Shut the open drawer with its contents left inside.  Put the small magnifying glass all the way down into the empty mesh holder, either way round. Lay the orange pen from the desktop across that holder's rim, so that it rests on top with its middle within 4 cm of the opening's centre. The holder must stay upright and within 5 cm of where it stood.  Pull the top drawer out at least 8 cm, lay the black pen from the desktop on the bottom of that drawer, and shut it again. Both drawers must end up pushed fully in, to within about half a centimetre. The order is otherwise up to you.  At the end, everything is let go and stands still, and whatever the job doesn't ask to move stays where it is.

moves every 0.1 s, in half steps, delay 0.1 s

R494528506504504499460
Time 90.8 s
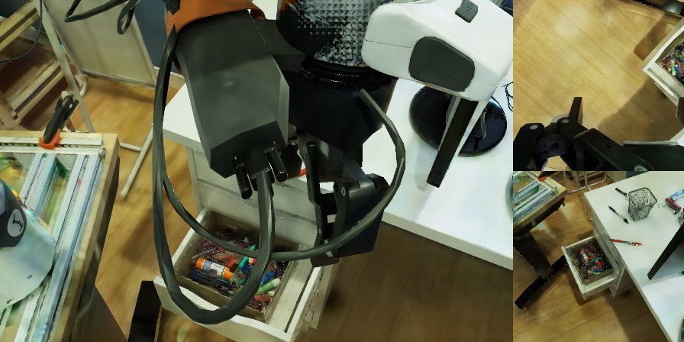C553 R510591304491598485472512595088e399499332

R487558512508508500460
R482582518512512498460
R479596521514514498460
R480600523513516496460
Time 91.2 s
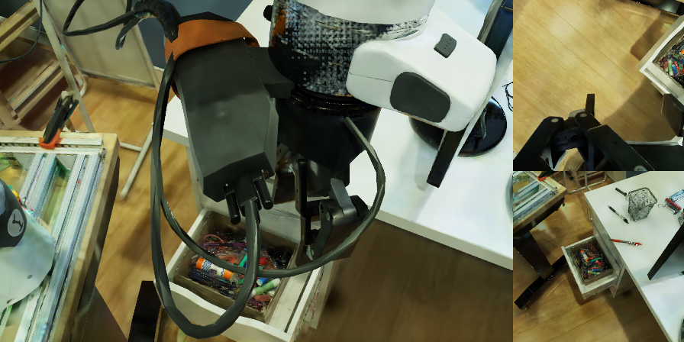C553 R508598306490599488474509596061e400499331

R480598523513516496460
R478596525515518495460
R478594525515518495462
R480594523515518495472
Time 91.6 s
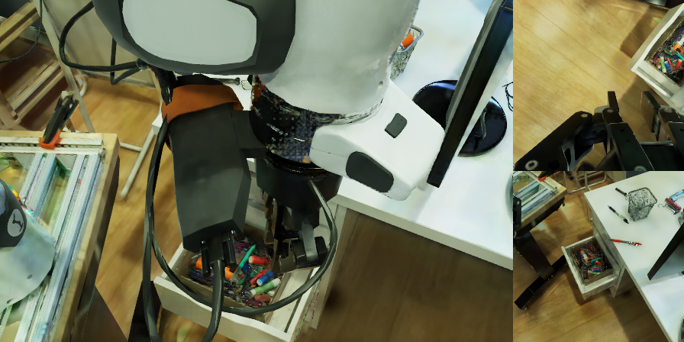C553 R505613309491599494480504598024e403499331

R480594523515518495481
R480594523514518498490
R480594523514518498500
R482594524514516498500
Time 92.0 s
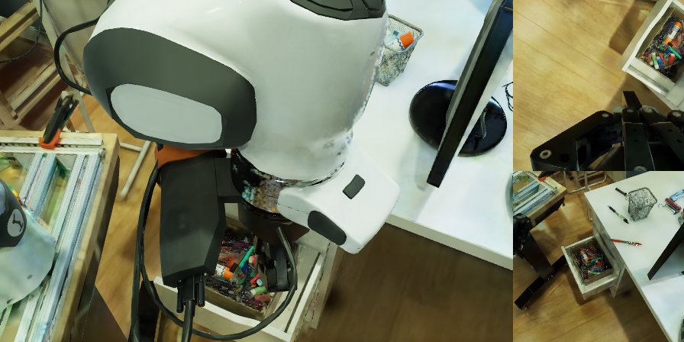C553 R502627312492600502487497599000e407499330

R482596524514516498500
R482596524514514498500
R482596522516514497500
R482596522516512497500
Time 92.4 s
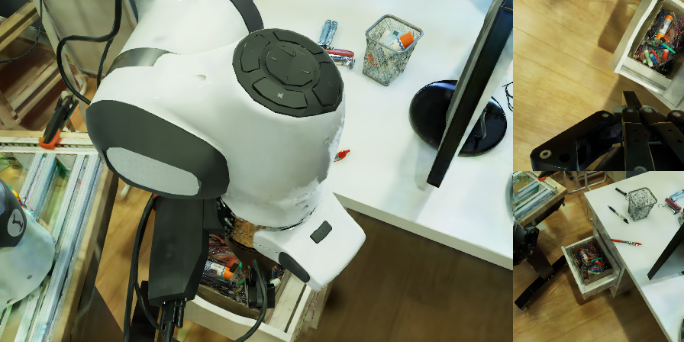C553 R499641315494599509495491599000e415499329

R482596518513512496500
R482598518513510496500
R482598516512510498500
R481598514512510498500
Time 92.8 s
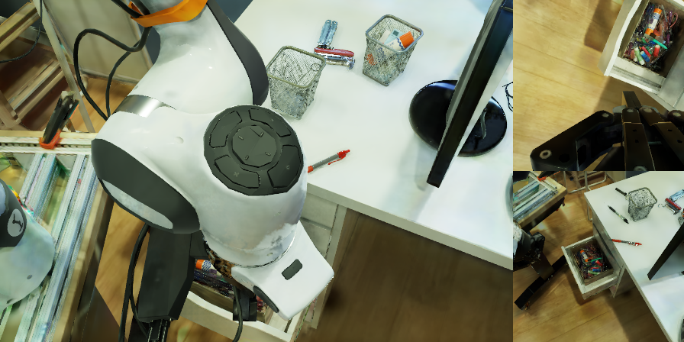C553 R496655319496598517502483599000e427501329

R483600513510510499500
R486602515510510497500
R490602516510510497500
R493604512512510498500
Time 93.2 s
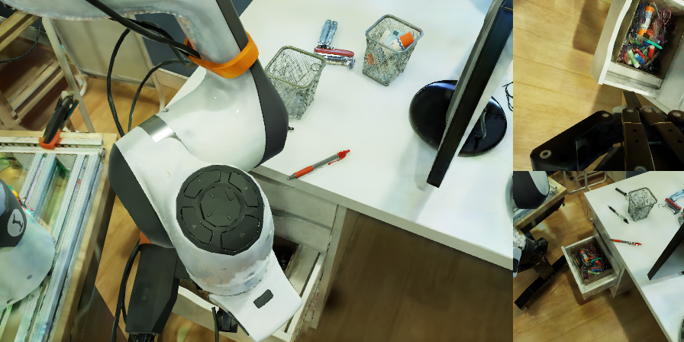C553 R492667322498597523508478597000e440504330

R495606510512510498500
R498606507511510497500
R498608507511512497500
R497608509513512496500
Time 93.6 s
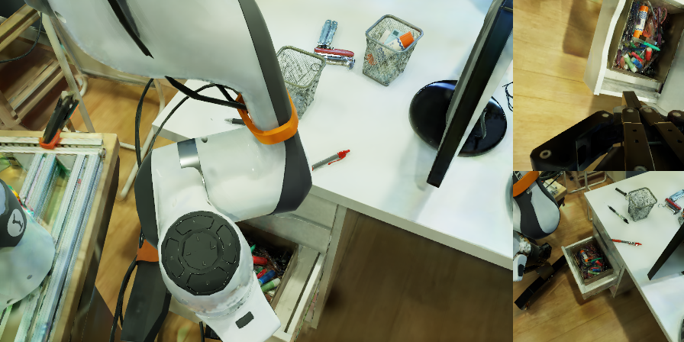C553 R488680326500596528513472595000e455513329

R497608511513512496500
R497610511513512496500
R498610515513512496500
R500610519515512493500
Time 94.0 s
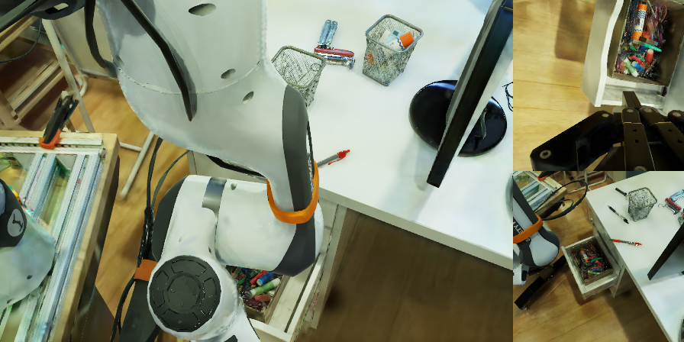C553 R485696328502594534519466592000e469526323

R500610519515514493500
R499610517515514493500
R498610515515514493500
R499610511513514494500
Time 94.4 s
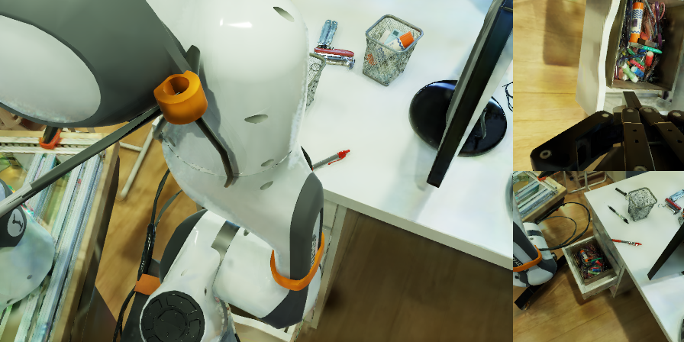C553 R483708332505592540524460589000e478538319

R500612508511512495500
R500612506508512493500
R502614508505508494500
R502614508503506495500
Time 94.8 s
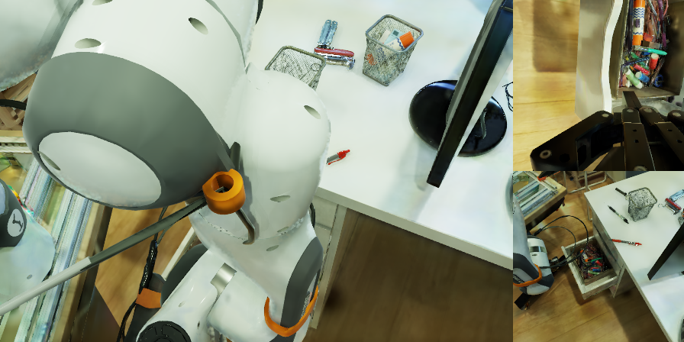C553 R481723335508589545528454584000e484553315

R504614507
R506614506
R506616506
R506616506
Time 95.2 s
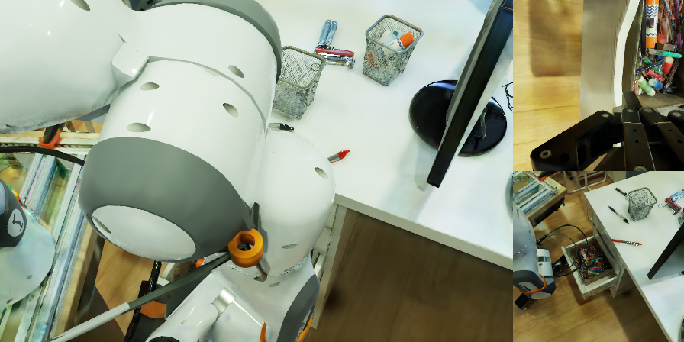C553 R480739337510588547530452583000e488570315

R508616512
R510614518
R511610522
R518586545
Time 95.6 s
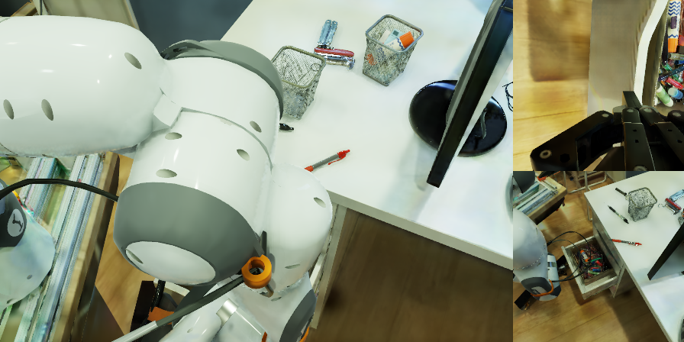C553 R480753340510588547530452583000e489584317

R526562565
R533540580
R536524590503500495500
R500500500500500500500
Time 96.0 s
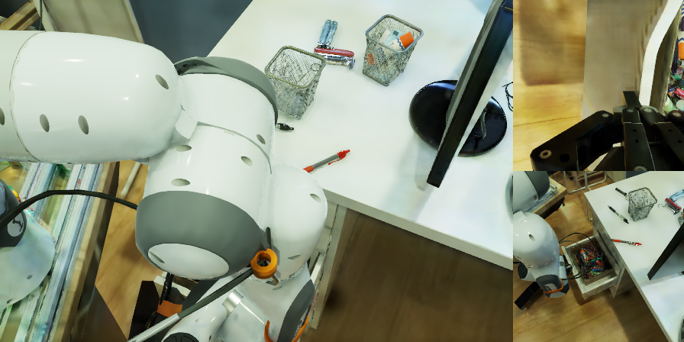C553 R482761347510588547529452583000e489592322

R500500500
R495500491
R495500491
R496498493
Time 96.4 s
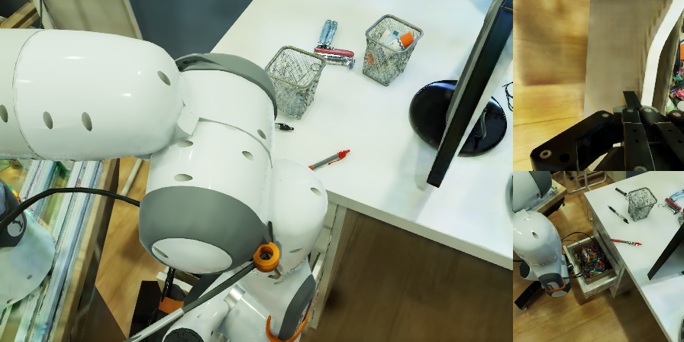C553 R482761348510588547528452583000e489592324

R496498493
R496498495
R497498497
hold
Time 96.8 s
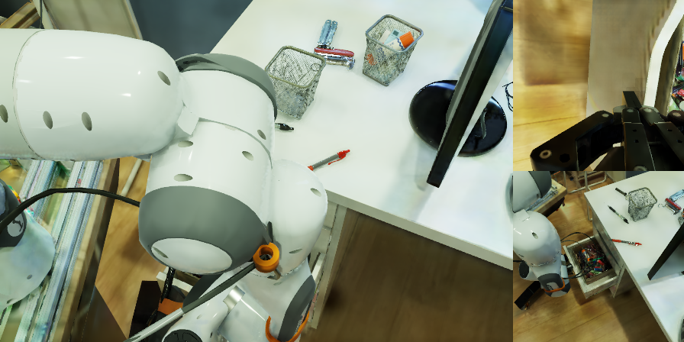C553 R482761347510588547529452583000e489592324

hold
hold
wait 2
R505500509
R510500518498502499500
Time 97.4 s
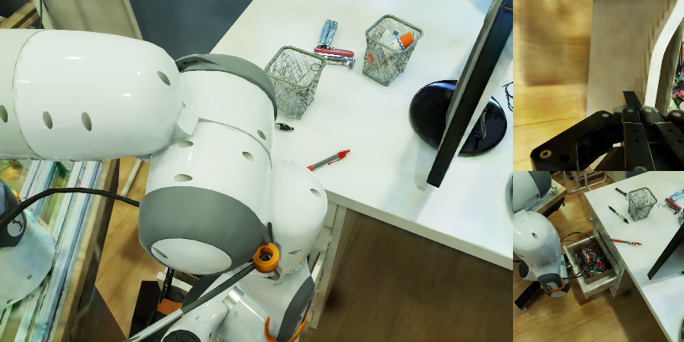C553 R482761347510588547529452583000e489592324

R513502529
R517504541499502498500
R523508556503498495500
R529510568506496494500
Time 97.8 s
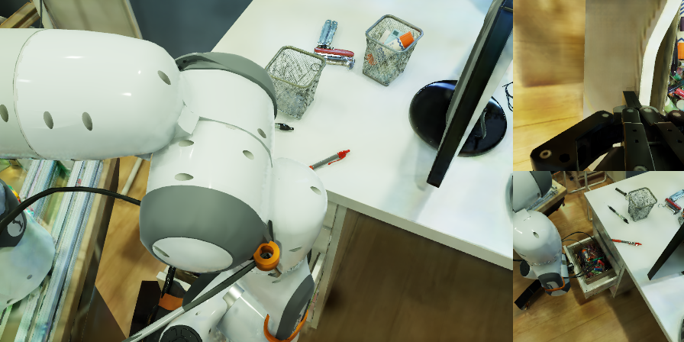C553 R482761350511588547531452582000e489593324

R539510593512496492500
R545512612517498488500
R547512626519498488500
R548512632521498487500e497532551
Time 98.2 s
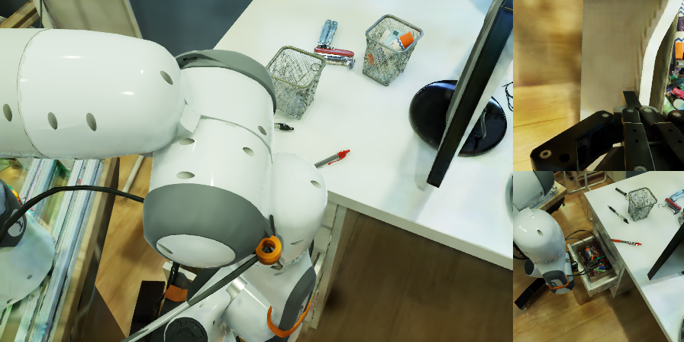C553 R486761357514585551529447580000e489594326

R545514633522498489500e496534556
R542514630522500489500
R538514626520500490500
R535516623520500490500
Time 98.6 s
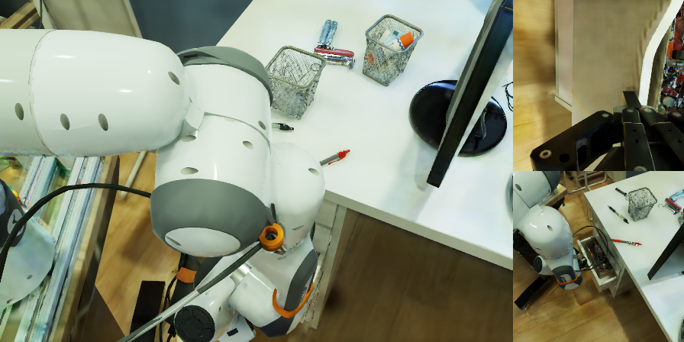C553 R492761372519578560526438574000e489597330

R534516619520500492500
R533516615519500492500e486542557
R533516609513500494500e487536569
R528516600508498498500
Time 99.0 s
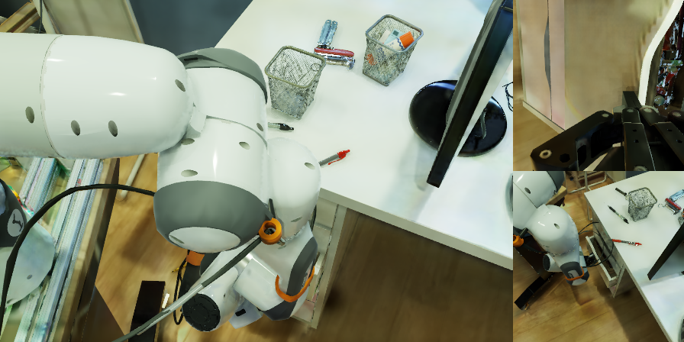C553 R497761385523572566524430568000e488600333

R521516582
R518514572
R515514562
R510516545e489514552
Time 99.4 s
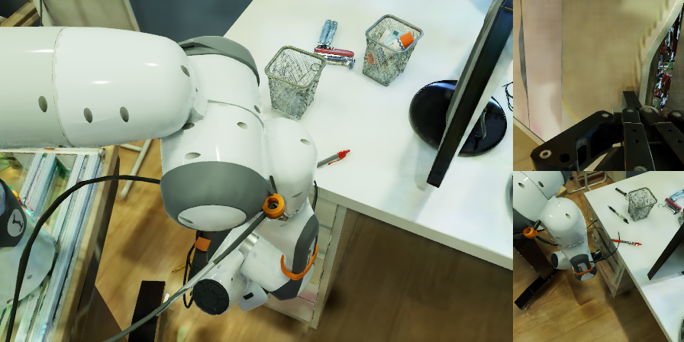C553 R501761396523569569522427565000e487602341

R508516541e489512552
R508516539
R510516539
R508514533
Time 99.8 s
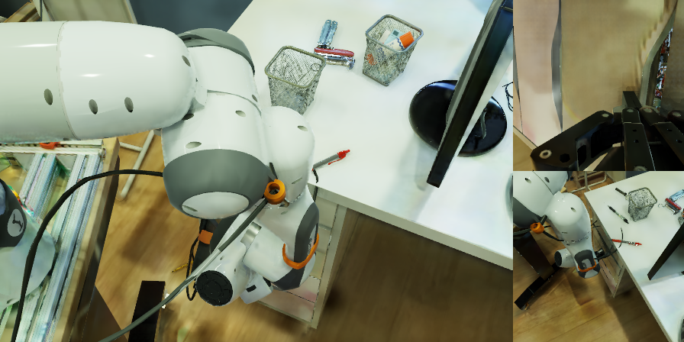C553 R502762399523569569523427565000e487602345

R509512535
R512512540e486510550
R514512546e484510557
R516510552
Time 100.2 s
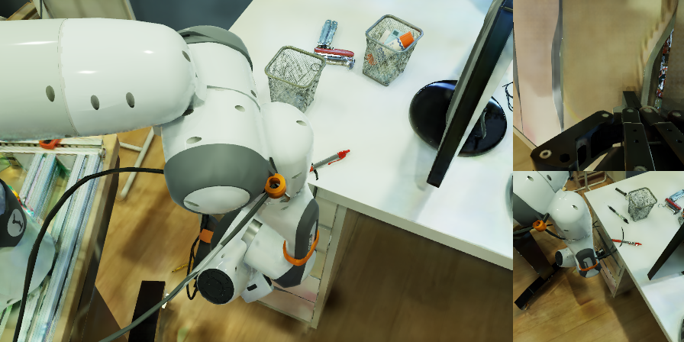C553 R502762400523569568523428565000e487602346

R516508552
R516504552
R516502552
R516500552
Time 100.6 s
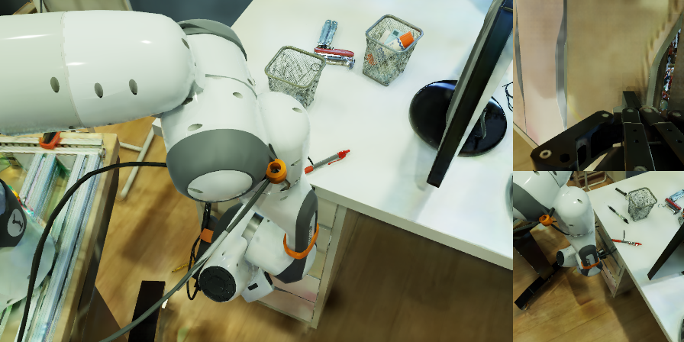C553 R502763400522571567524429567000e486602350

R516500552
R516500552
R516500552
R516500552
R504498526
R494494500
R482492476502500499500
R470490451
R462480430
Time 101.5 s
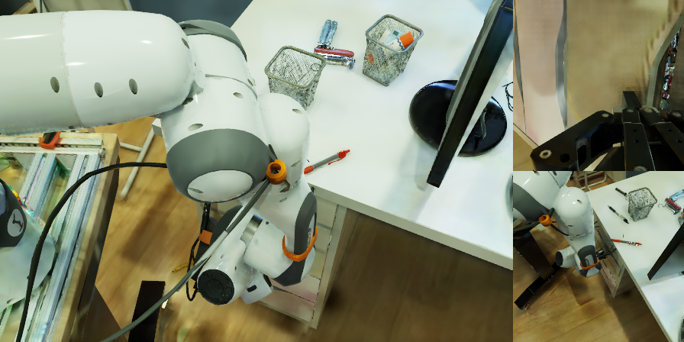C553 R502763398523570568524429566000e486602349

R460466422e516456476
R464426429513500494540e521438454
R468392443525502486540
R470358457535504483540
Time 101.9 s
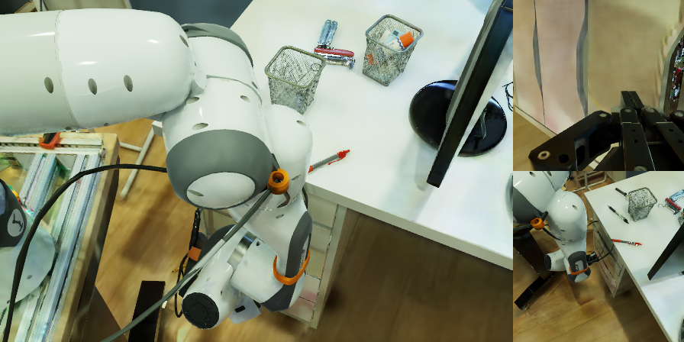C553 R497760387525568569526426563007e488599344

R471338461540506480540
R478326477542506479540
R488320493542504479540
R499326523540500480540
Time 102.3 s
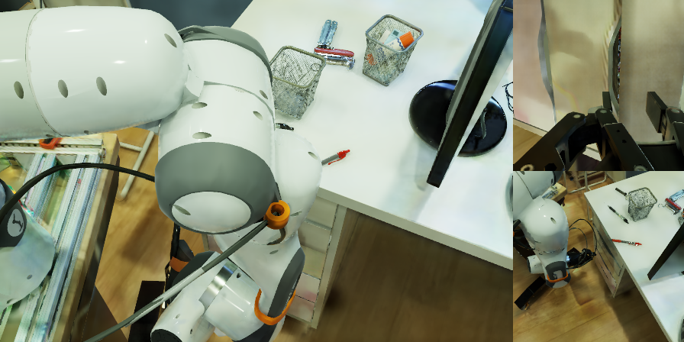C553 R495740382535549580521413544043e490590332

R509334550538496480540
R509380558525494486532
R506424555512492490523
R499458546505492494514
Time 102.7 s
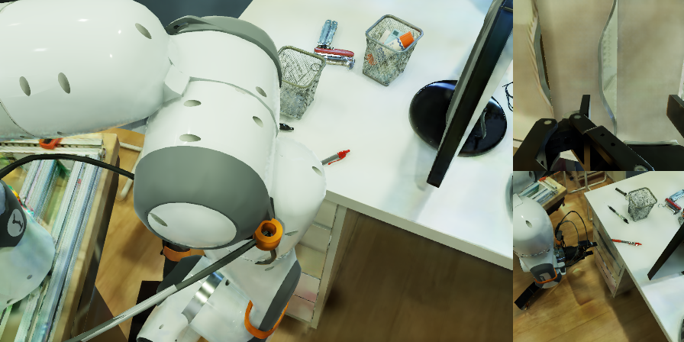C553 R497720385541531586515405527078e490581324

R498476536501492496505
R497486530499492496500
R498490528497492497500
R500490527497494497500
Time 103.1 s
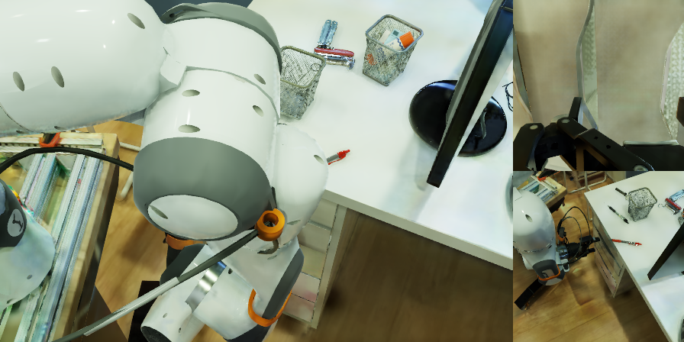C553 R499716390541528587514404525088e490579325

R500492527495494497500
R498496521495494497500
R496498516493494498500
R495502512493494498500
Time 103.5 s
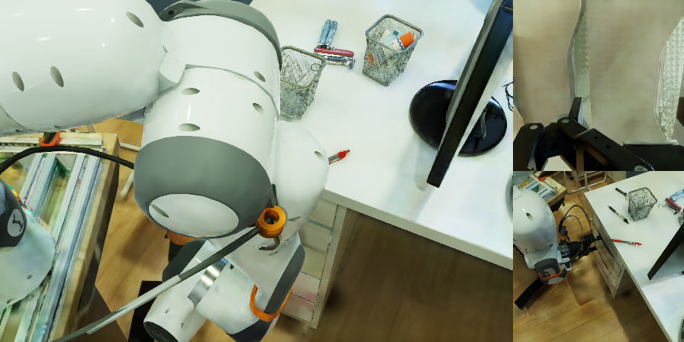C553 R499715392540527587513404523088e490578325

R495502510493494498500
R495502510493494498500
R495502510493494498500
R495502510494494500500
R499502509496496499500
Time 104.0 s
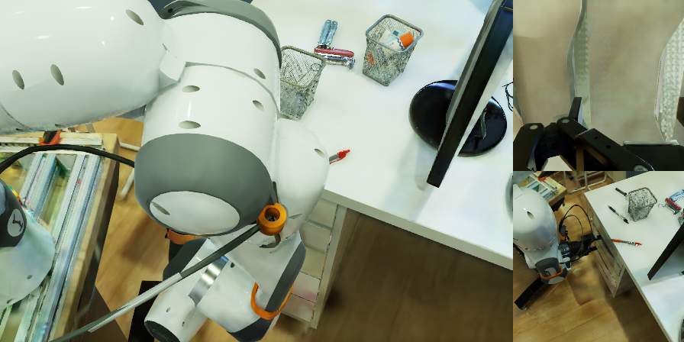C553 R499715393539528588512404525088e490578326

R499500504
hold
hold
R501502496
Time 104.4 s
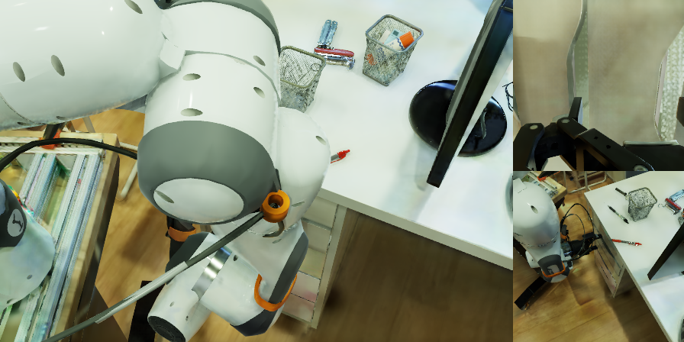C553 R499714394538529588512404527088e491577327

R501502496
R501502498
R501502498
R501502498
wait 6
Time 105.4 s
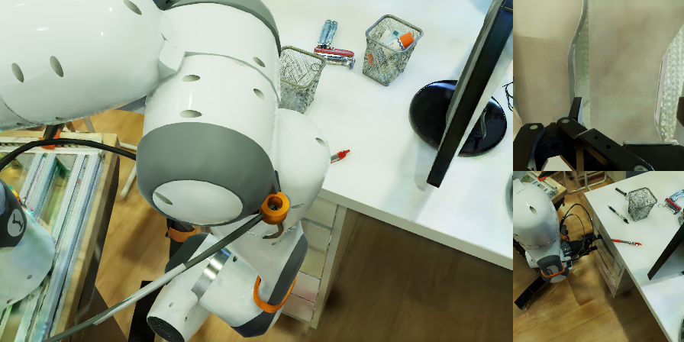C553 R499715393538529588512404527088e491577327

hold
hold
hold
hold
hold
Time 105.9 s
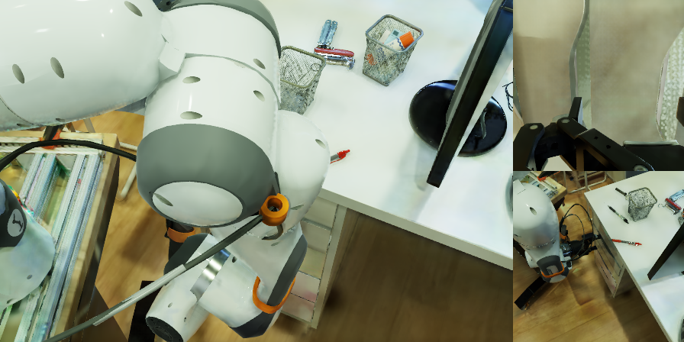C553 R498715393538529588512404527088e491577327

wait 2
R506502513
R509506524
R513512536
R515518542
R512522540
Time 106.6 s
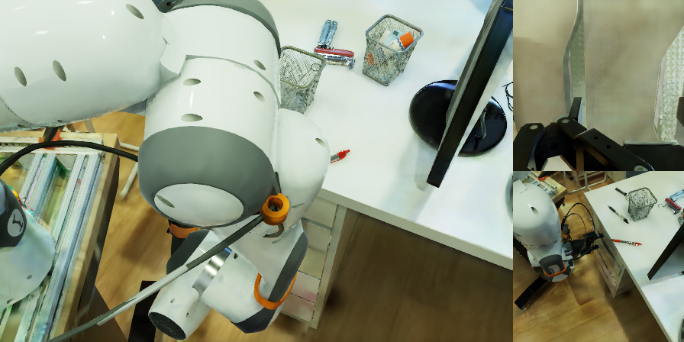C553 R500714396539528588511404525088e491578327

R509524537
R508522533494498502500
R507522529494498502500
R506522527494498502500
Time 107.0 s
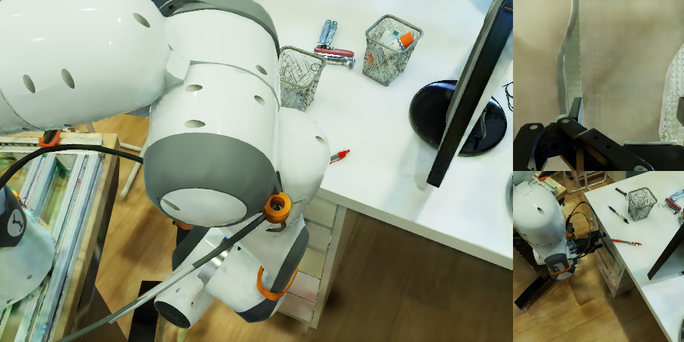C553 R501715401540527588511404524088e491580329

R505522524495496504500
R505520524
R505518524
R503526518
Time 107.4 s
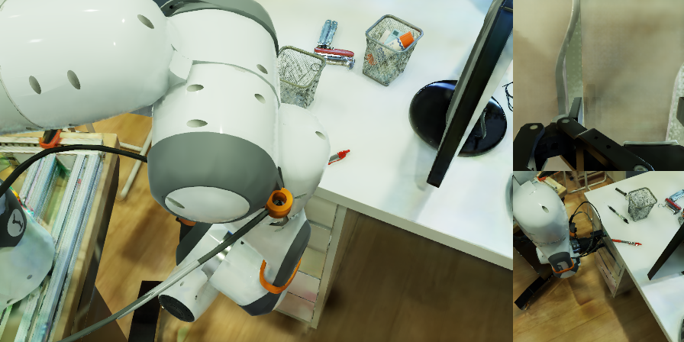C553 R503717404540527588511404525088e491581330

R502532514
R498542507
R496548501
R485542479495498506500
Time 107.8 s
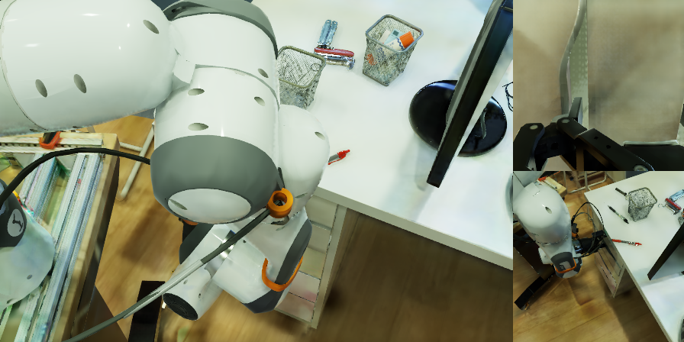C553 R503719405540527588510404525088e491583331

R476542455492498507500
R466542435490498507500
R457540415488498508500
R447540395481496514500
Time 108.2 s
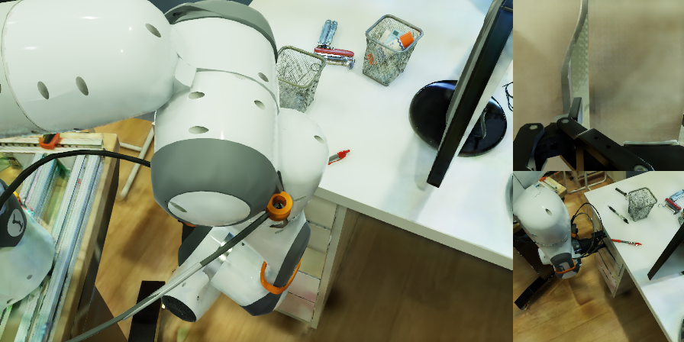C553 R503719404540526588510404524088e491583331

R440538380473494521500
R436536371467494529500
R433534370460492535500
R433532370458492540500
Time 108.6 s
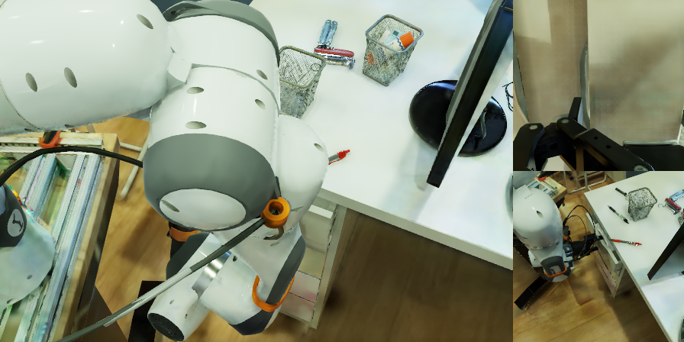C553 R498719394539532587514405529088e491580328

R431530370457490543500
R431528370457490544500
R433526370457492544500
R433526370457492544500
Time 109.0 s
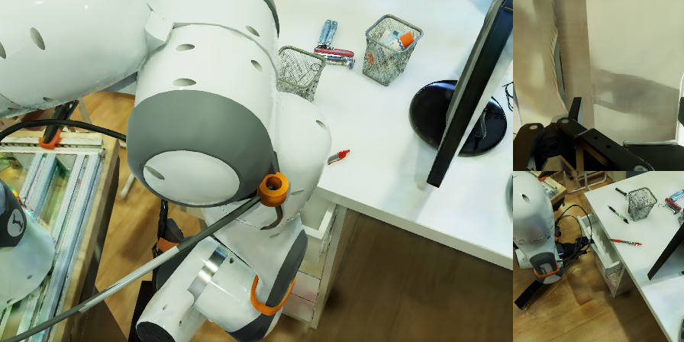C553 R491719381531548582525413542088e490569327

R433524370457492543500
R437524375458492542500
R442524384462494539500
R448524397464494534500
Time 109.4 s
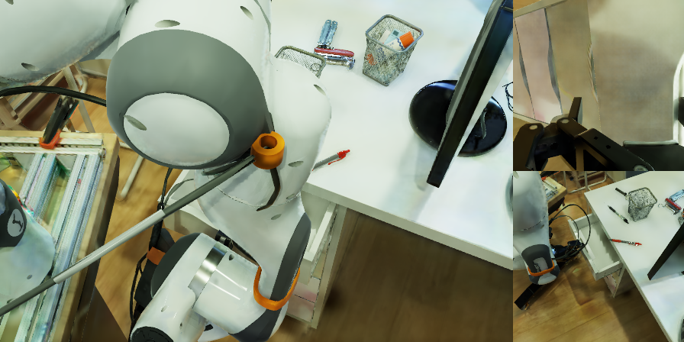C553 R485718368521562576535423554088e488561329

R458526419471496528500
R461526426474496525500
R464526431476498524500
R465526433476498524500
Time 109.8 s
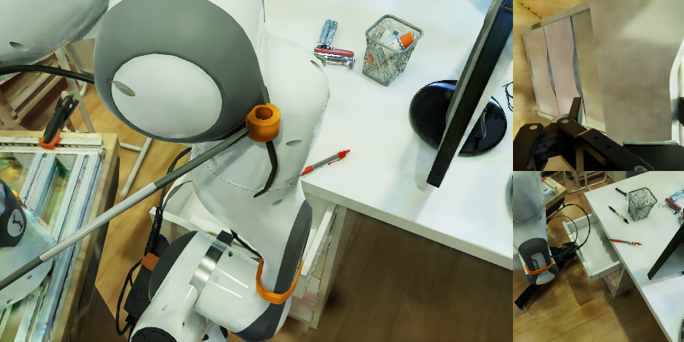C553 R482718361515569571540430560088e487556331

R465526433475498522500
R466526435477496522500
R468526437477496522500
R469526438477496522500
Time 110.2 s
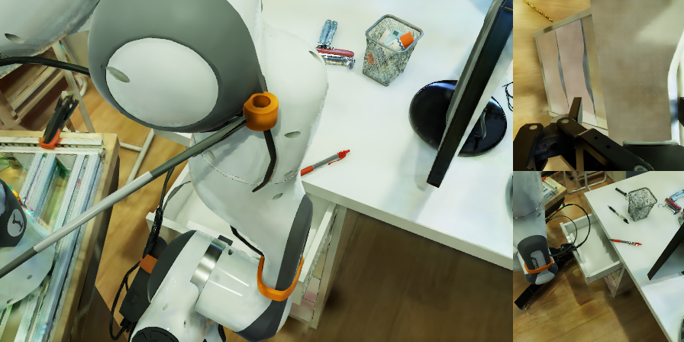C553 R480717358511572569542434562088e487555331

R469526438477498520500
R471526446479498519500
R474528449482498516500
R476528455484498515500
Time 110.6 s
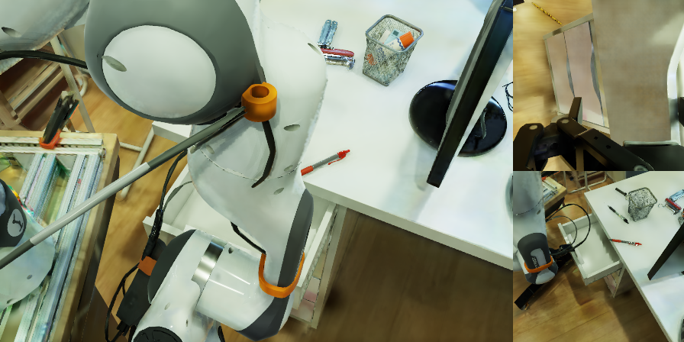C553 R479717355509574567543437564088e486554332

R476528457484498515500
R476528457484498515500
R476528457483498513500
R477528459483498513500
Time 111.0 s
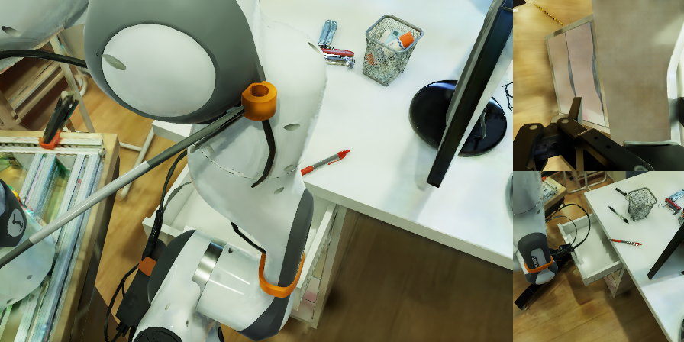C553 R479717355509574567544437564088e486553332

R477528459483498513500
R479480458480498517500
R480432460476496518500
R489390478465492517500
R504352507462488512500
R524330543457484505460
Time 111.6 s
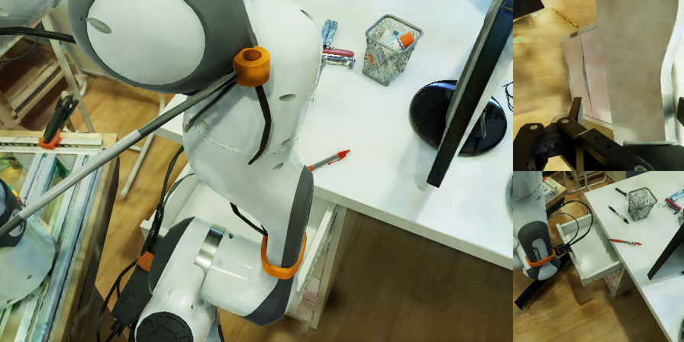C553 R477713351503581559545446571088e483546336

R521360548469486501460
R524360564468486499460
R517380557470488499467
R518392553468488499476
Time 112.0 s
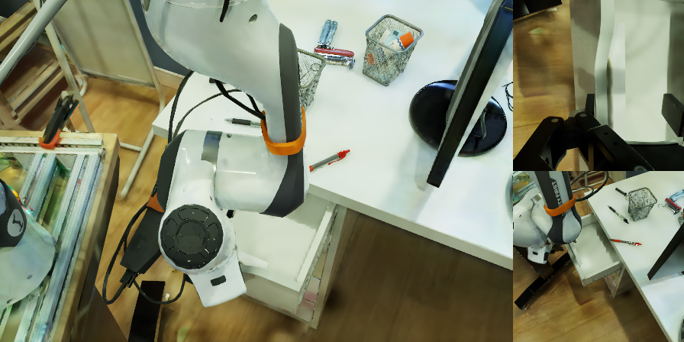C553 R481695359498590544539460583061e468526347

R520402559470490499486
R518412566472490498495
R516424574477492499500
R514432579481494500500
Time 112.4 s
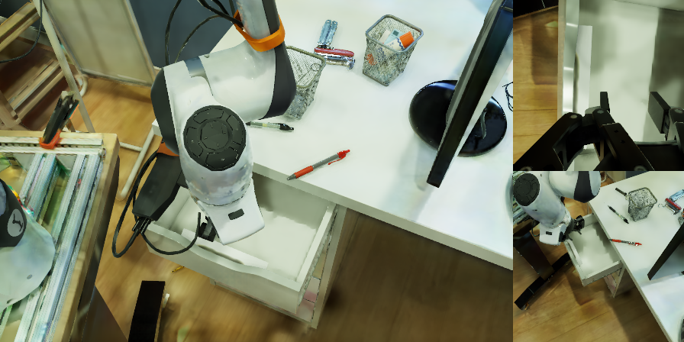C553 R485684368495595531532472590042e456516353

R511444584483496499500
R509454585485498498500
R508460588485498500500
R509464591485498500500
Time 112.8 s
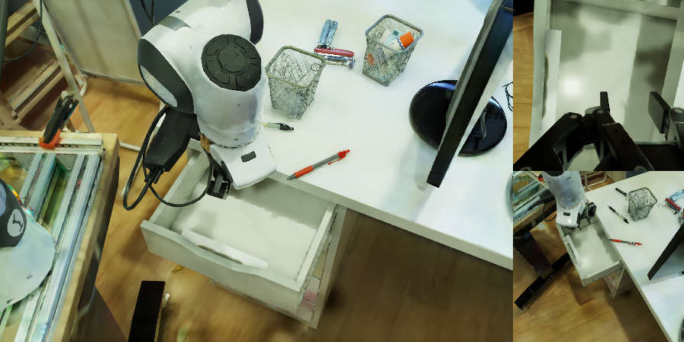C553 R486678381493597523528480594042e448513358

R514466594485498500500
R517468597487498498500
R516468600487498500500
R512470601488498502500
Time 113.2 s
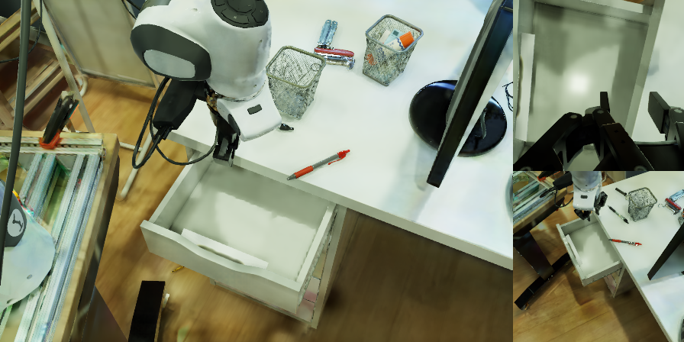C553 R488675394492599515524487596042e443512363

R512472601489498503500
R513474598487498504500
R513482598485496505500
R515488598483496505500
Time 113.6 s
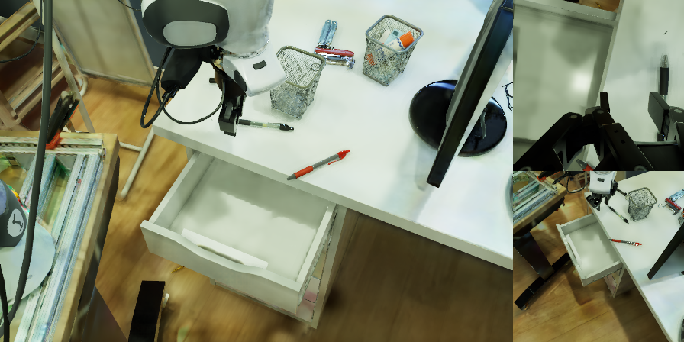C553 R488671407492599510521492597042e439512367

R514514586486498502500
R513538571488500502500
R510562545490500501500e530552556
R508570527492502502500e534554550
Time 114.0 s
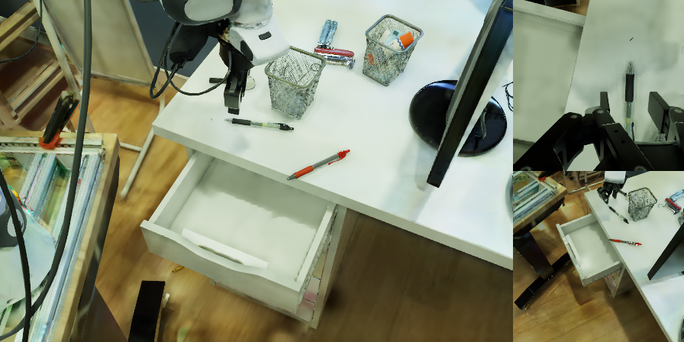C553 R489672420490599505518497598042e438517375

R506564519494502502500
R509546516
R510534518
R506526519
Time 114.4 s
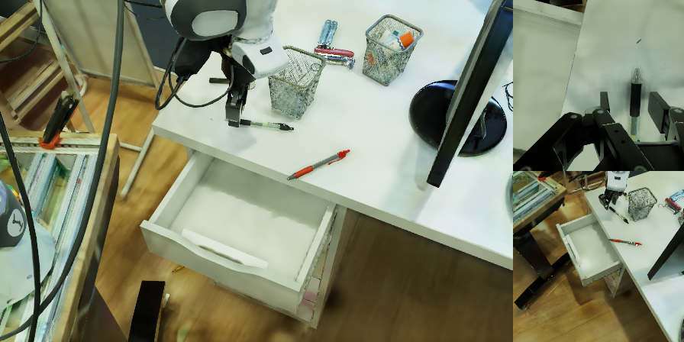C553 R489682420489599501517501599042e442523381

R506520519
R504516520
R504514520
R503514518
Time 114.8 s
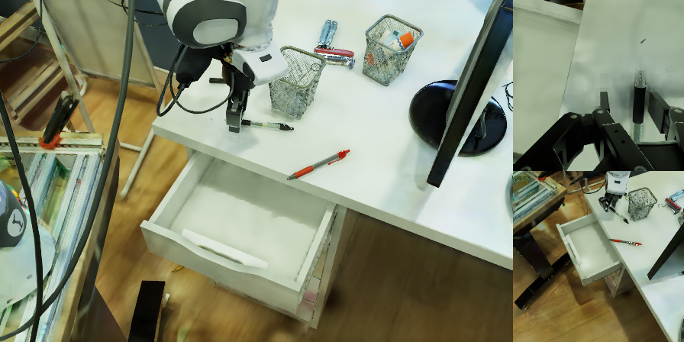C553 R489686420489599500516502599042e443526383

R503514518504504499500
R501516516
R503510518
R503504518
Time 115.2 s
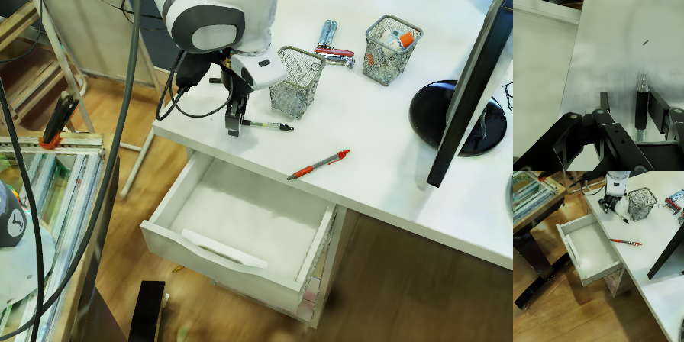C553 R488688420489599500517502598042e444527384

R506498519
R506496519
R506496519
R505496517
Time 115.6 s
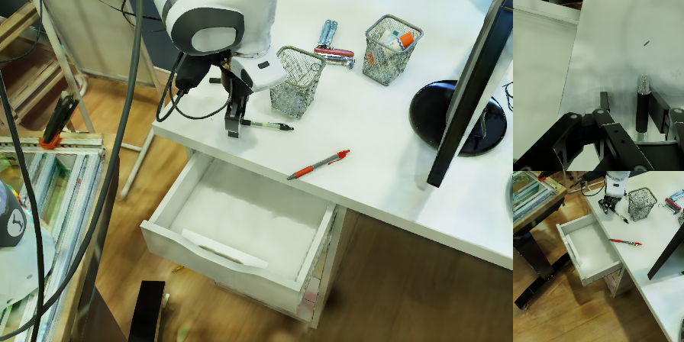C553 R488689420489599500518502598042e445528384

R504496513
R503498510
R501500504
hold
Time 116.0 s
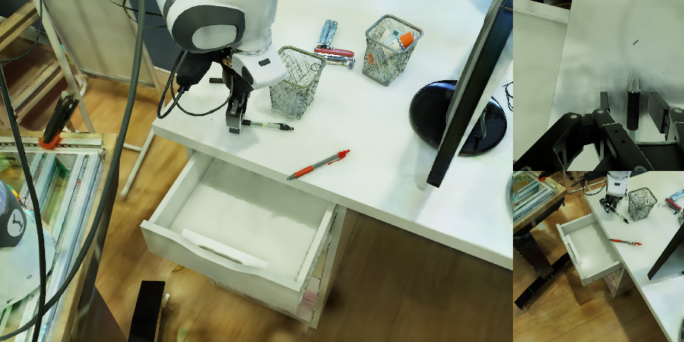C553 R489689422490599502518500598042e445528384

hold
hold
hold
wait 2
R500498500500500500460
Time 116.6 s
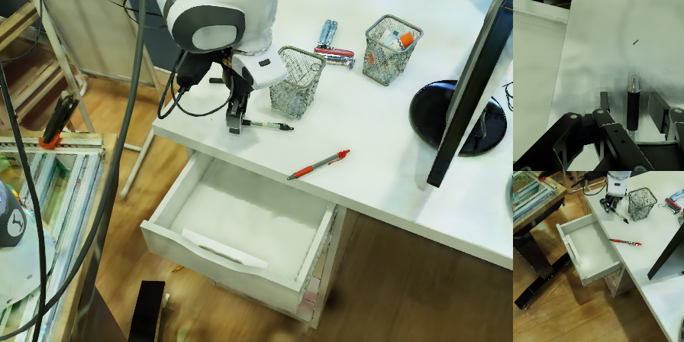C553 R489689422490599502518500598042e445528384

R500498500500500500460
R500498500500500500460
R500498500500500500470
R500498500500500500479
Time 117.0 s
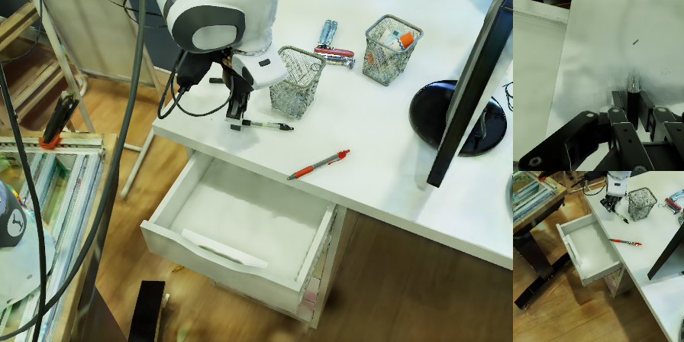C553 R489689422490599502518500598016e445528384

R500500500500500500489
R499500498500500500490
R499500498500500500490
R499500498500500500490
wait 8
R496468487
R494438475
R497430449502494501490
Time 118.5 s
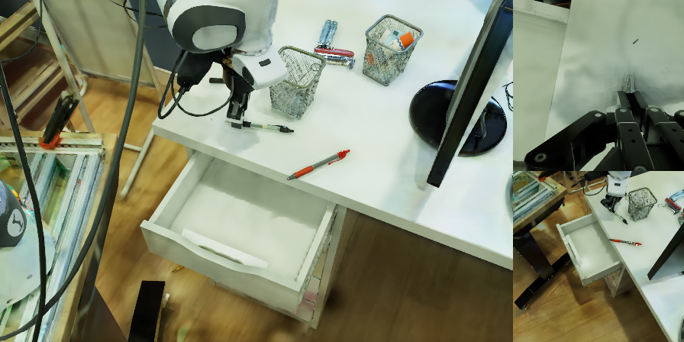C553 R489688422490599502518500598010e445527383

R498428425507488502490
R499444406510482505490
R500462396512480507490
R501476395514478506490
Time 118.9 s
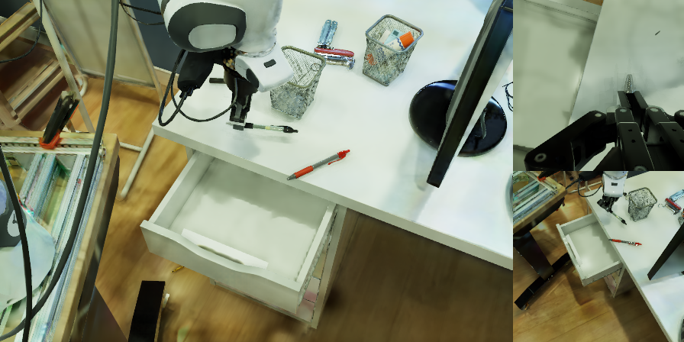C553 R490682413489599505513497599010e445522376

R503482399514478504490
R504486405514478504490
R504486409514478504490
R504486411515478502490
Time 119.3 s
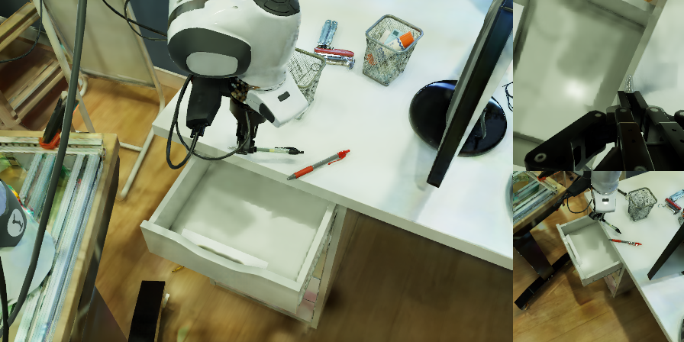C553 R492681398485598510502490600010e450519367

R505486413515478502490
R507488412516476504490
R507490412516476504490
R505504419516474505490
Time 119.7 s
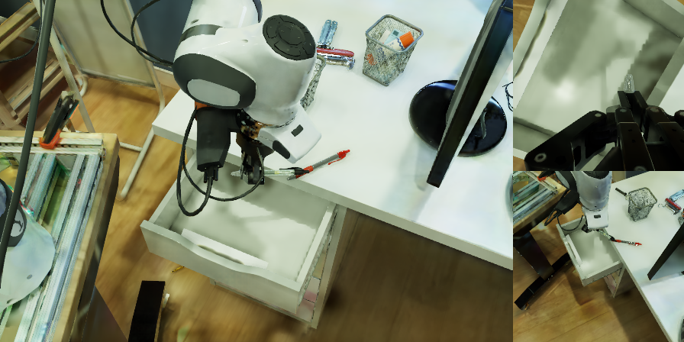C553 R495682384483597515491484598010e455518358

R503518426518474505490
R499544450511480503490
R499570469504488501490
R499590496499494498490
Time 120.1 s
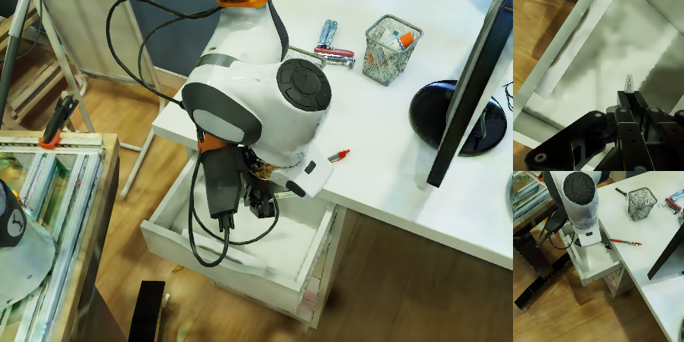C553 R496684371480596519480477595010e460519351

R503602516496498495490
R506608527494498495490
R510610526494500494490
R514608525494500494490e572602511
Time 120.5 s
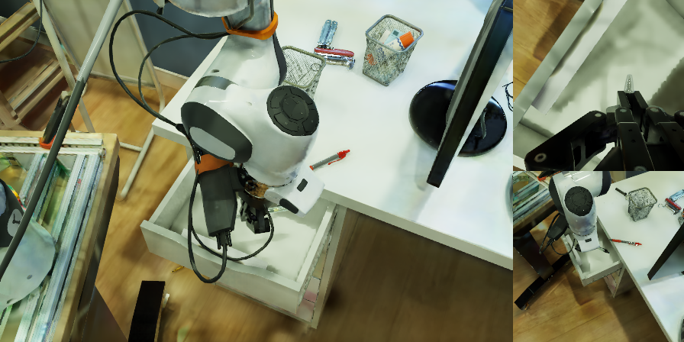C553 R494697372482597517477479595010e469529353

R515602521496502493490e564598505
R513582515
R514570510
R515560508
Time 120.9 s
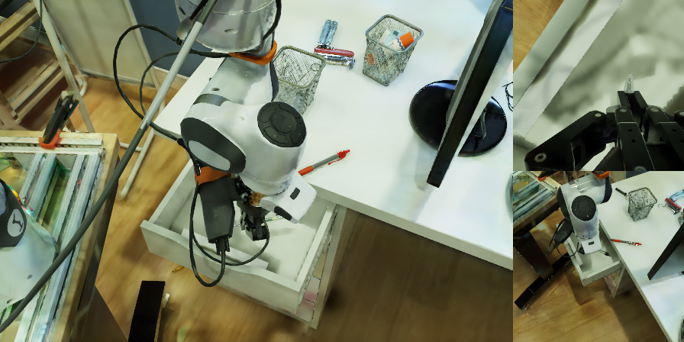C553 R494710375484598515477482596010e477540354

R515550508
R512540507
R509536503
R507532502
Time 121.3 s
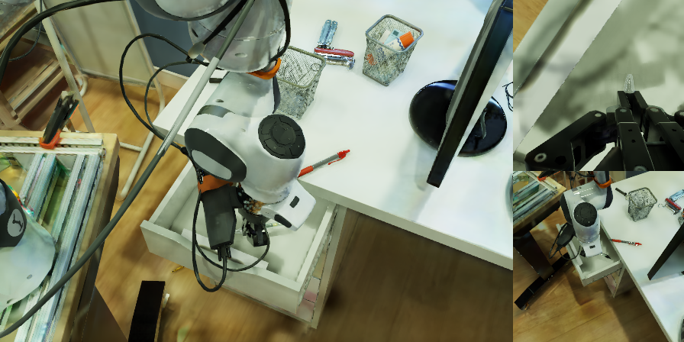C553 R494716376485598515478482596010e480547354

R507530502
R504528501
R504528501
R504528501
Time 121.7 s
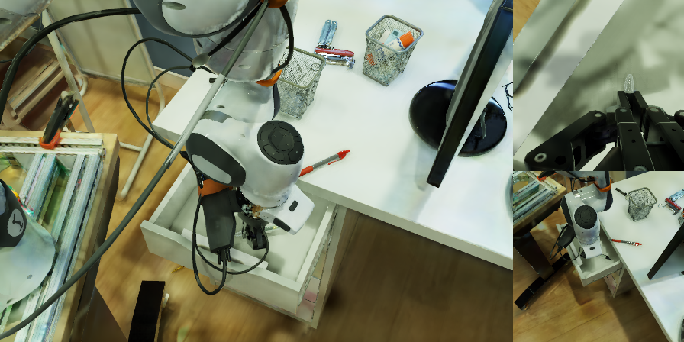C553 R494719376485598515478482596010e482550354

R506524500
R506518500
R508512500
R509508501
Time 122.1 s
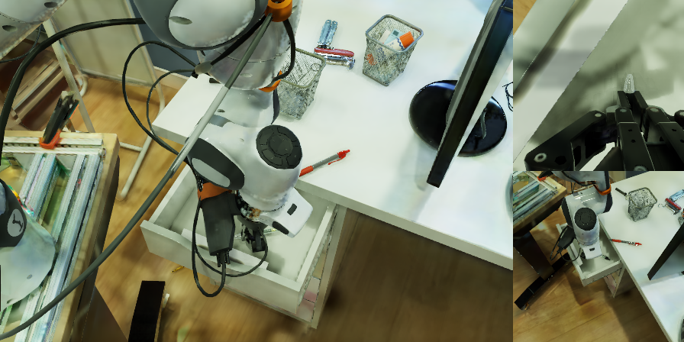C553 R494721376485598515478482596010e483552353

R508508500
R506506500
R506506498
R504506499
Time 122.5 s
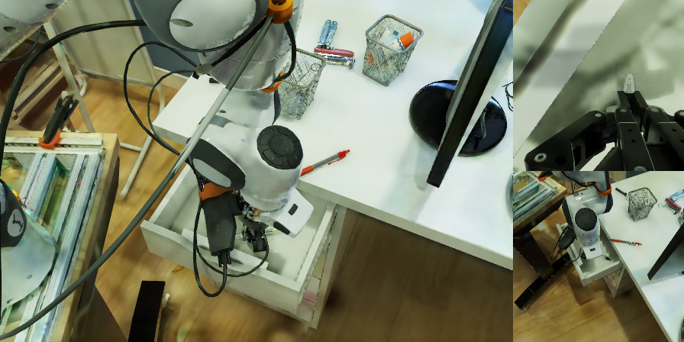C553 R494722376485598515478482596010e483553353

R502504499
hold
hold
hold
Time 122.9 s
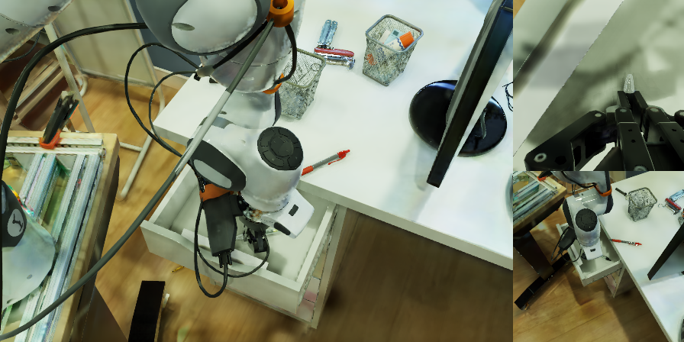C553 R495722376485598515478482596010e484554353

hold
R499498498498498499517
R499500498498498499517
R499500498498498499516
R498500499498498501507
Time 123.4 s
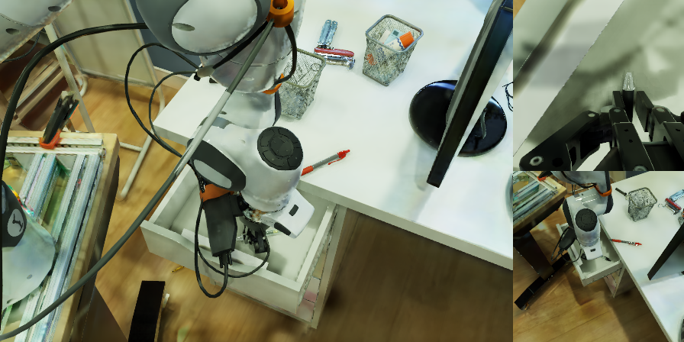C553 R495722376486598515478482596023e484554353

hold
hold
hold
hold
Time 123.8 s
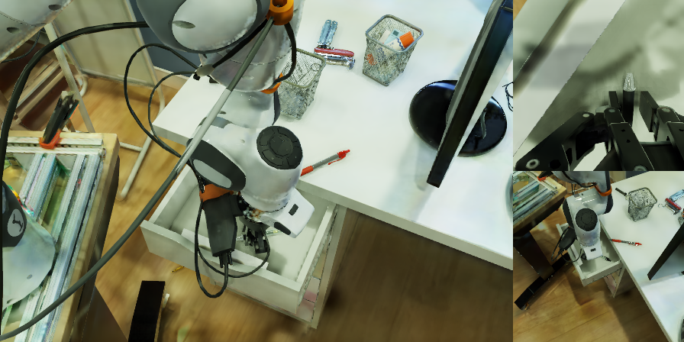C553 R495722376486598514477483596026e483554354

hold
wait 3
R499498502
R502448499505506509500
R505400496508510519500
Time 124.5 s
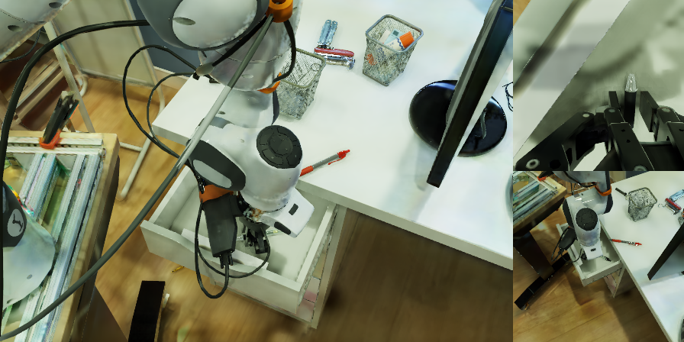C553 R495723376486598514476483596026e483554355

R507356488511514524500
R507322481513514528500
R495356485508510520500
R477390465510514514500
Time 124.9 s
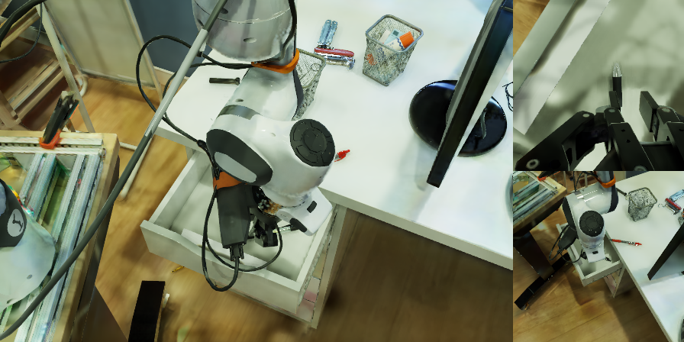C553 R498708375475595521484475596026e477540353

R459426448514518506500
R445460429518522503474
R445480416523524499474
R450488413525522494477
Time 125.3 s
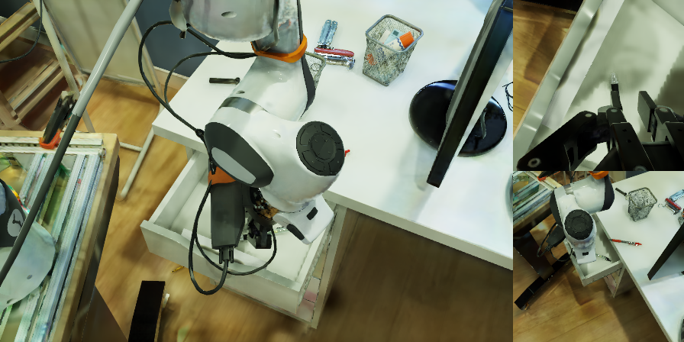C553 R494697367473592527494470595018e472530346

R457494415524522491487
R460496418524522489500
R463498419522522489500
R463510426522524489500
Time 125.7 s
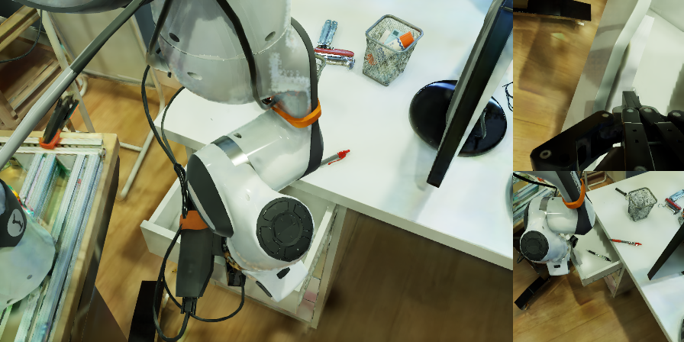C553 R486697353478588541505459591000e473529330

R463522434524526489500
R469550459520518490500e515558385
R477574480514510492500e529582403
R490592509508504493500
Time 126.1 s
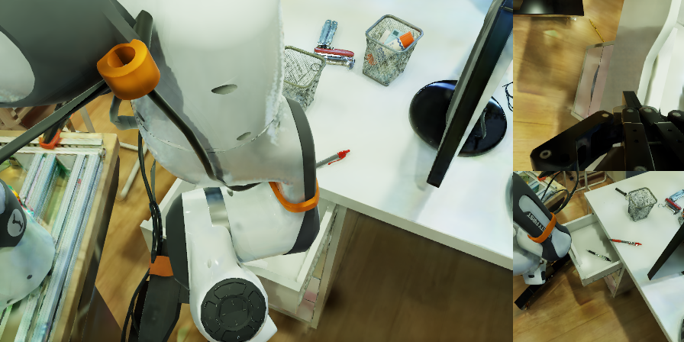C553 R480700342486585551513451586000e473533315

R502604527503502495500
R512596546
R515584556
R521558561
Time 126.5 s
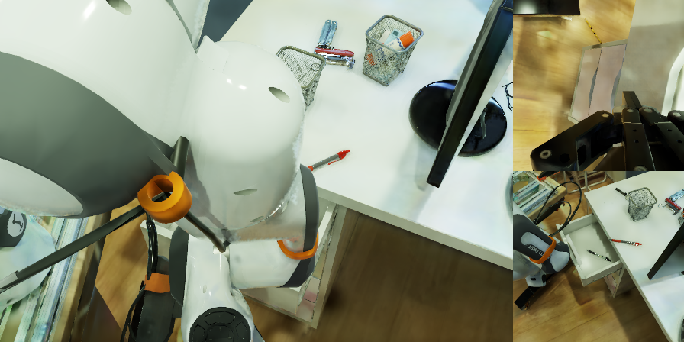C553 R478711345486583554514448584000e478544308

R523538562
R529522567502502493500
R531514574509502489500
R539510586517504487500
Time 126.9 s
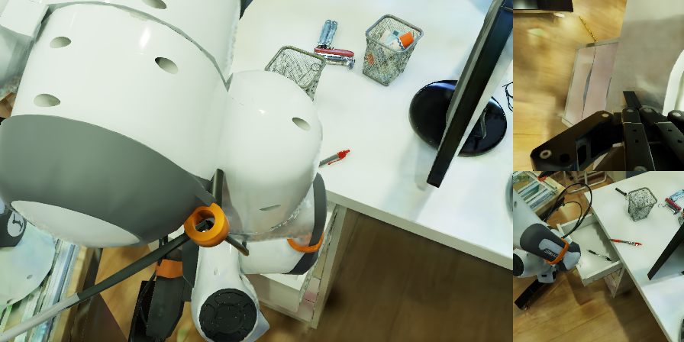C553 R480716354487582555514447583000e482551308

R545510599524506484500
R548510609530508482500
R551510614534510481500
R551508614536510481500
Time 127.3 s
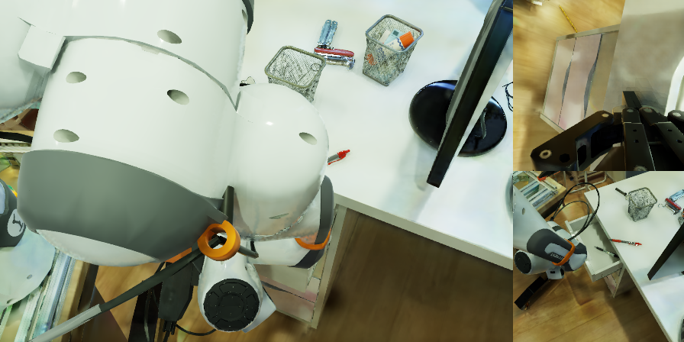C553 R485716365492578562512439578000e483556307

R553508613536512481500
R554506615536512481500
R556506615536512481500
R556506615534512481500
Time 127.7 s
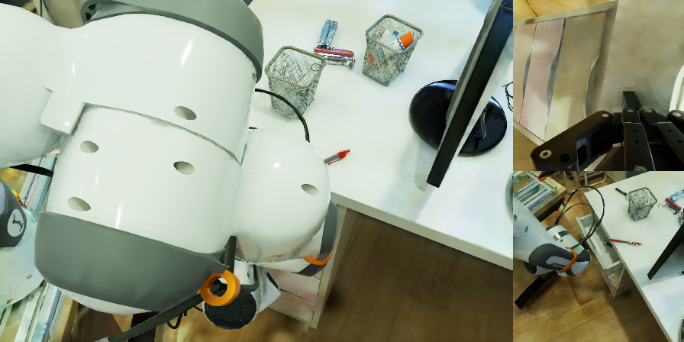C553 R490717378499567574509426567000e484564303

R555504613532510482500
R552504608523510487500
R549504598514508492500
R540502578508508493500
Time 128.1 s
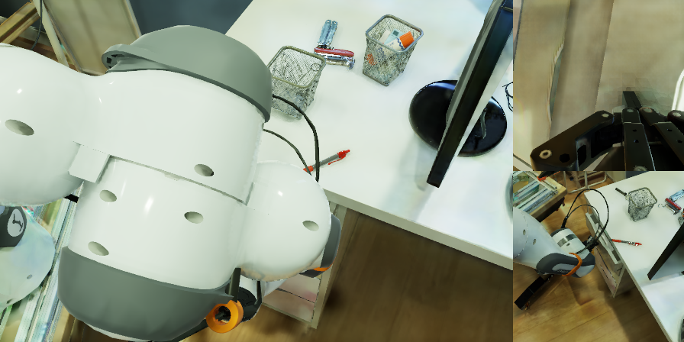C553 R496717391505557582506418556000e485572302

R535502567505506494500
R532502557501504496500
R526502544
R525502542
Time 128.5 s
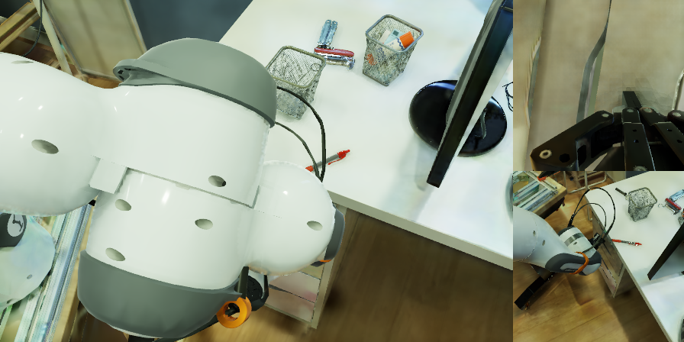C553 R499717399506554584506416554000e486576304

R525502541
R524502539
R525500541
R527500546
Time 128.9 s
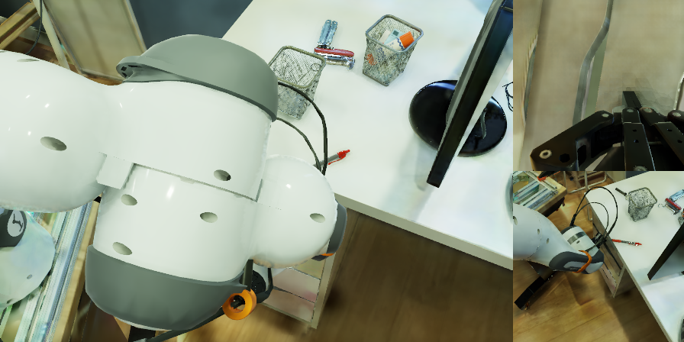C553 R500718400506555584506416554000e486577306

R528500552
R531498555
R533498561
R533496561503504497500
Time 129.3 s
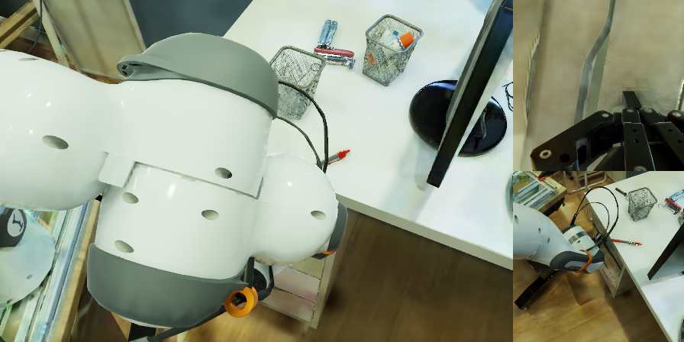C553 R500718400506556583506417555000e486577306

R533494561503504497500
R531494562503506497500
R531494562505506496500
R531492562505506496500
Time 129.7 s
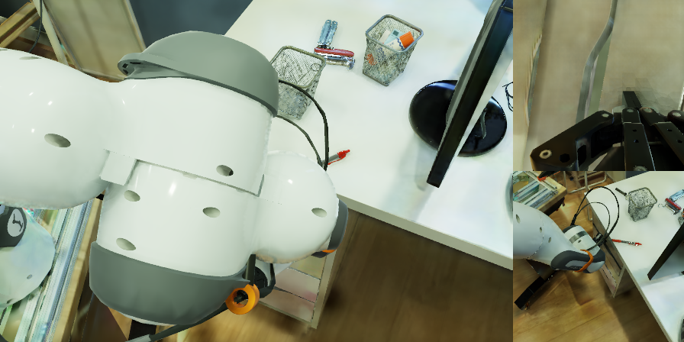C553 R500719400505556582506417556000e487577307

R531492562505504496500e508518527
R531492562505504496500e508518527
R531492562505504496500
R519488536505504496500
R507482510503504497500
R495478485
R483472459502502499500
R472462435
R462456417500500500500
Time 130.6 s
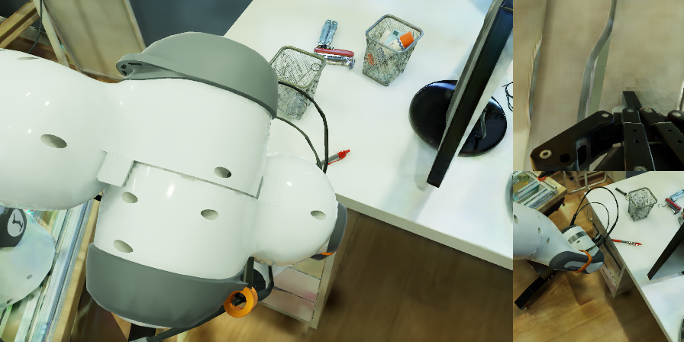C553 R499718398506556583507417556000e486575305

R461432428487496506500
R464410444475492514500
R468386470462488520540
R470368490453484525540
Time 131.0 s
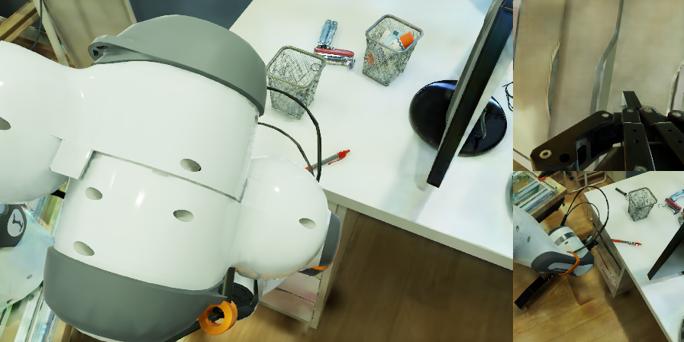C553 R495713388504560580510420559001e483566302

R471358502446480527539e452280652
R468356504442480528530e429276678
R470360497441482526521
R474392489453490518512
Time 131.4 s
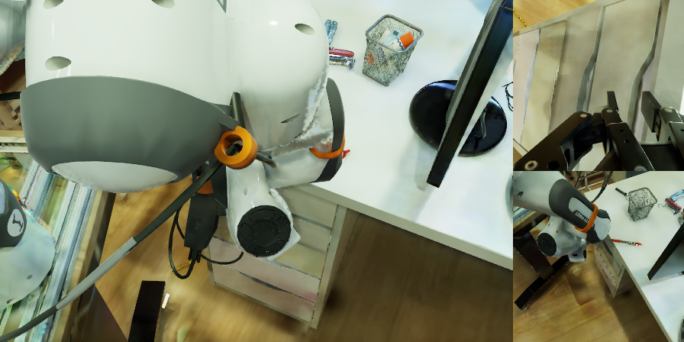C553 R493696390488574566513435575034e479543317

R477392480453494518500
R477388478456494520500
R476380476453492523500
R479370486451492523500
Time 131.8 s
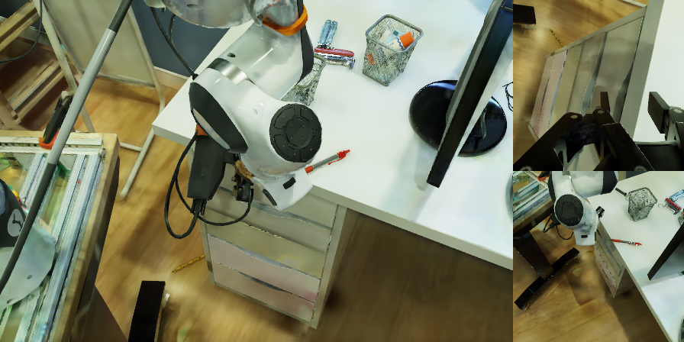C553 R490682390475585547513455588042e466522336

R478364496448492522500
R477376507448492522500
R478392517450492521500
R483422541463496501500
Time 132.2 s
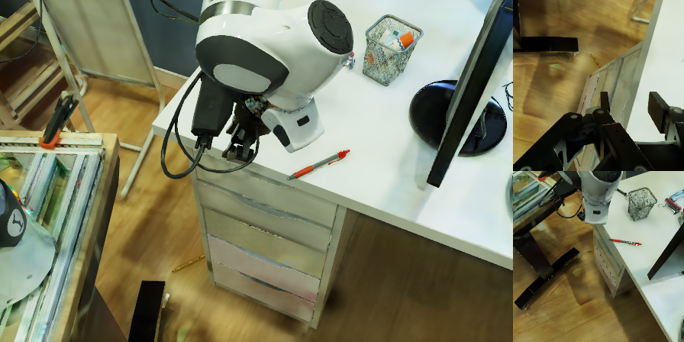C553 R487665390461589522511481598042e450511345

R485446561473500481500
R480476577484502467500
R476492585490502459500
R472506586493500456500
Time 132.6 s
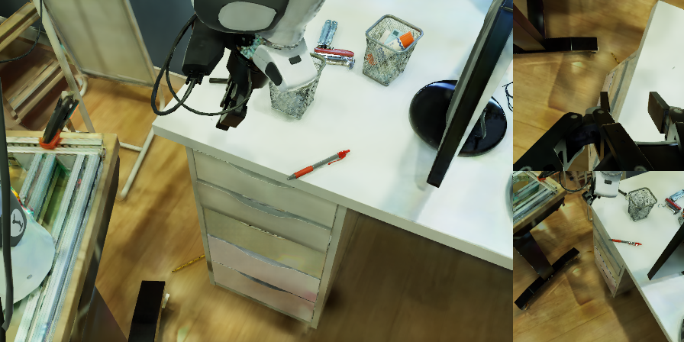C553 R484657399466594508510495599042e441507349

R471514584495500456500
R474516585497500455500
R474516587499502456500
R475518591500502458500
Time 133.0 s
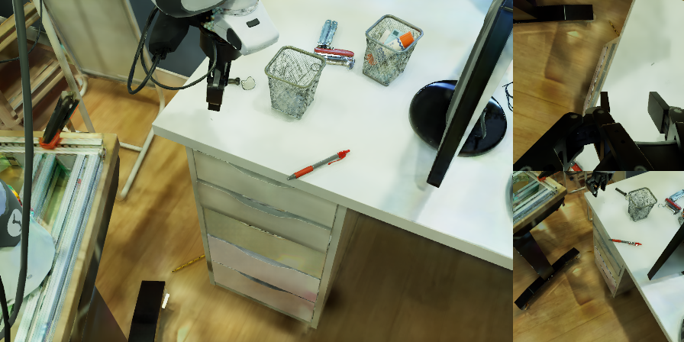C553 R480660412488599503508498600042e437506354

R476522593500502460500
R477526595501502462500
R478528599499502463500
R480530604499502463500
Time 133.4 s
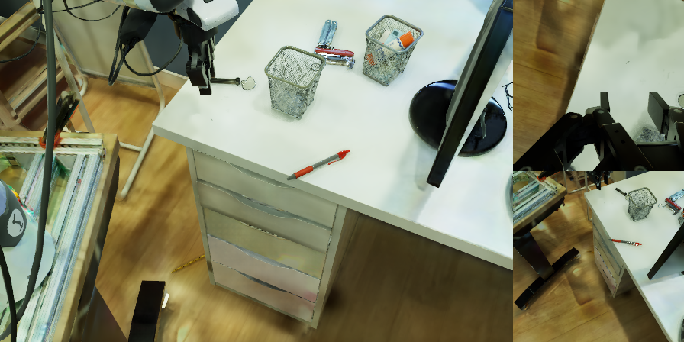C553 R476662423509600500508500600042e433508361

R483530610499502463500
R482532614499500463500
R484534612497500461500
R486536607495500457500
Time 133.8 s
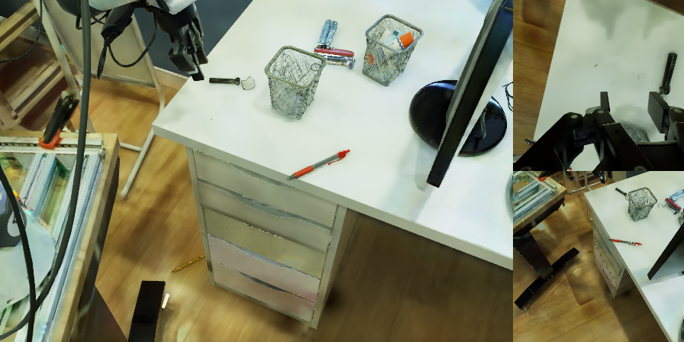C553 R472665436528596498508499600042e428512373

R486540607495500456500
R494558592496500466500
R502574577497498478500
R520586552499498490500
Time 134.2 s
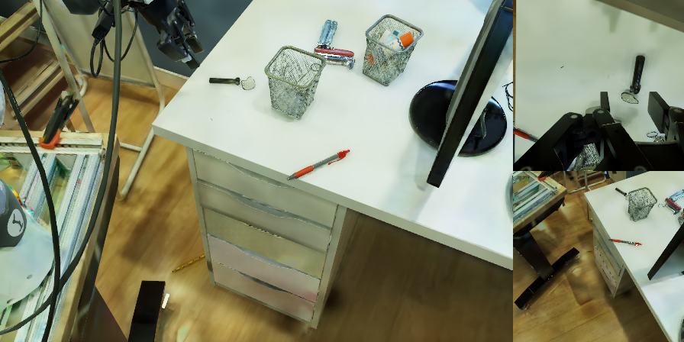C553 R469669448547588496509500600042e421519384

R533584534
R532576524
R519558521
R508550520503496503500
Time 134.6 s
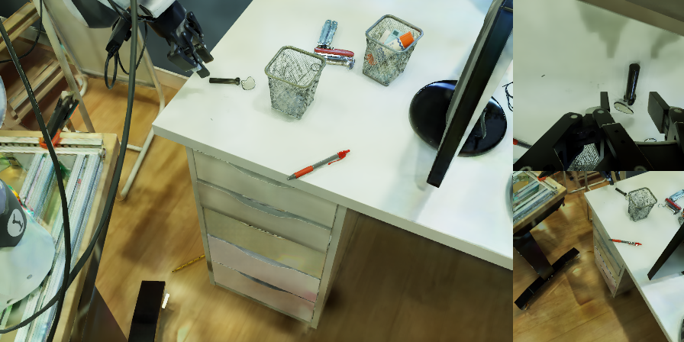C553 R474678451551586494510501599042e421527393

R502544520504496505500
R500542519504496505500
R499538517504496505500
R498538515504496505500
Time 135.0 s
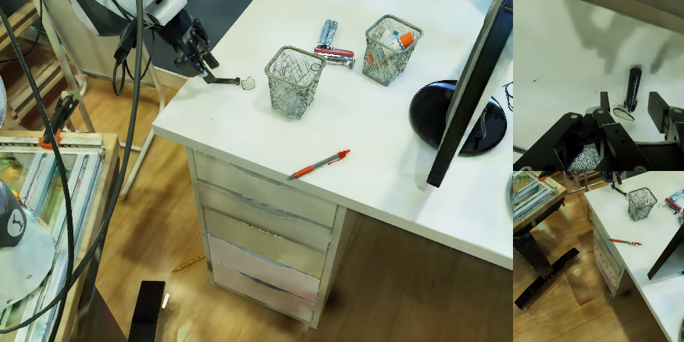C553 R476682451552585493510501599042e421531396

R496536514504496505500
R496538514504496505500
R494536514502496506500
R492532515502496508500
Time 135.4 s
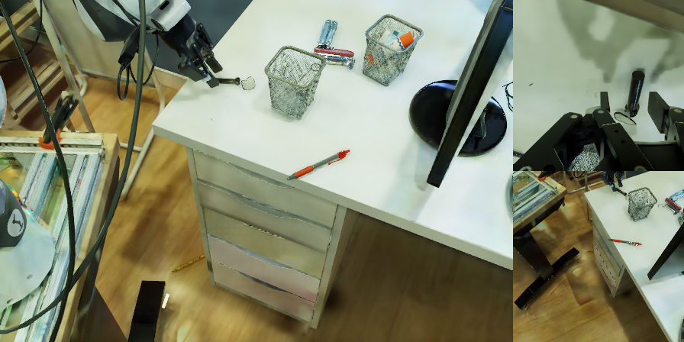C553 R478684451552585494511501599042e422533398

R490528516502496508500
R488522514504496507500
R488520514504496507500
R487520512504496507500
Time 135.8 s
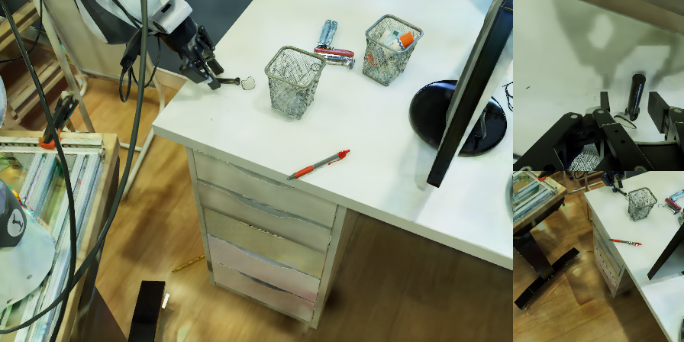C553 R478686451552585494510501599042e422534399

R487520512502496508500
R488518510502496506500
R494514506
R495508506
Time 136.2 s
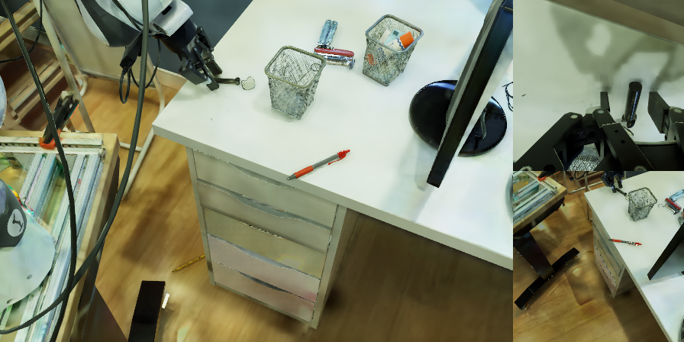C553 R477687452551586495509500600042e422535399

R497502503
hold
hold
hold
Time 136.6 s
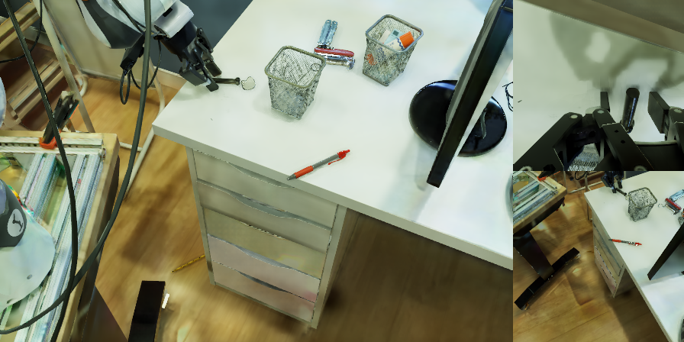C553 R477688453550587496509500600042e423536400

R499496498
R499496498
R499496498
R499496498
R499496498
R499496498
R499496498
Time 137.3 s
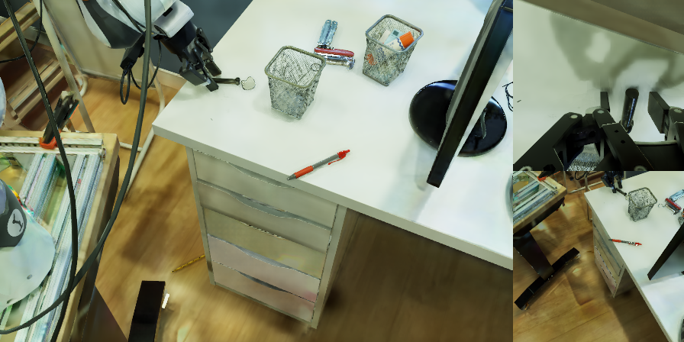C553 R477688453550587496508500600042e423536400

R499496498
R499496498
R499496498
R501498496
R501498496
R501500496
R499500496
R499500496
R499500496
R499500496500500500460
R499500496500500500460
R499498498500500500461
R500500500500500500471
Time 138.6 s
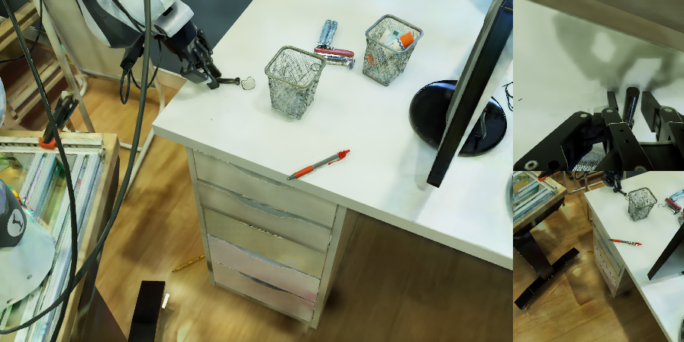C553 R477688453550587496508500600025e423535399

R500500500500500500480
R500500500500500500490
R500500500500500500491
R500500500500500500491
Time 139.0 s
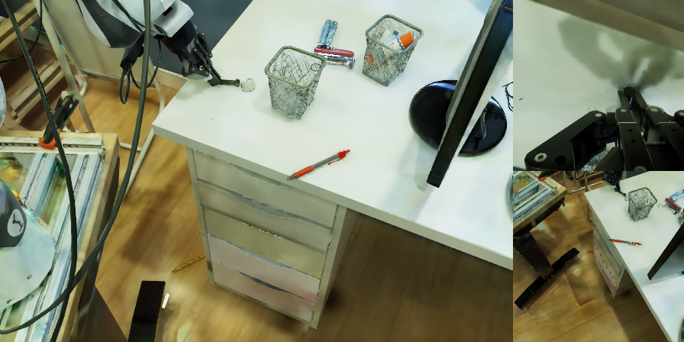C553 R477688453550587496508500600009e423535399

R500500500500500500491
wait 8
R492466500
R483432499
R486408496498496513491
R491398490495492525491
R505398482493486540491
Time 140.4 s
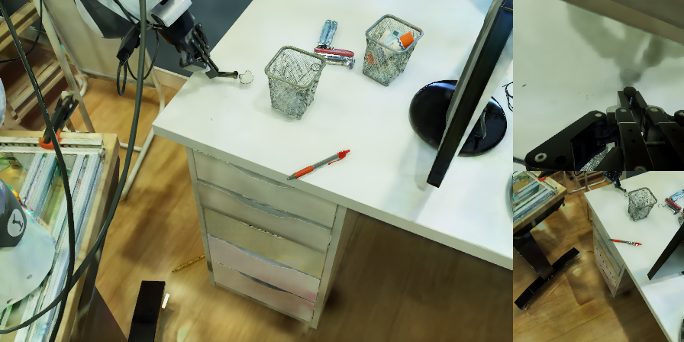C553 R475681454548588496506501600009e424530395

R522400475491482547491
R529404470490480551491
R529408472491480553491
R524414476491480553491
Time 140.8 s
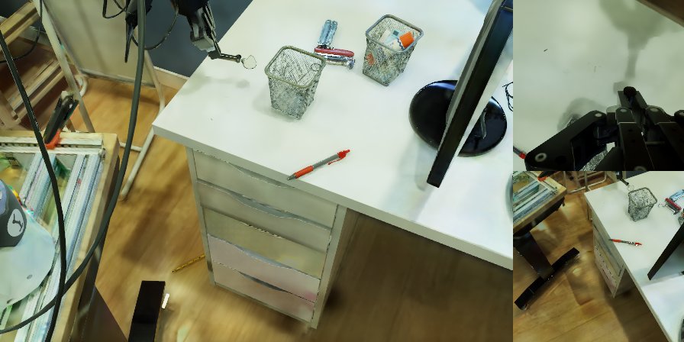C553 R479667451527596495497506600009e433520382

R521420481493478552491
R527426486493478552491
R533430490493478552491
R546434492493480552491
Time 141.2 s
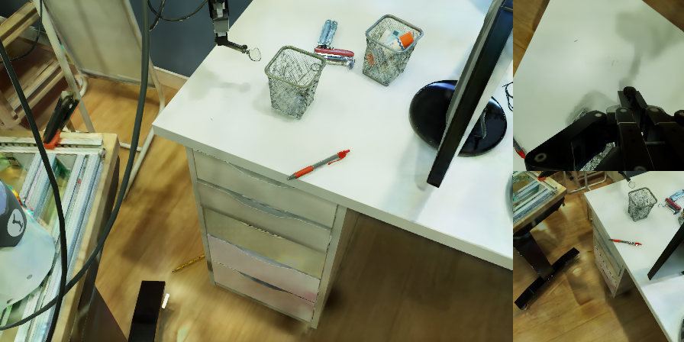C553 R483655446502600491484509598009e439514370

R555438494494484550491
R565446493496486547491
R573456492496486547491
R579468493495488545491
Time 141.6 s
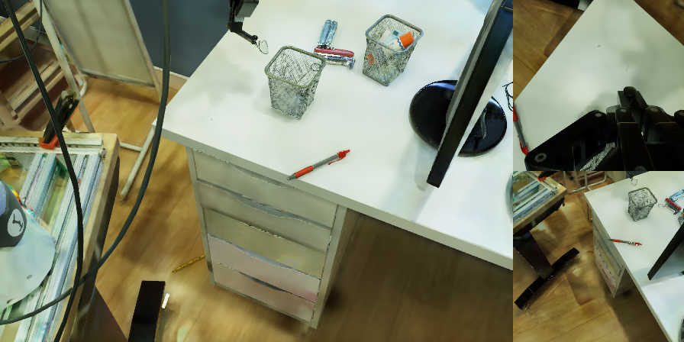C553 R490643440480597485471509595009e445515366

R582476496495488545491
R565492507498494534491
R562498510499496530491
R553502511498496528491
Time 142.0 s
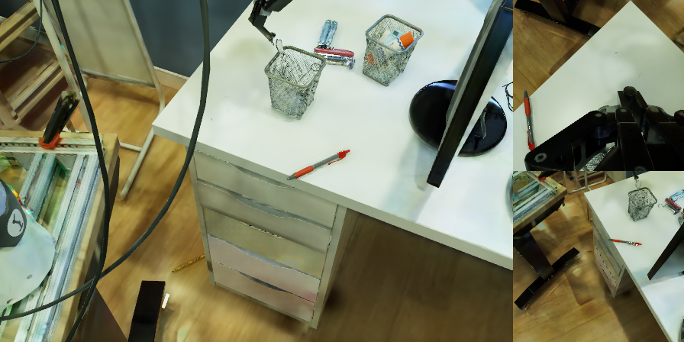C553 R498637435465592480463506593009e453520367

R550498508497496526491
R549498510499498523491
R541504512499502517491
R535516512500504513491
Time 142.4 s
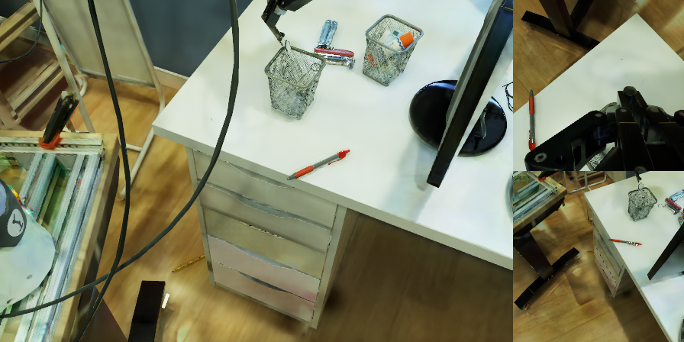C553 R504634433455586476458503590009e460528369

R529524514499504511491
R526528511499504509491
R528528510499504509491
R530530508498504507491
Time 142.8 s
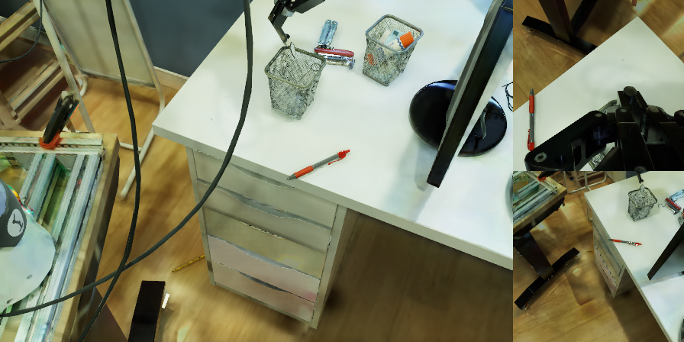C553 R507635433451584476456501590009e464532370

R531528505498504507491
R529526506497504505491
R525522505
R521520506
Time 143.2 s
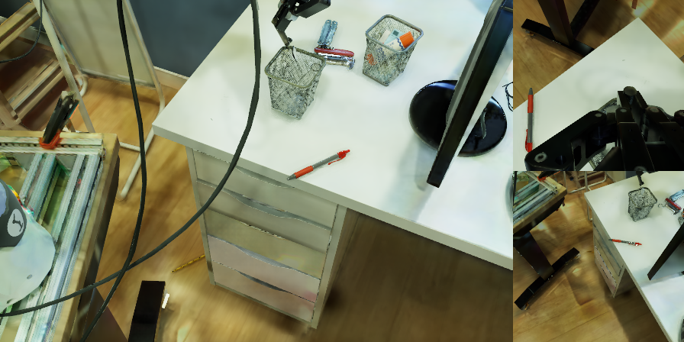C553 R508637433449582475456500590009e466536371

R519518507
R518516505
R516516505
R516514505
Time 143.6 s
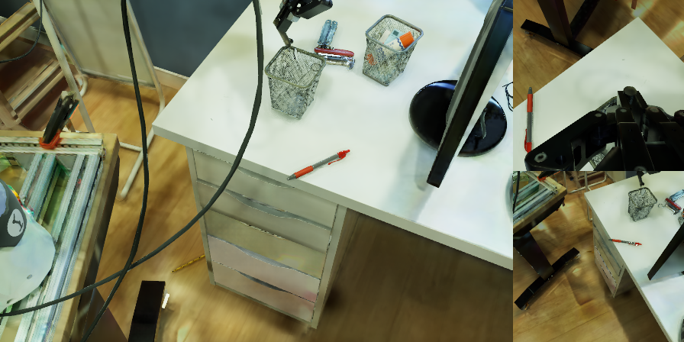C553 R509638433448582475456499590009e467537371

R512512505
R507506504
R503500503
R499496502
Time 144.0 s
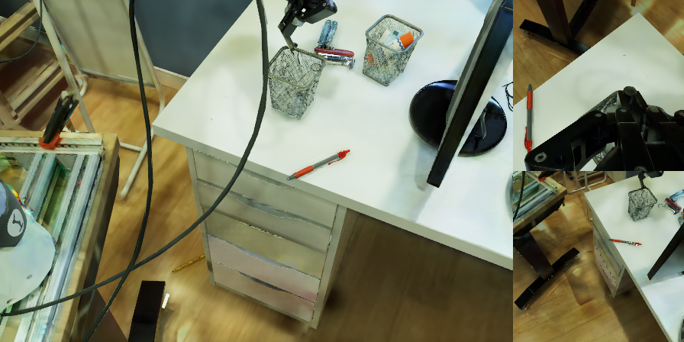C553 R511640434447582476457499590009e468540372

R497496503
R498496501
R497498497
R498498494
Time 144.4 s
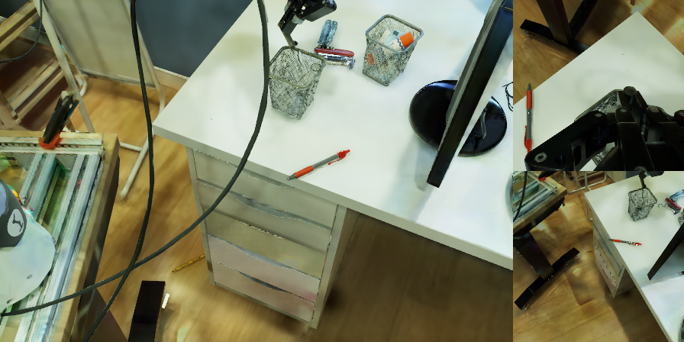C553 R511640435448582475458500591009e468540373

R500498494
R499498496
R497498497
R497498497
R497498497
R497498497
R497498497
R497498497
R497498497
hold
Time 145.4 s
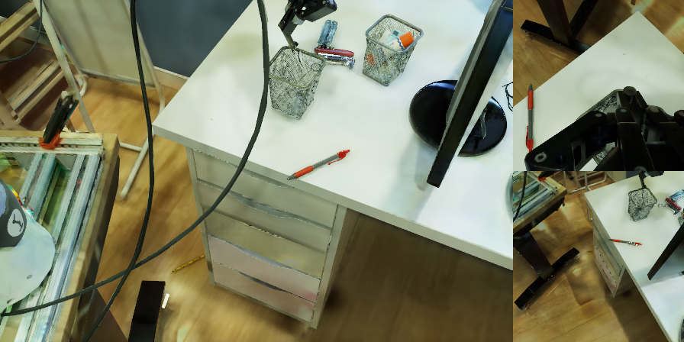C553 R511639434448582475458501591009e468540373

hold
hold
hold
hold
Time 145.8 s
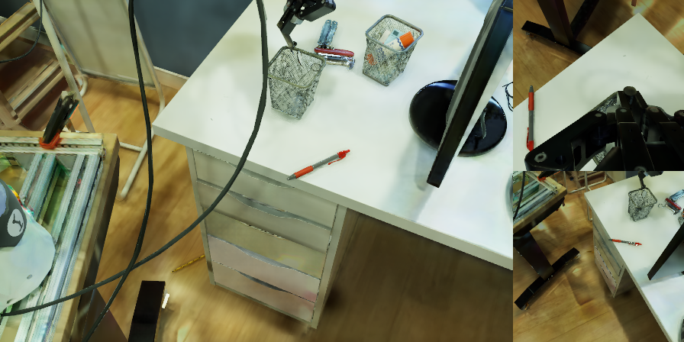C553 R510639434448582475458501591009e468540373

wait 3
R501502504
R501502504
R502526506
R504552507
R504576507
R506592506
R506600505
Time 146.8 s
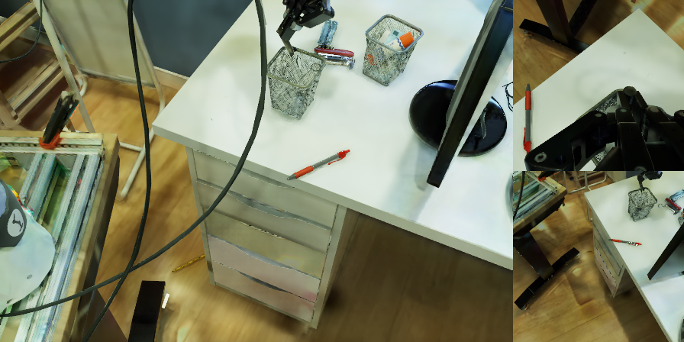C553 R510644434448582476458500591009e468541373

R509602503
R511596501
R511590501
R513578502
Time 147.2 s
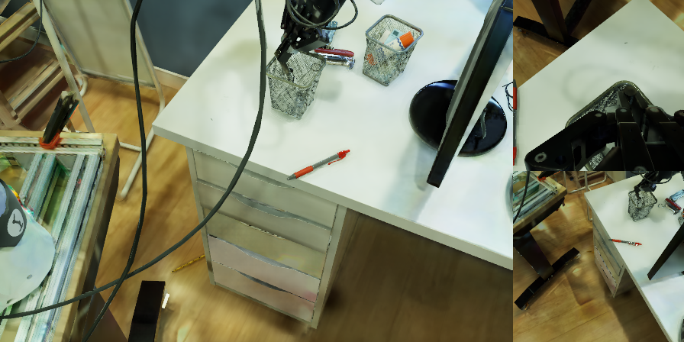C553 R510657434447581477460500591009e471547374

R514568504
R514560504499494498491
R516558505499494498491
R517544507499494498491
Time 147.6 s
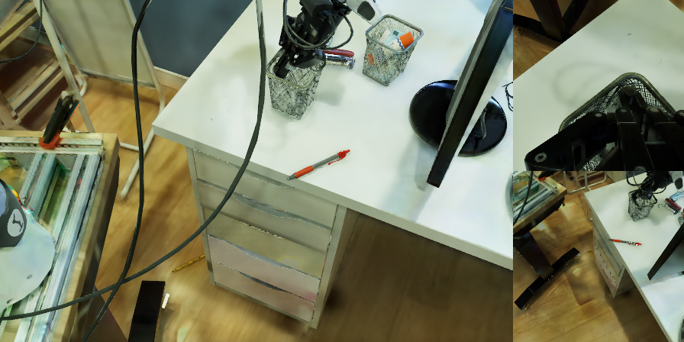C553 R509665434446581477460499592009e472551375

R517534507499494496491
R519524507501494496514
R519518507501494496513
R516514505499494496513
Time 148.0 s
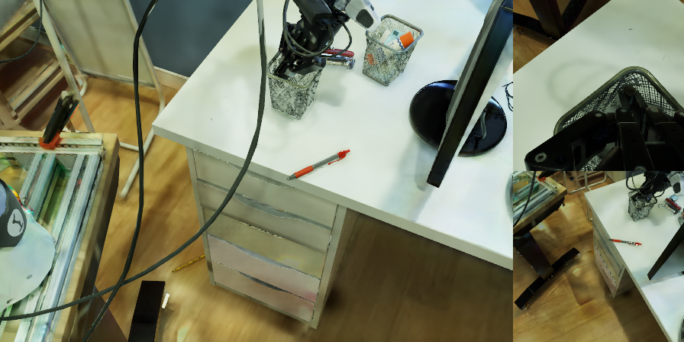C553 R509669434446581477460499592014e473553376

R516514504499494496500
R520466504499494498500
R524416503
R530402476504496493500
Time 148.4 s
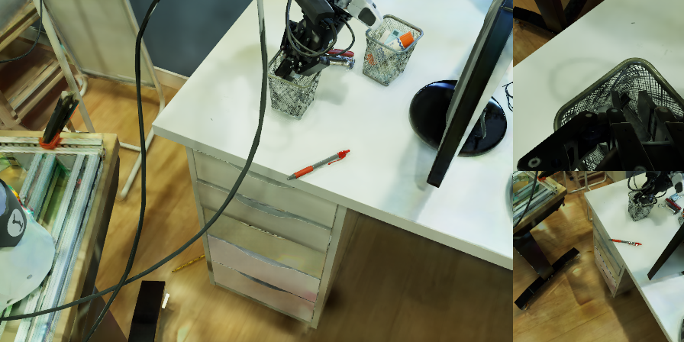C553 R511669434448582477459500591022e473554376

R536402447507494483500
R520430444506496486500
R512458423507496483500
R508480410511496480500
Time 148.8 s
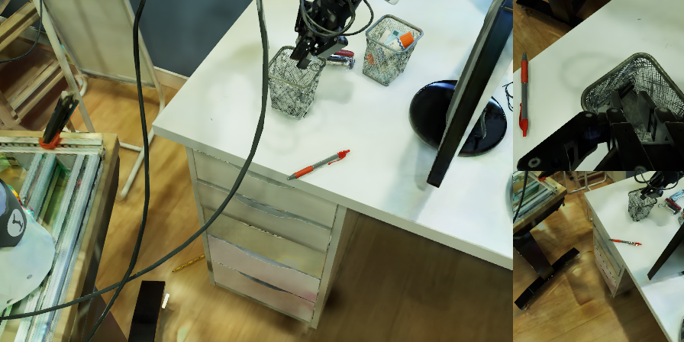C553 R519657432455586478456500590022e470545373

R510500397513494475500
R509504386513494475500
R506510383513494473520
R503514386513494473520
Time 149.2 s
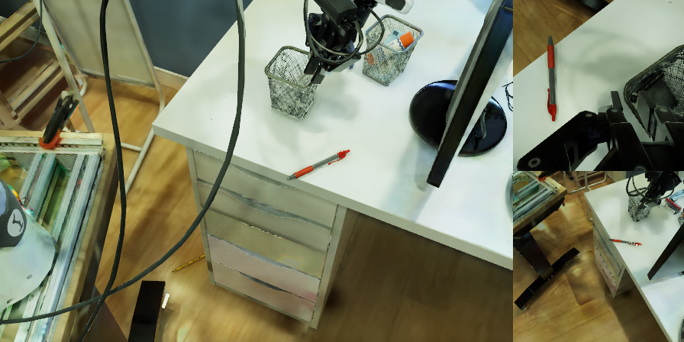C553 R525658421466593483454499589024e468535367

R501524393513494475517
R498530398513494475508
R497538403515494474500
R499542406515494473500
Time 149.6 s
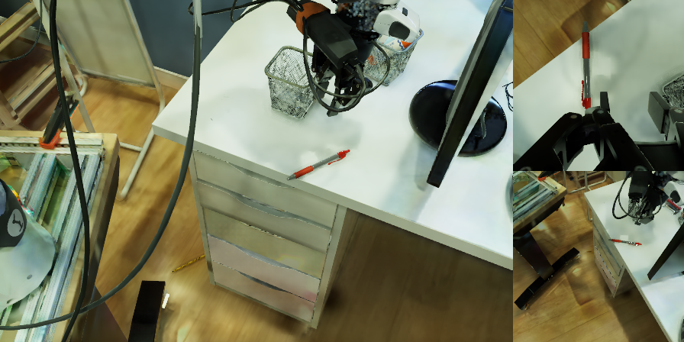C553 R530664408480597489451500587042e465528360

R491552421511494480500
R485560436507496488500
R480542460505498494500
R483546478
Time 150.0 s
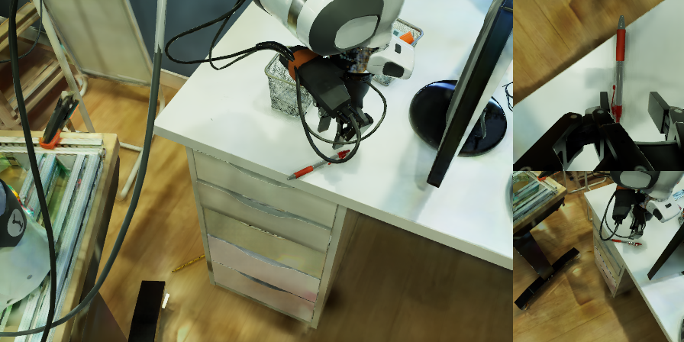C553 R532673398490599493449501586042e466526357

R486548490
R487552491
R489544493
R489540493
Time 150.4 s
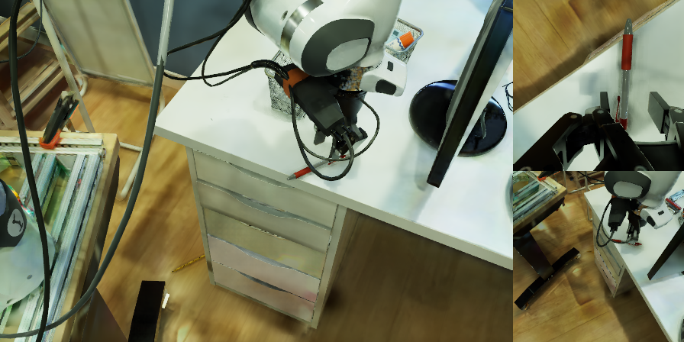C553 R531680396491599494448500586042e468529357

R492532494
R494528495
R496522495
R496520495
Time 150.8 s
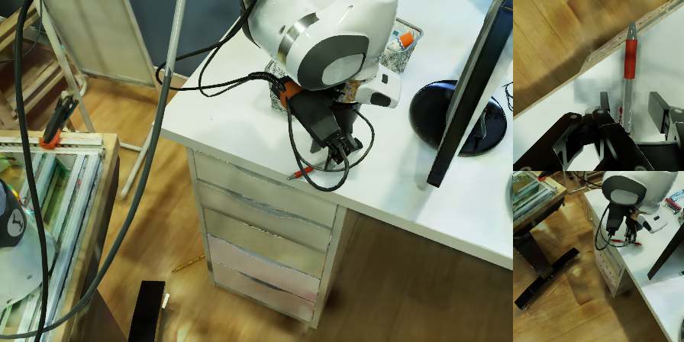C553 R530684396491599495448500586042e470532358

R494520495
R494520495
R493520496
R495516497
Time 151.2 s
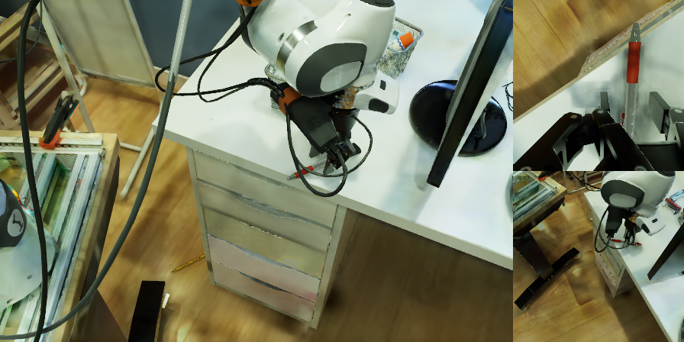C553 R529687395491599495448500586042e471533358

R497510497
R498506499
hold
hold
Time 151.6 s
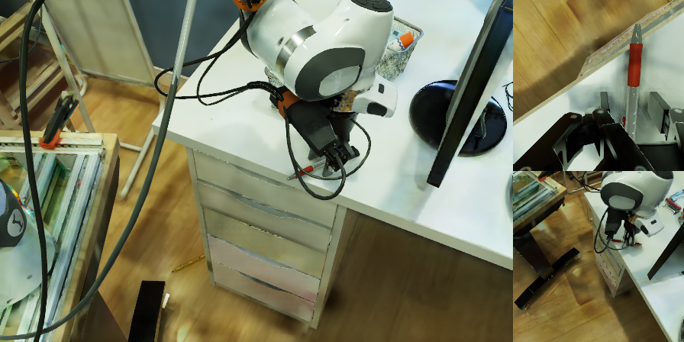C553 R529689395491599495448500585042e471534359

hold
hold
R497500497
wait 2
R496498499
R496498499
R496498499
R496498499
hold
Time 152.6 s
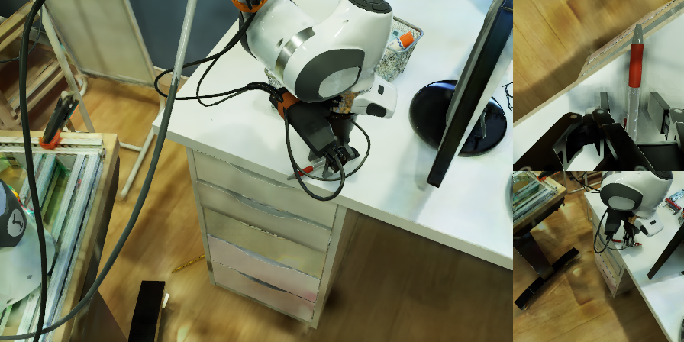C553 R529689395491599495449500586042e471534359

hold
hold
hold
hold
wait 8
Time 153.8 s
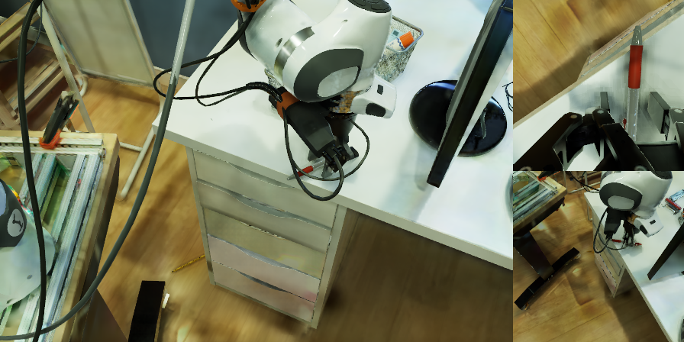C553 R529689395491599495449500586042e471534359

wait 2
R500500500500500500460
R500500500500500500460
R500500500500500500461
R500500500500500500470
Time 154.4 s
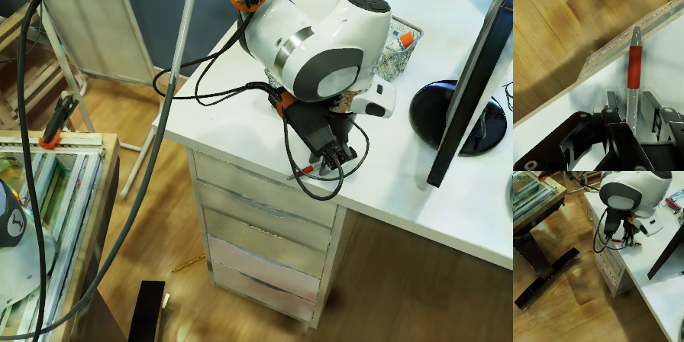C553 R529689395491599495449500586025e471534359

R500500500500500500480
R500500500500500500489
R500500500500500500490
R500500500500500500490
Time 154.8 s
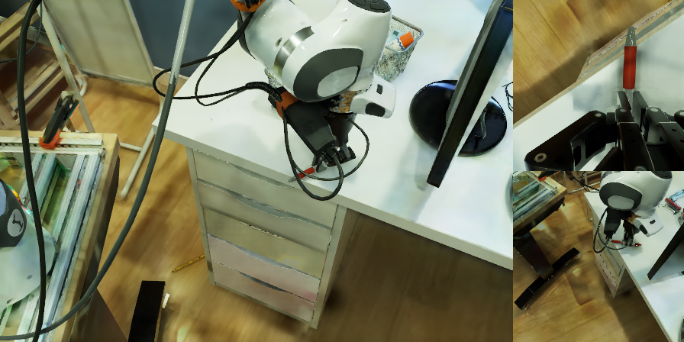C553 R529689395491599495449500586010e471533359

R500500500500500500491
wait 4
R500502500
hold
hold
hold
R502468499
R501436498
R501398510500490500491
R496372522499482502491
R491360538499470504491
R487360548499460504491
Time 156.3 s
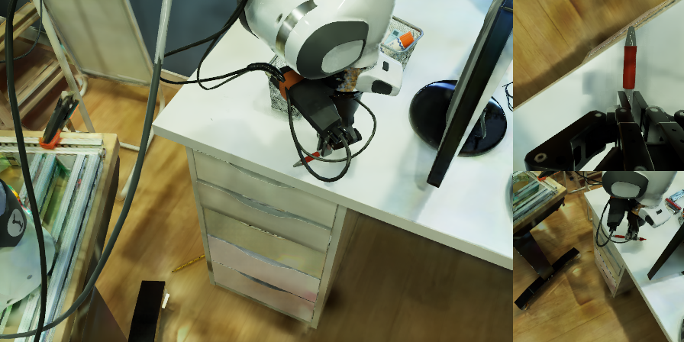C553 R530677398493600495446501584010e466527357

R483384553499460504491
R479410554499462504491
R476438559499466504491
R474456564497468505491
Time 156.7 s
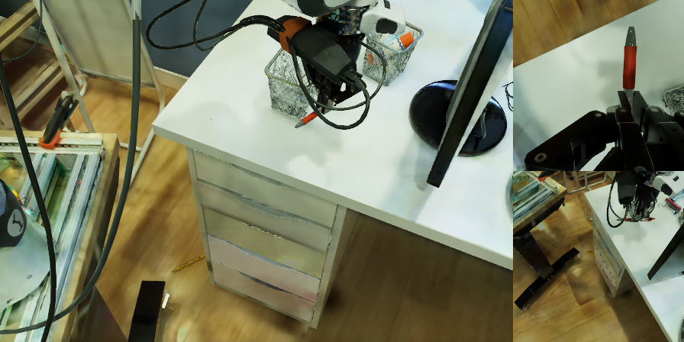C553 R528659407494600494433501574010e458519356

R472468573497470505491
R474474579499472504491
R473478583499472502491
R475482583499474502491
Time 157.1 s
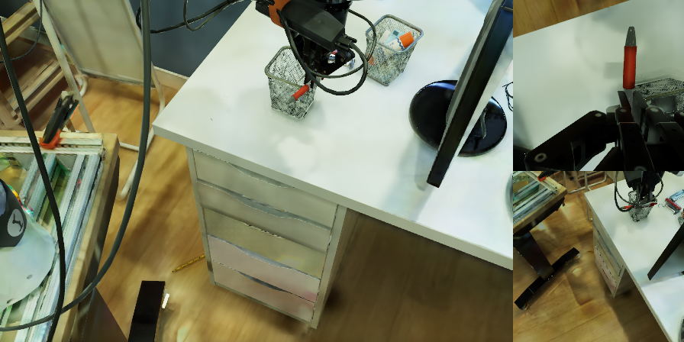C553 R523654417495600493424501565010e455518358

R475486583497472505491
R476490580497474505491
R488496562499478504491
R497516551499484504491
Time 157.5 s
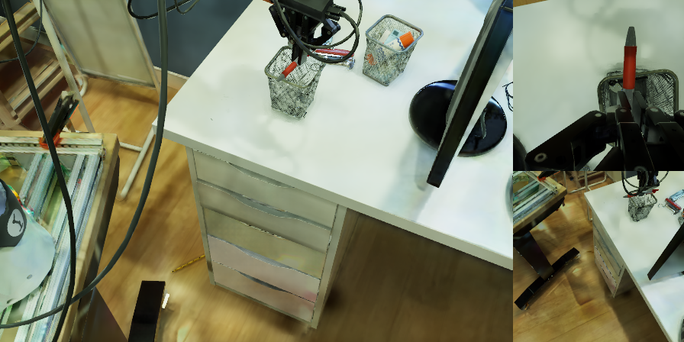C553 R517651429496600492418501557010e453518362

R502532539499488504491
R505540532497490505491
R508542527499492504491
R511540522499492504491
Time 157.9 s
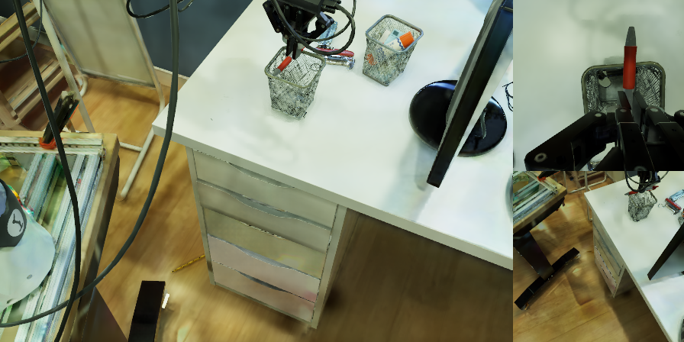C553 R515653433496600491415501553010e454520364

R512536519501494504491
R514530519
R513528517
R513528517
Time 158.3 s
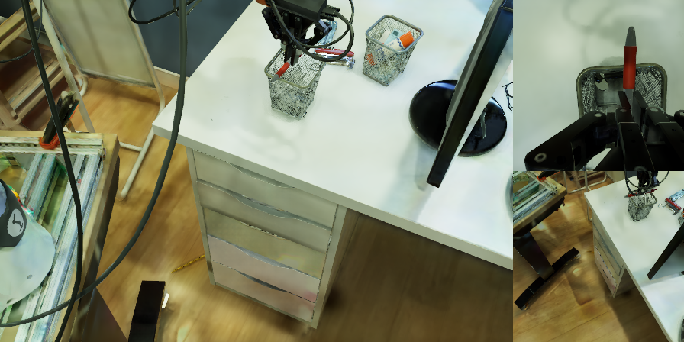C553 R515657433495599490415501553010e456522365

R513530515
R513526515
R514520512
R514516512
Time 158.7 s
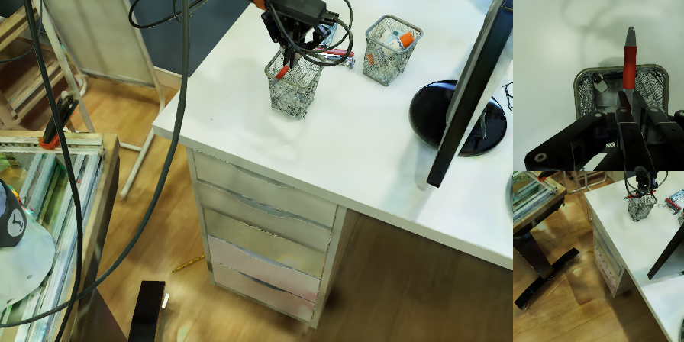C553 R515659433494599491415500552010e457523366

R517512514
R517512514
R517512514
R514512512
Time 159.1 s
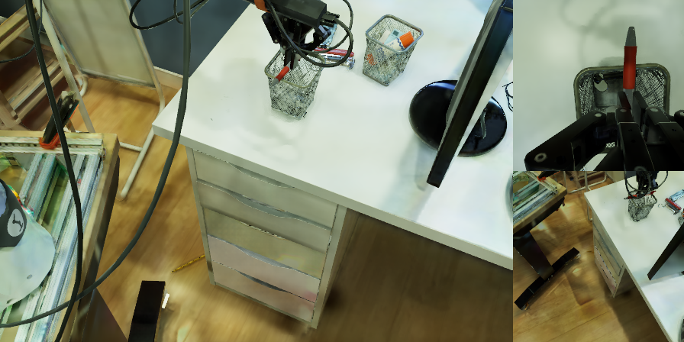C553 R515659434495599491415500552010e457523366

R509510510
R504506507
R499502504
hold
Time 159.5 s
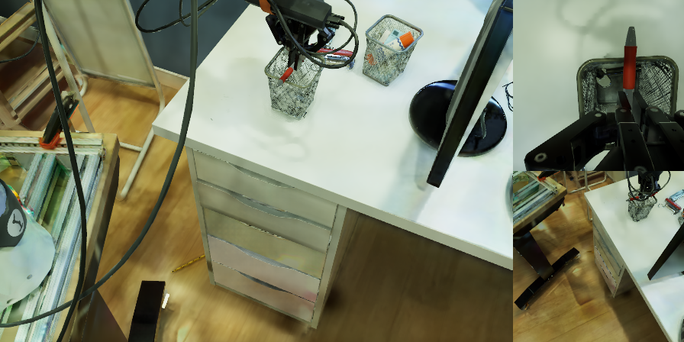C553 R517661435495599491414500551010e458525367

R496498499
R497498497
R497498497
R497498497
R495498497
R495498497
R495498497
R495498497
R495498497
R495498497
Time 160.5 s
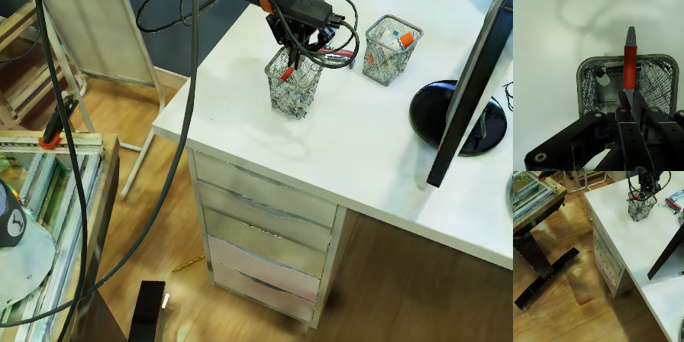C553 R517661435495599491414500551010e459525367

R497498497
R497498497
R497498497
R497498497
R497498497
R497498497500500500526
R498498499500500500526
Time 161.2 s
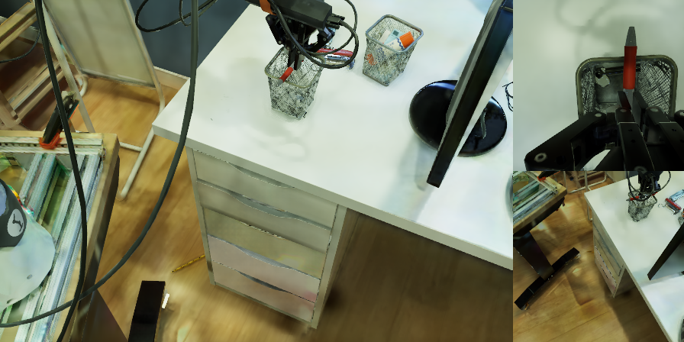C553 R517661435494599491414500551010e458525367

R500498500500500500525
R502498501500500500515
R502472501500500500507
R502448499
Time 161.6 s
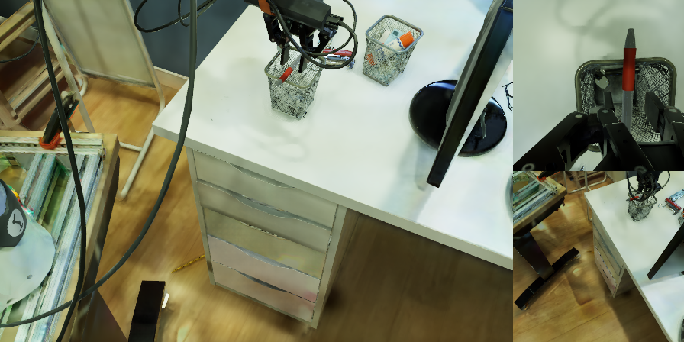C553 R516661435494599491414500551035e458525367

R498414492
R490392482
R483374472498500501540
R478364463498500501540
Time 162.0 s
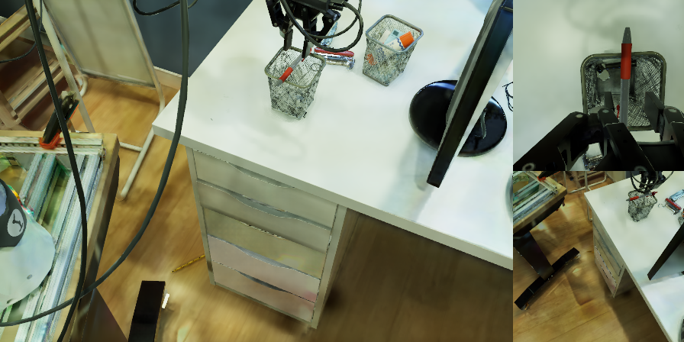C553 R517653435495600492414500551035e455521365

R479402467498500501540
R484442474496500501540
R487480483497500503532
R491502490497500505523
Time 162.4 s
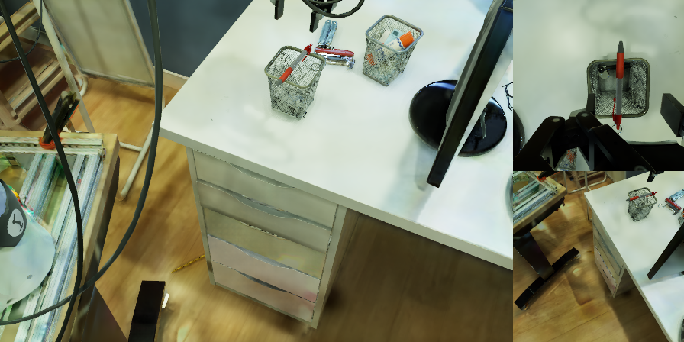C553 R515635431496600492414501551069e446513359

R494508495499500504515
R499506498499500502506
hold
hold
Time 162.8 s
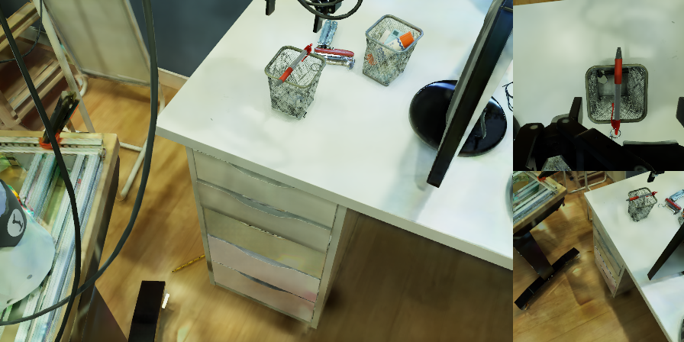C553 R514635430495600491414500551088e446512359

R503502503
R503502503
R505502503
R505500503
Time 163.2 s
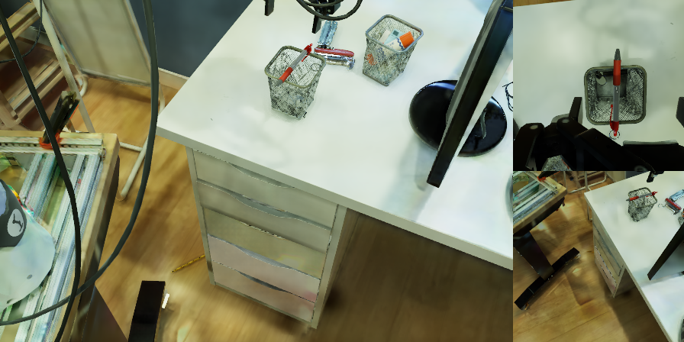C553 R514636430495599491414500551088e446512359

R507500504
R507500502
R505500503
hold
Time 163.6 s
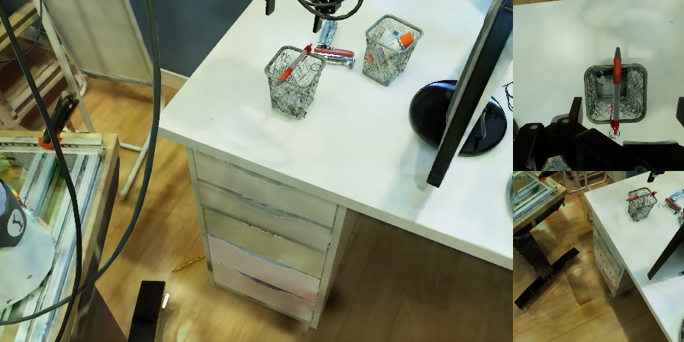C553 R514636431494599491414500551088e446512359

hold
hold
hold
hold
hold
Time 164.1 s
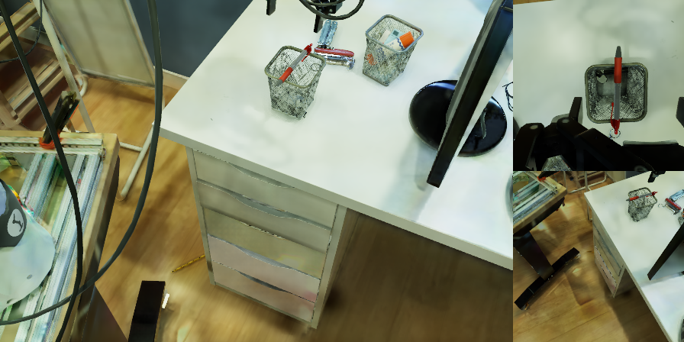C553 R515636431495599491414500551088e447513359

hold
hold
hold
hold
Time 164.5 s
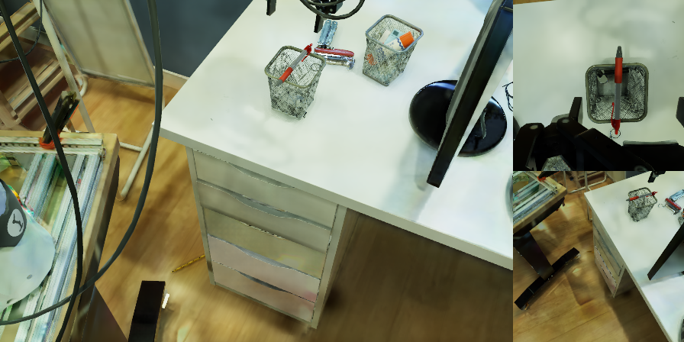C553 R515636431495599491414500551088e447513359

hold
hold
hold
hold
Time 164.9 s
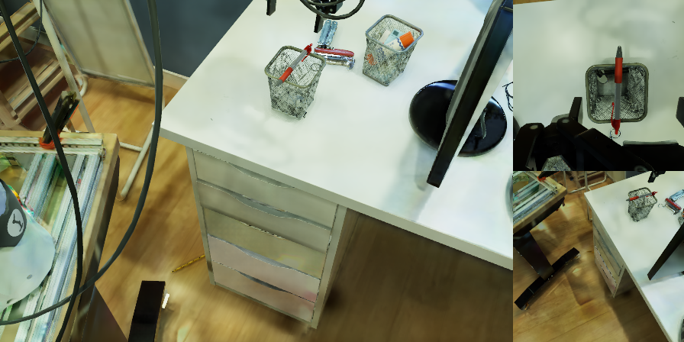C553 R515636431495599491414500550088e447513359

hold
hold
hold
hold
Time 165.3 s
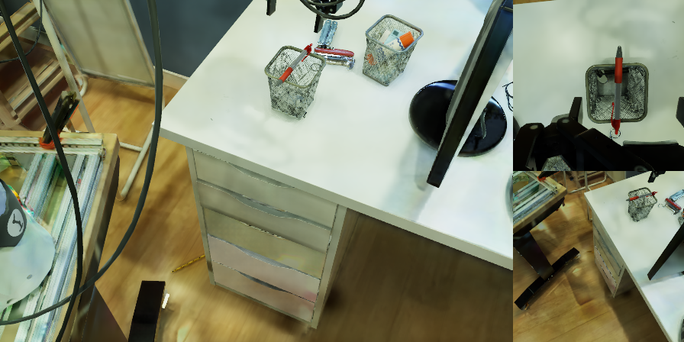C553 R515636431495599491414500550088e447513359

done
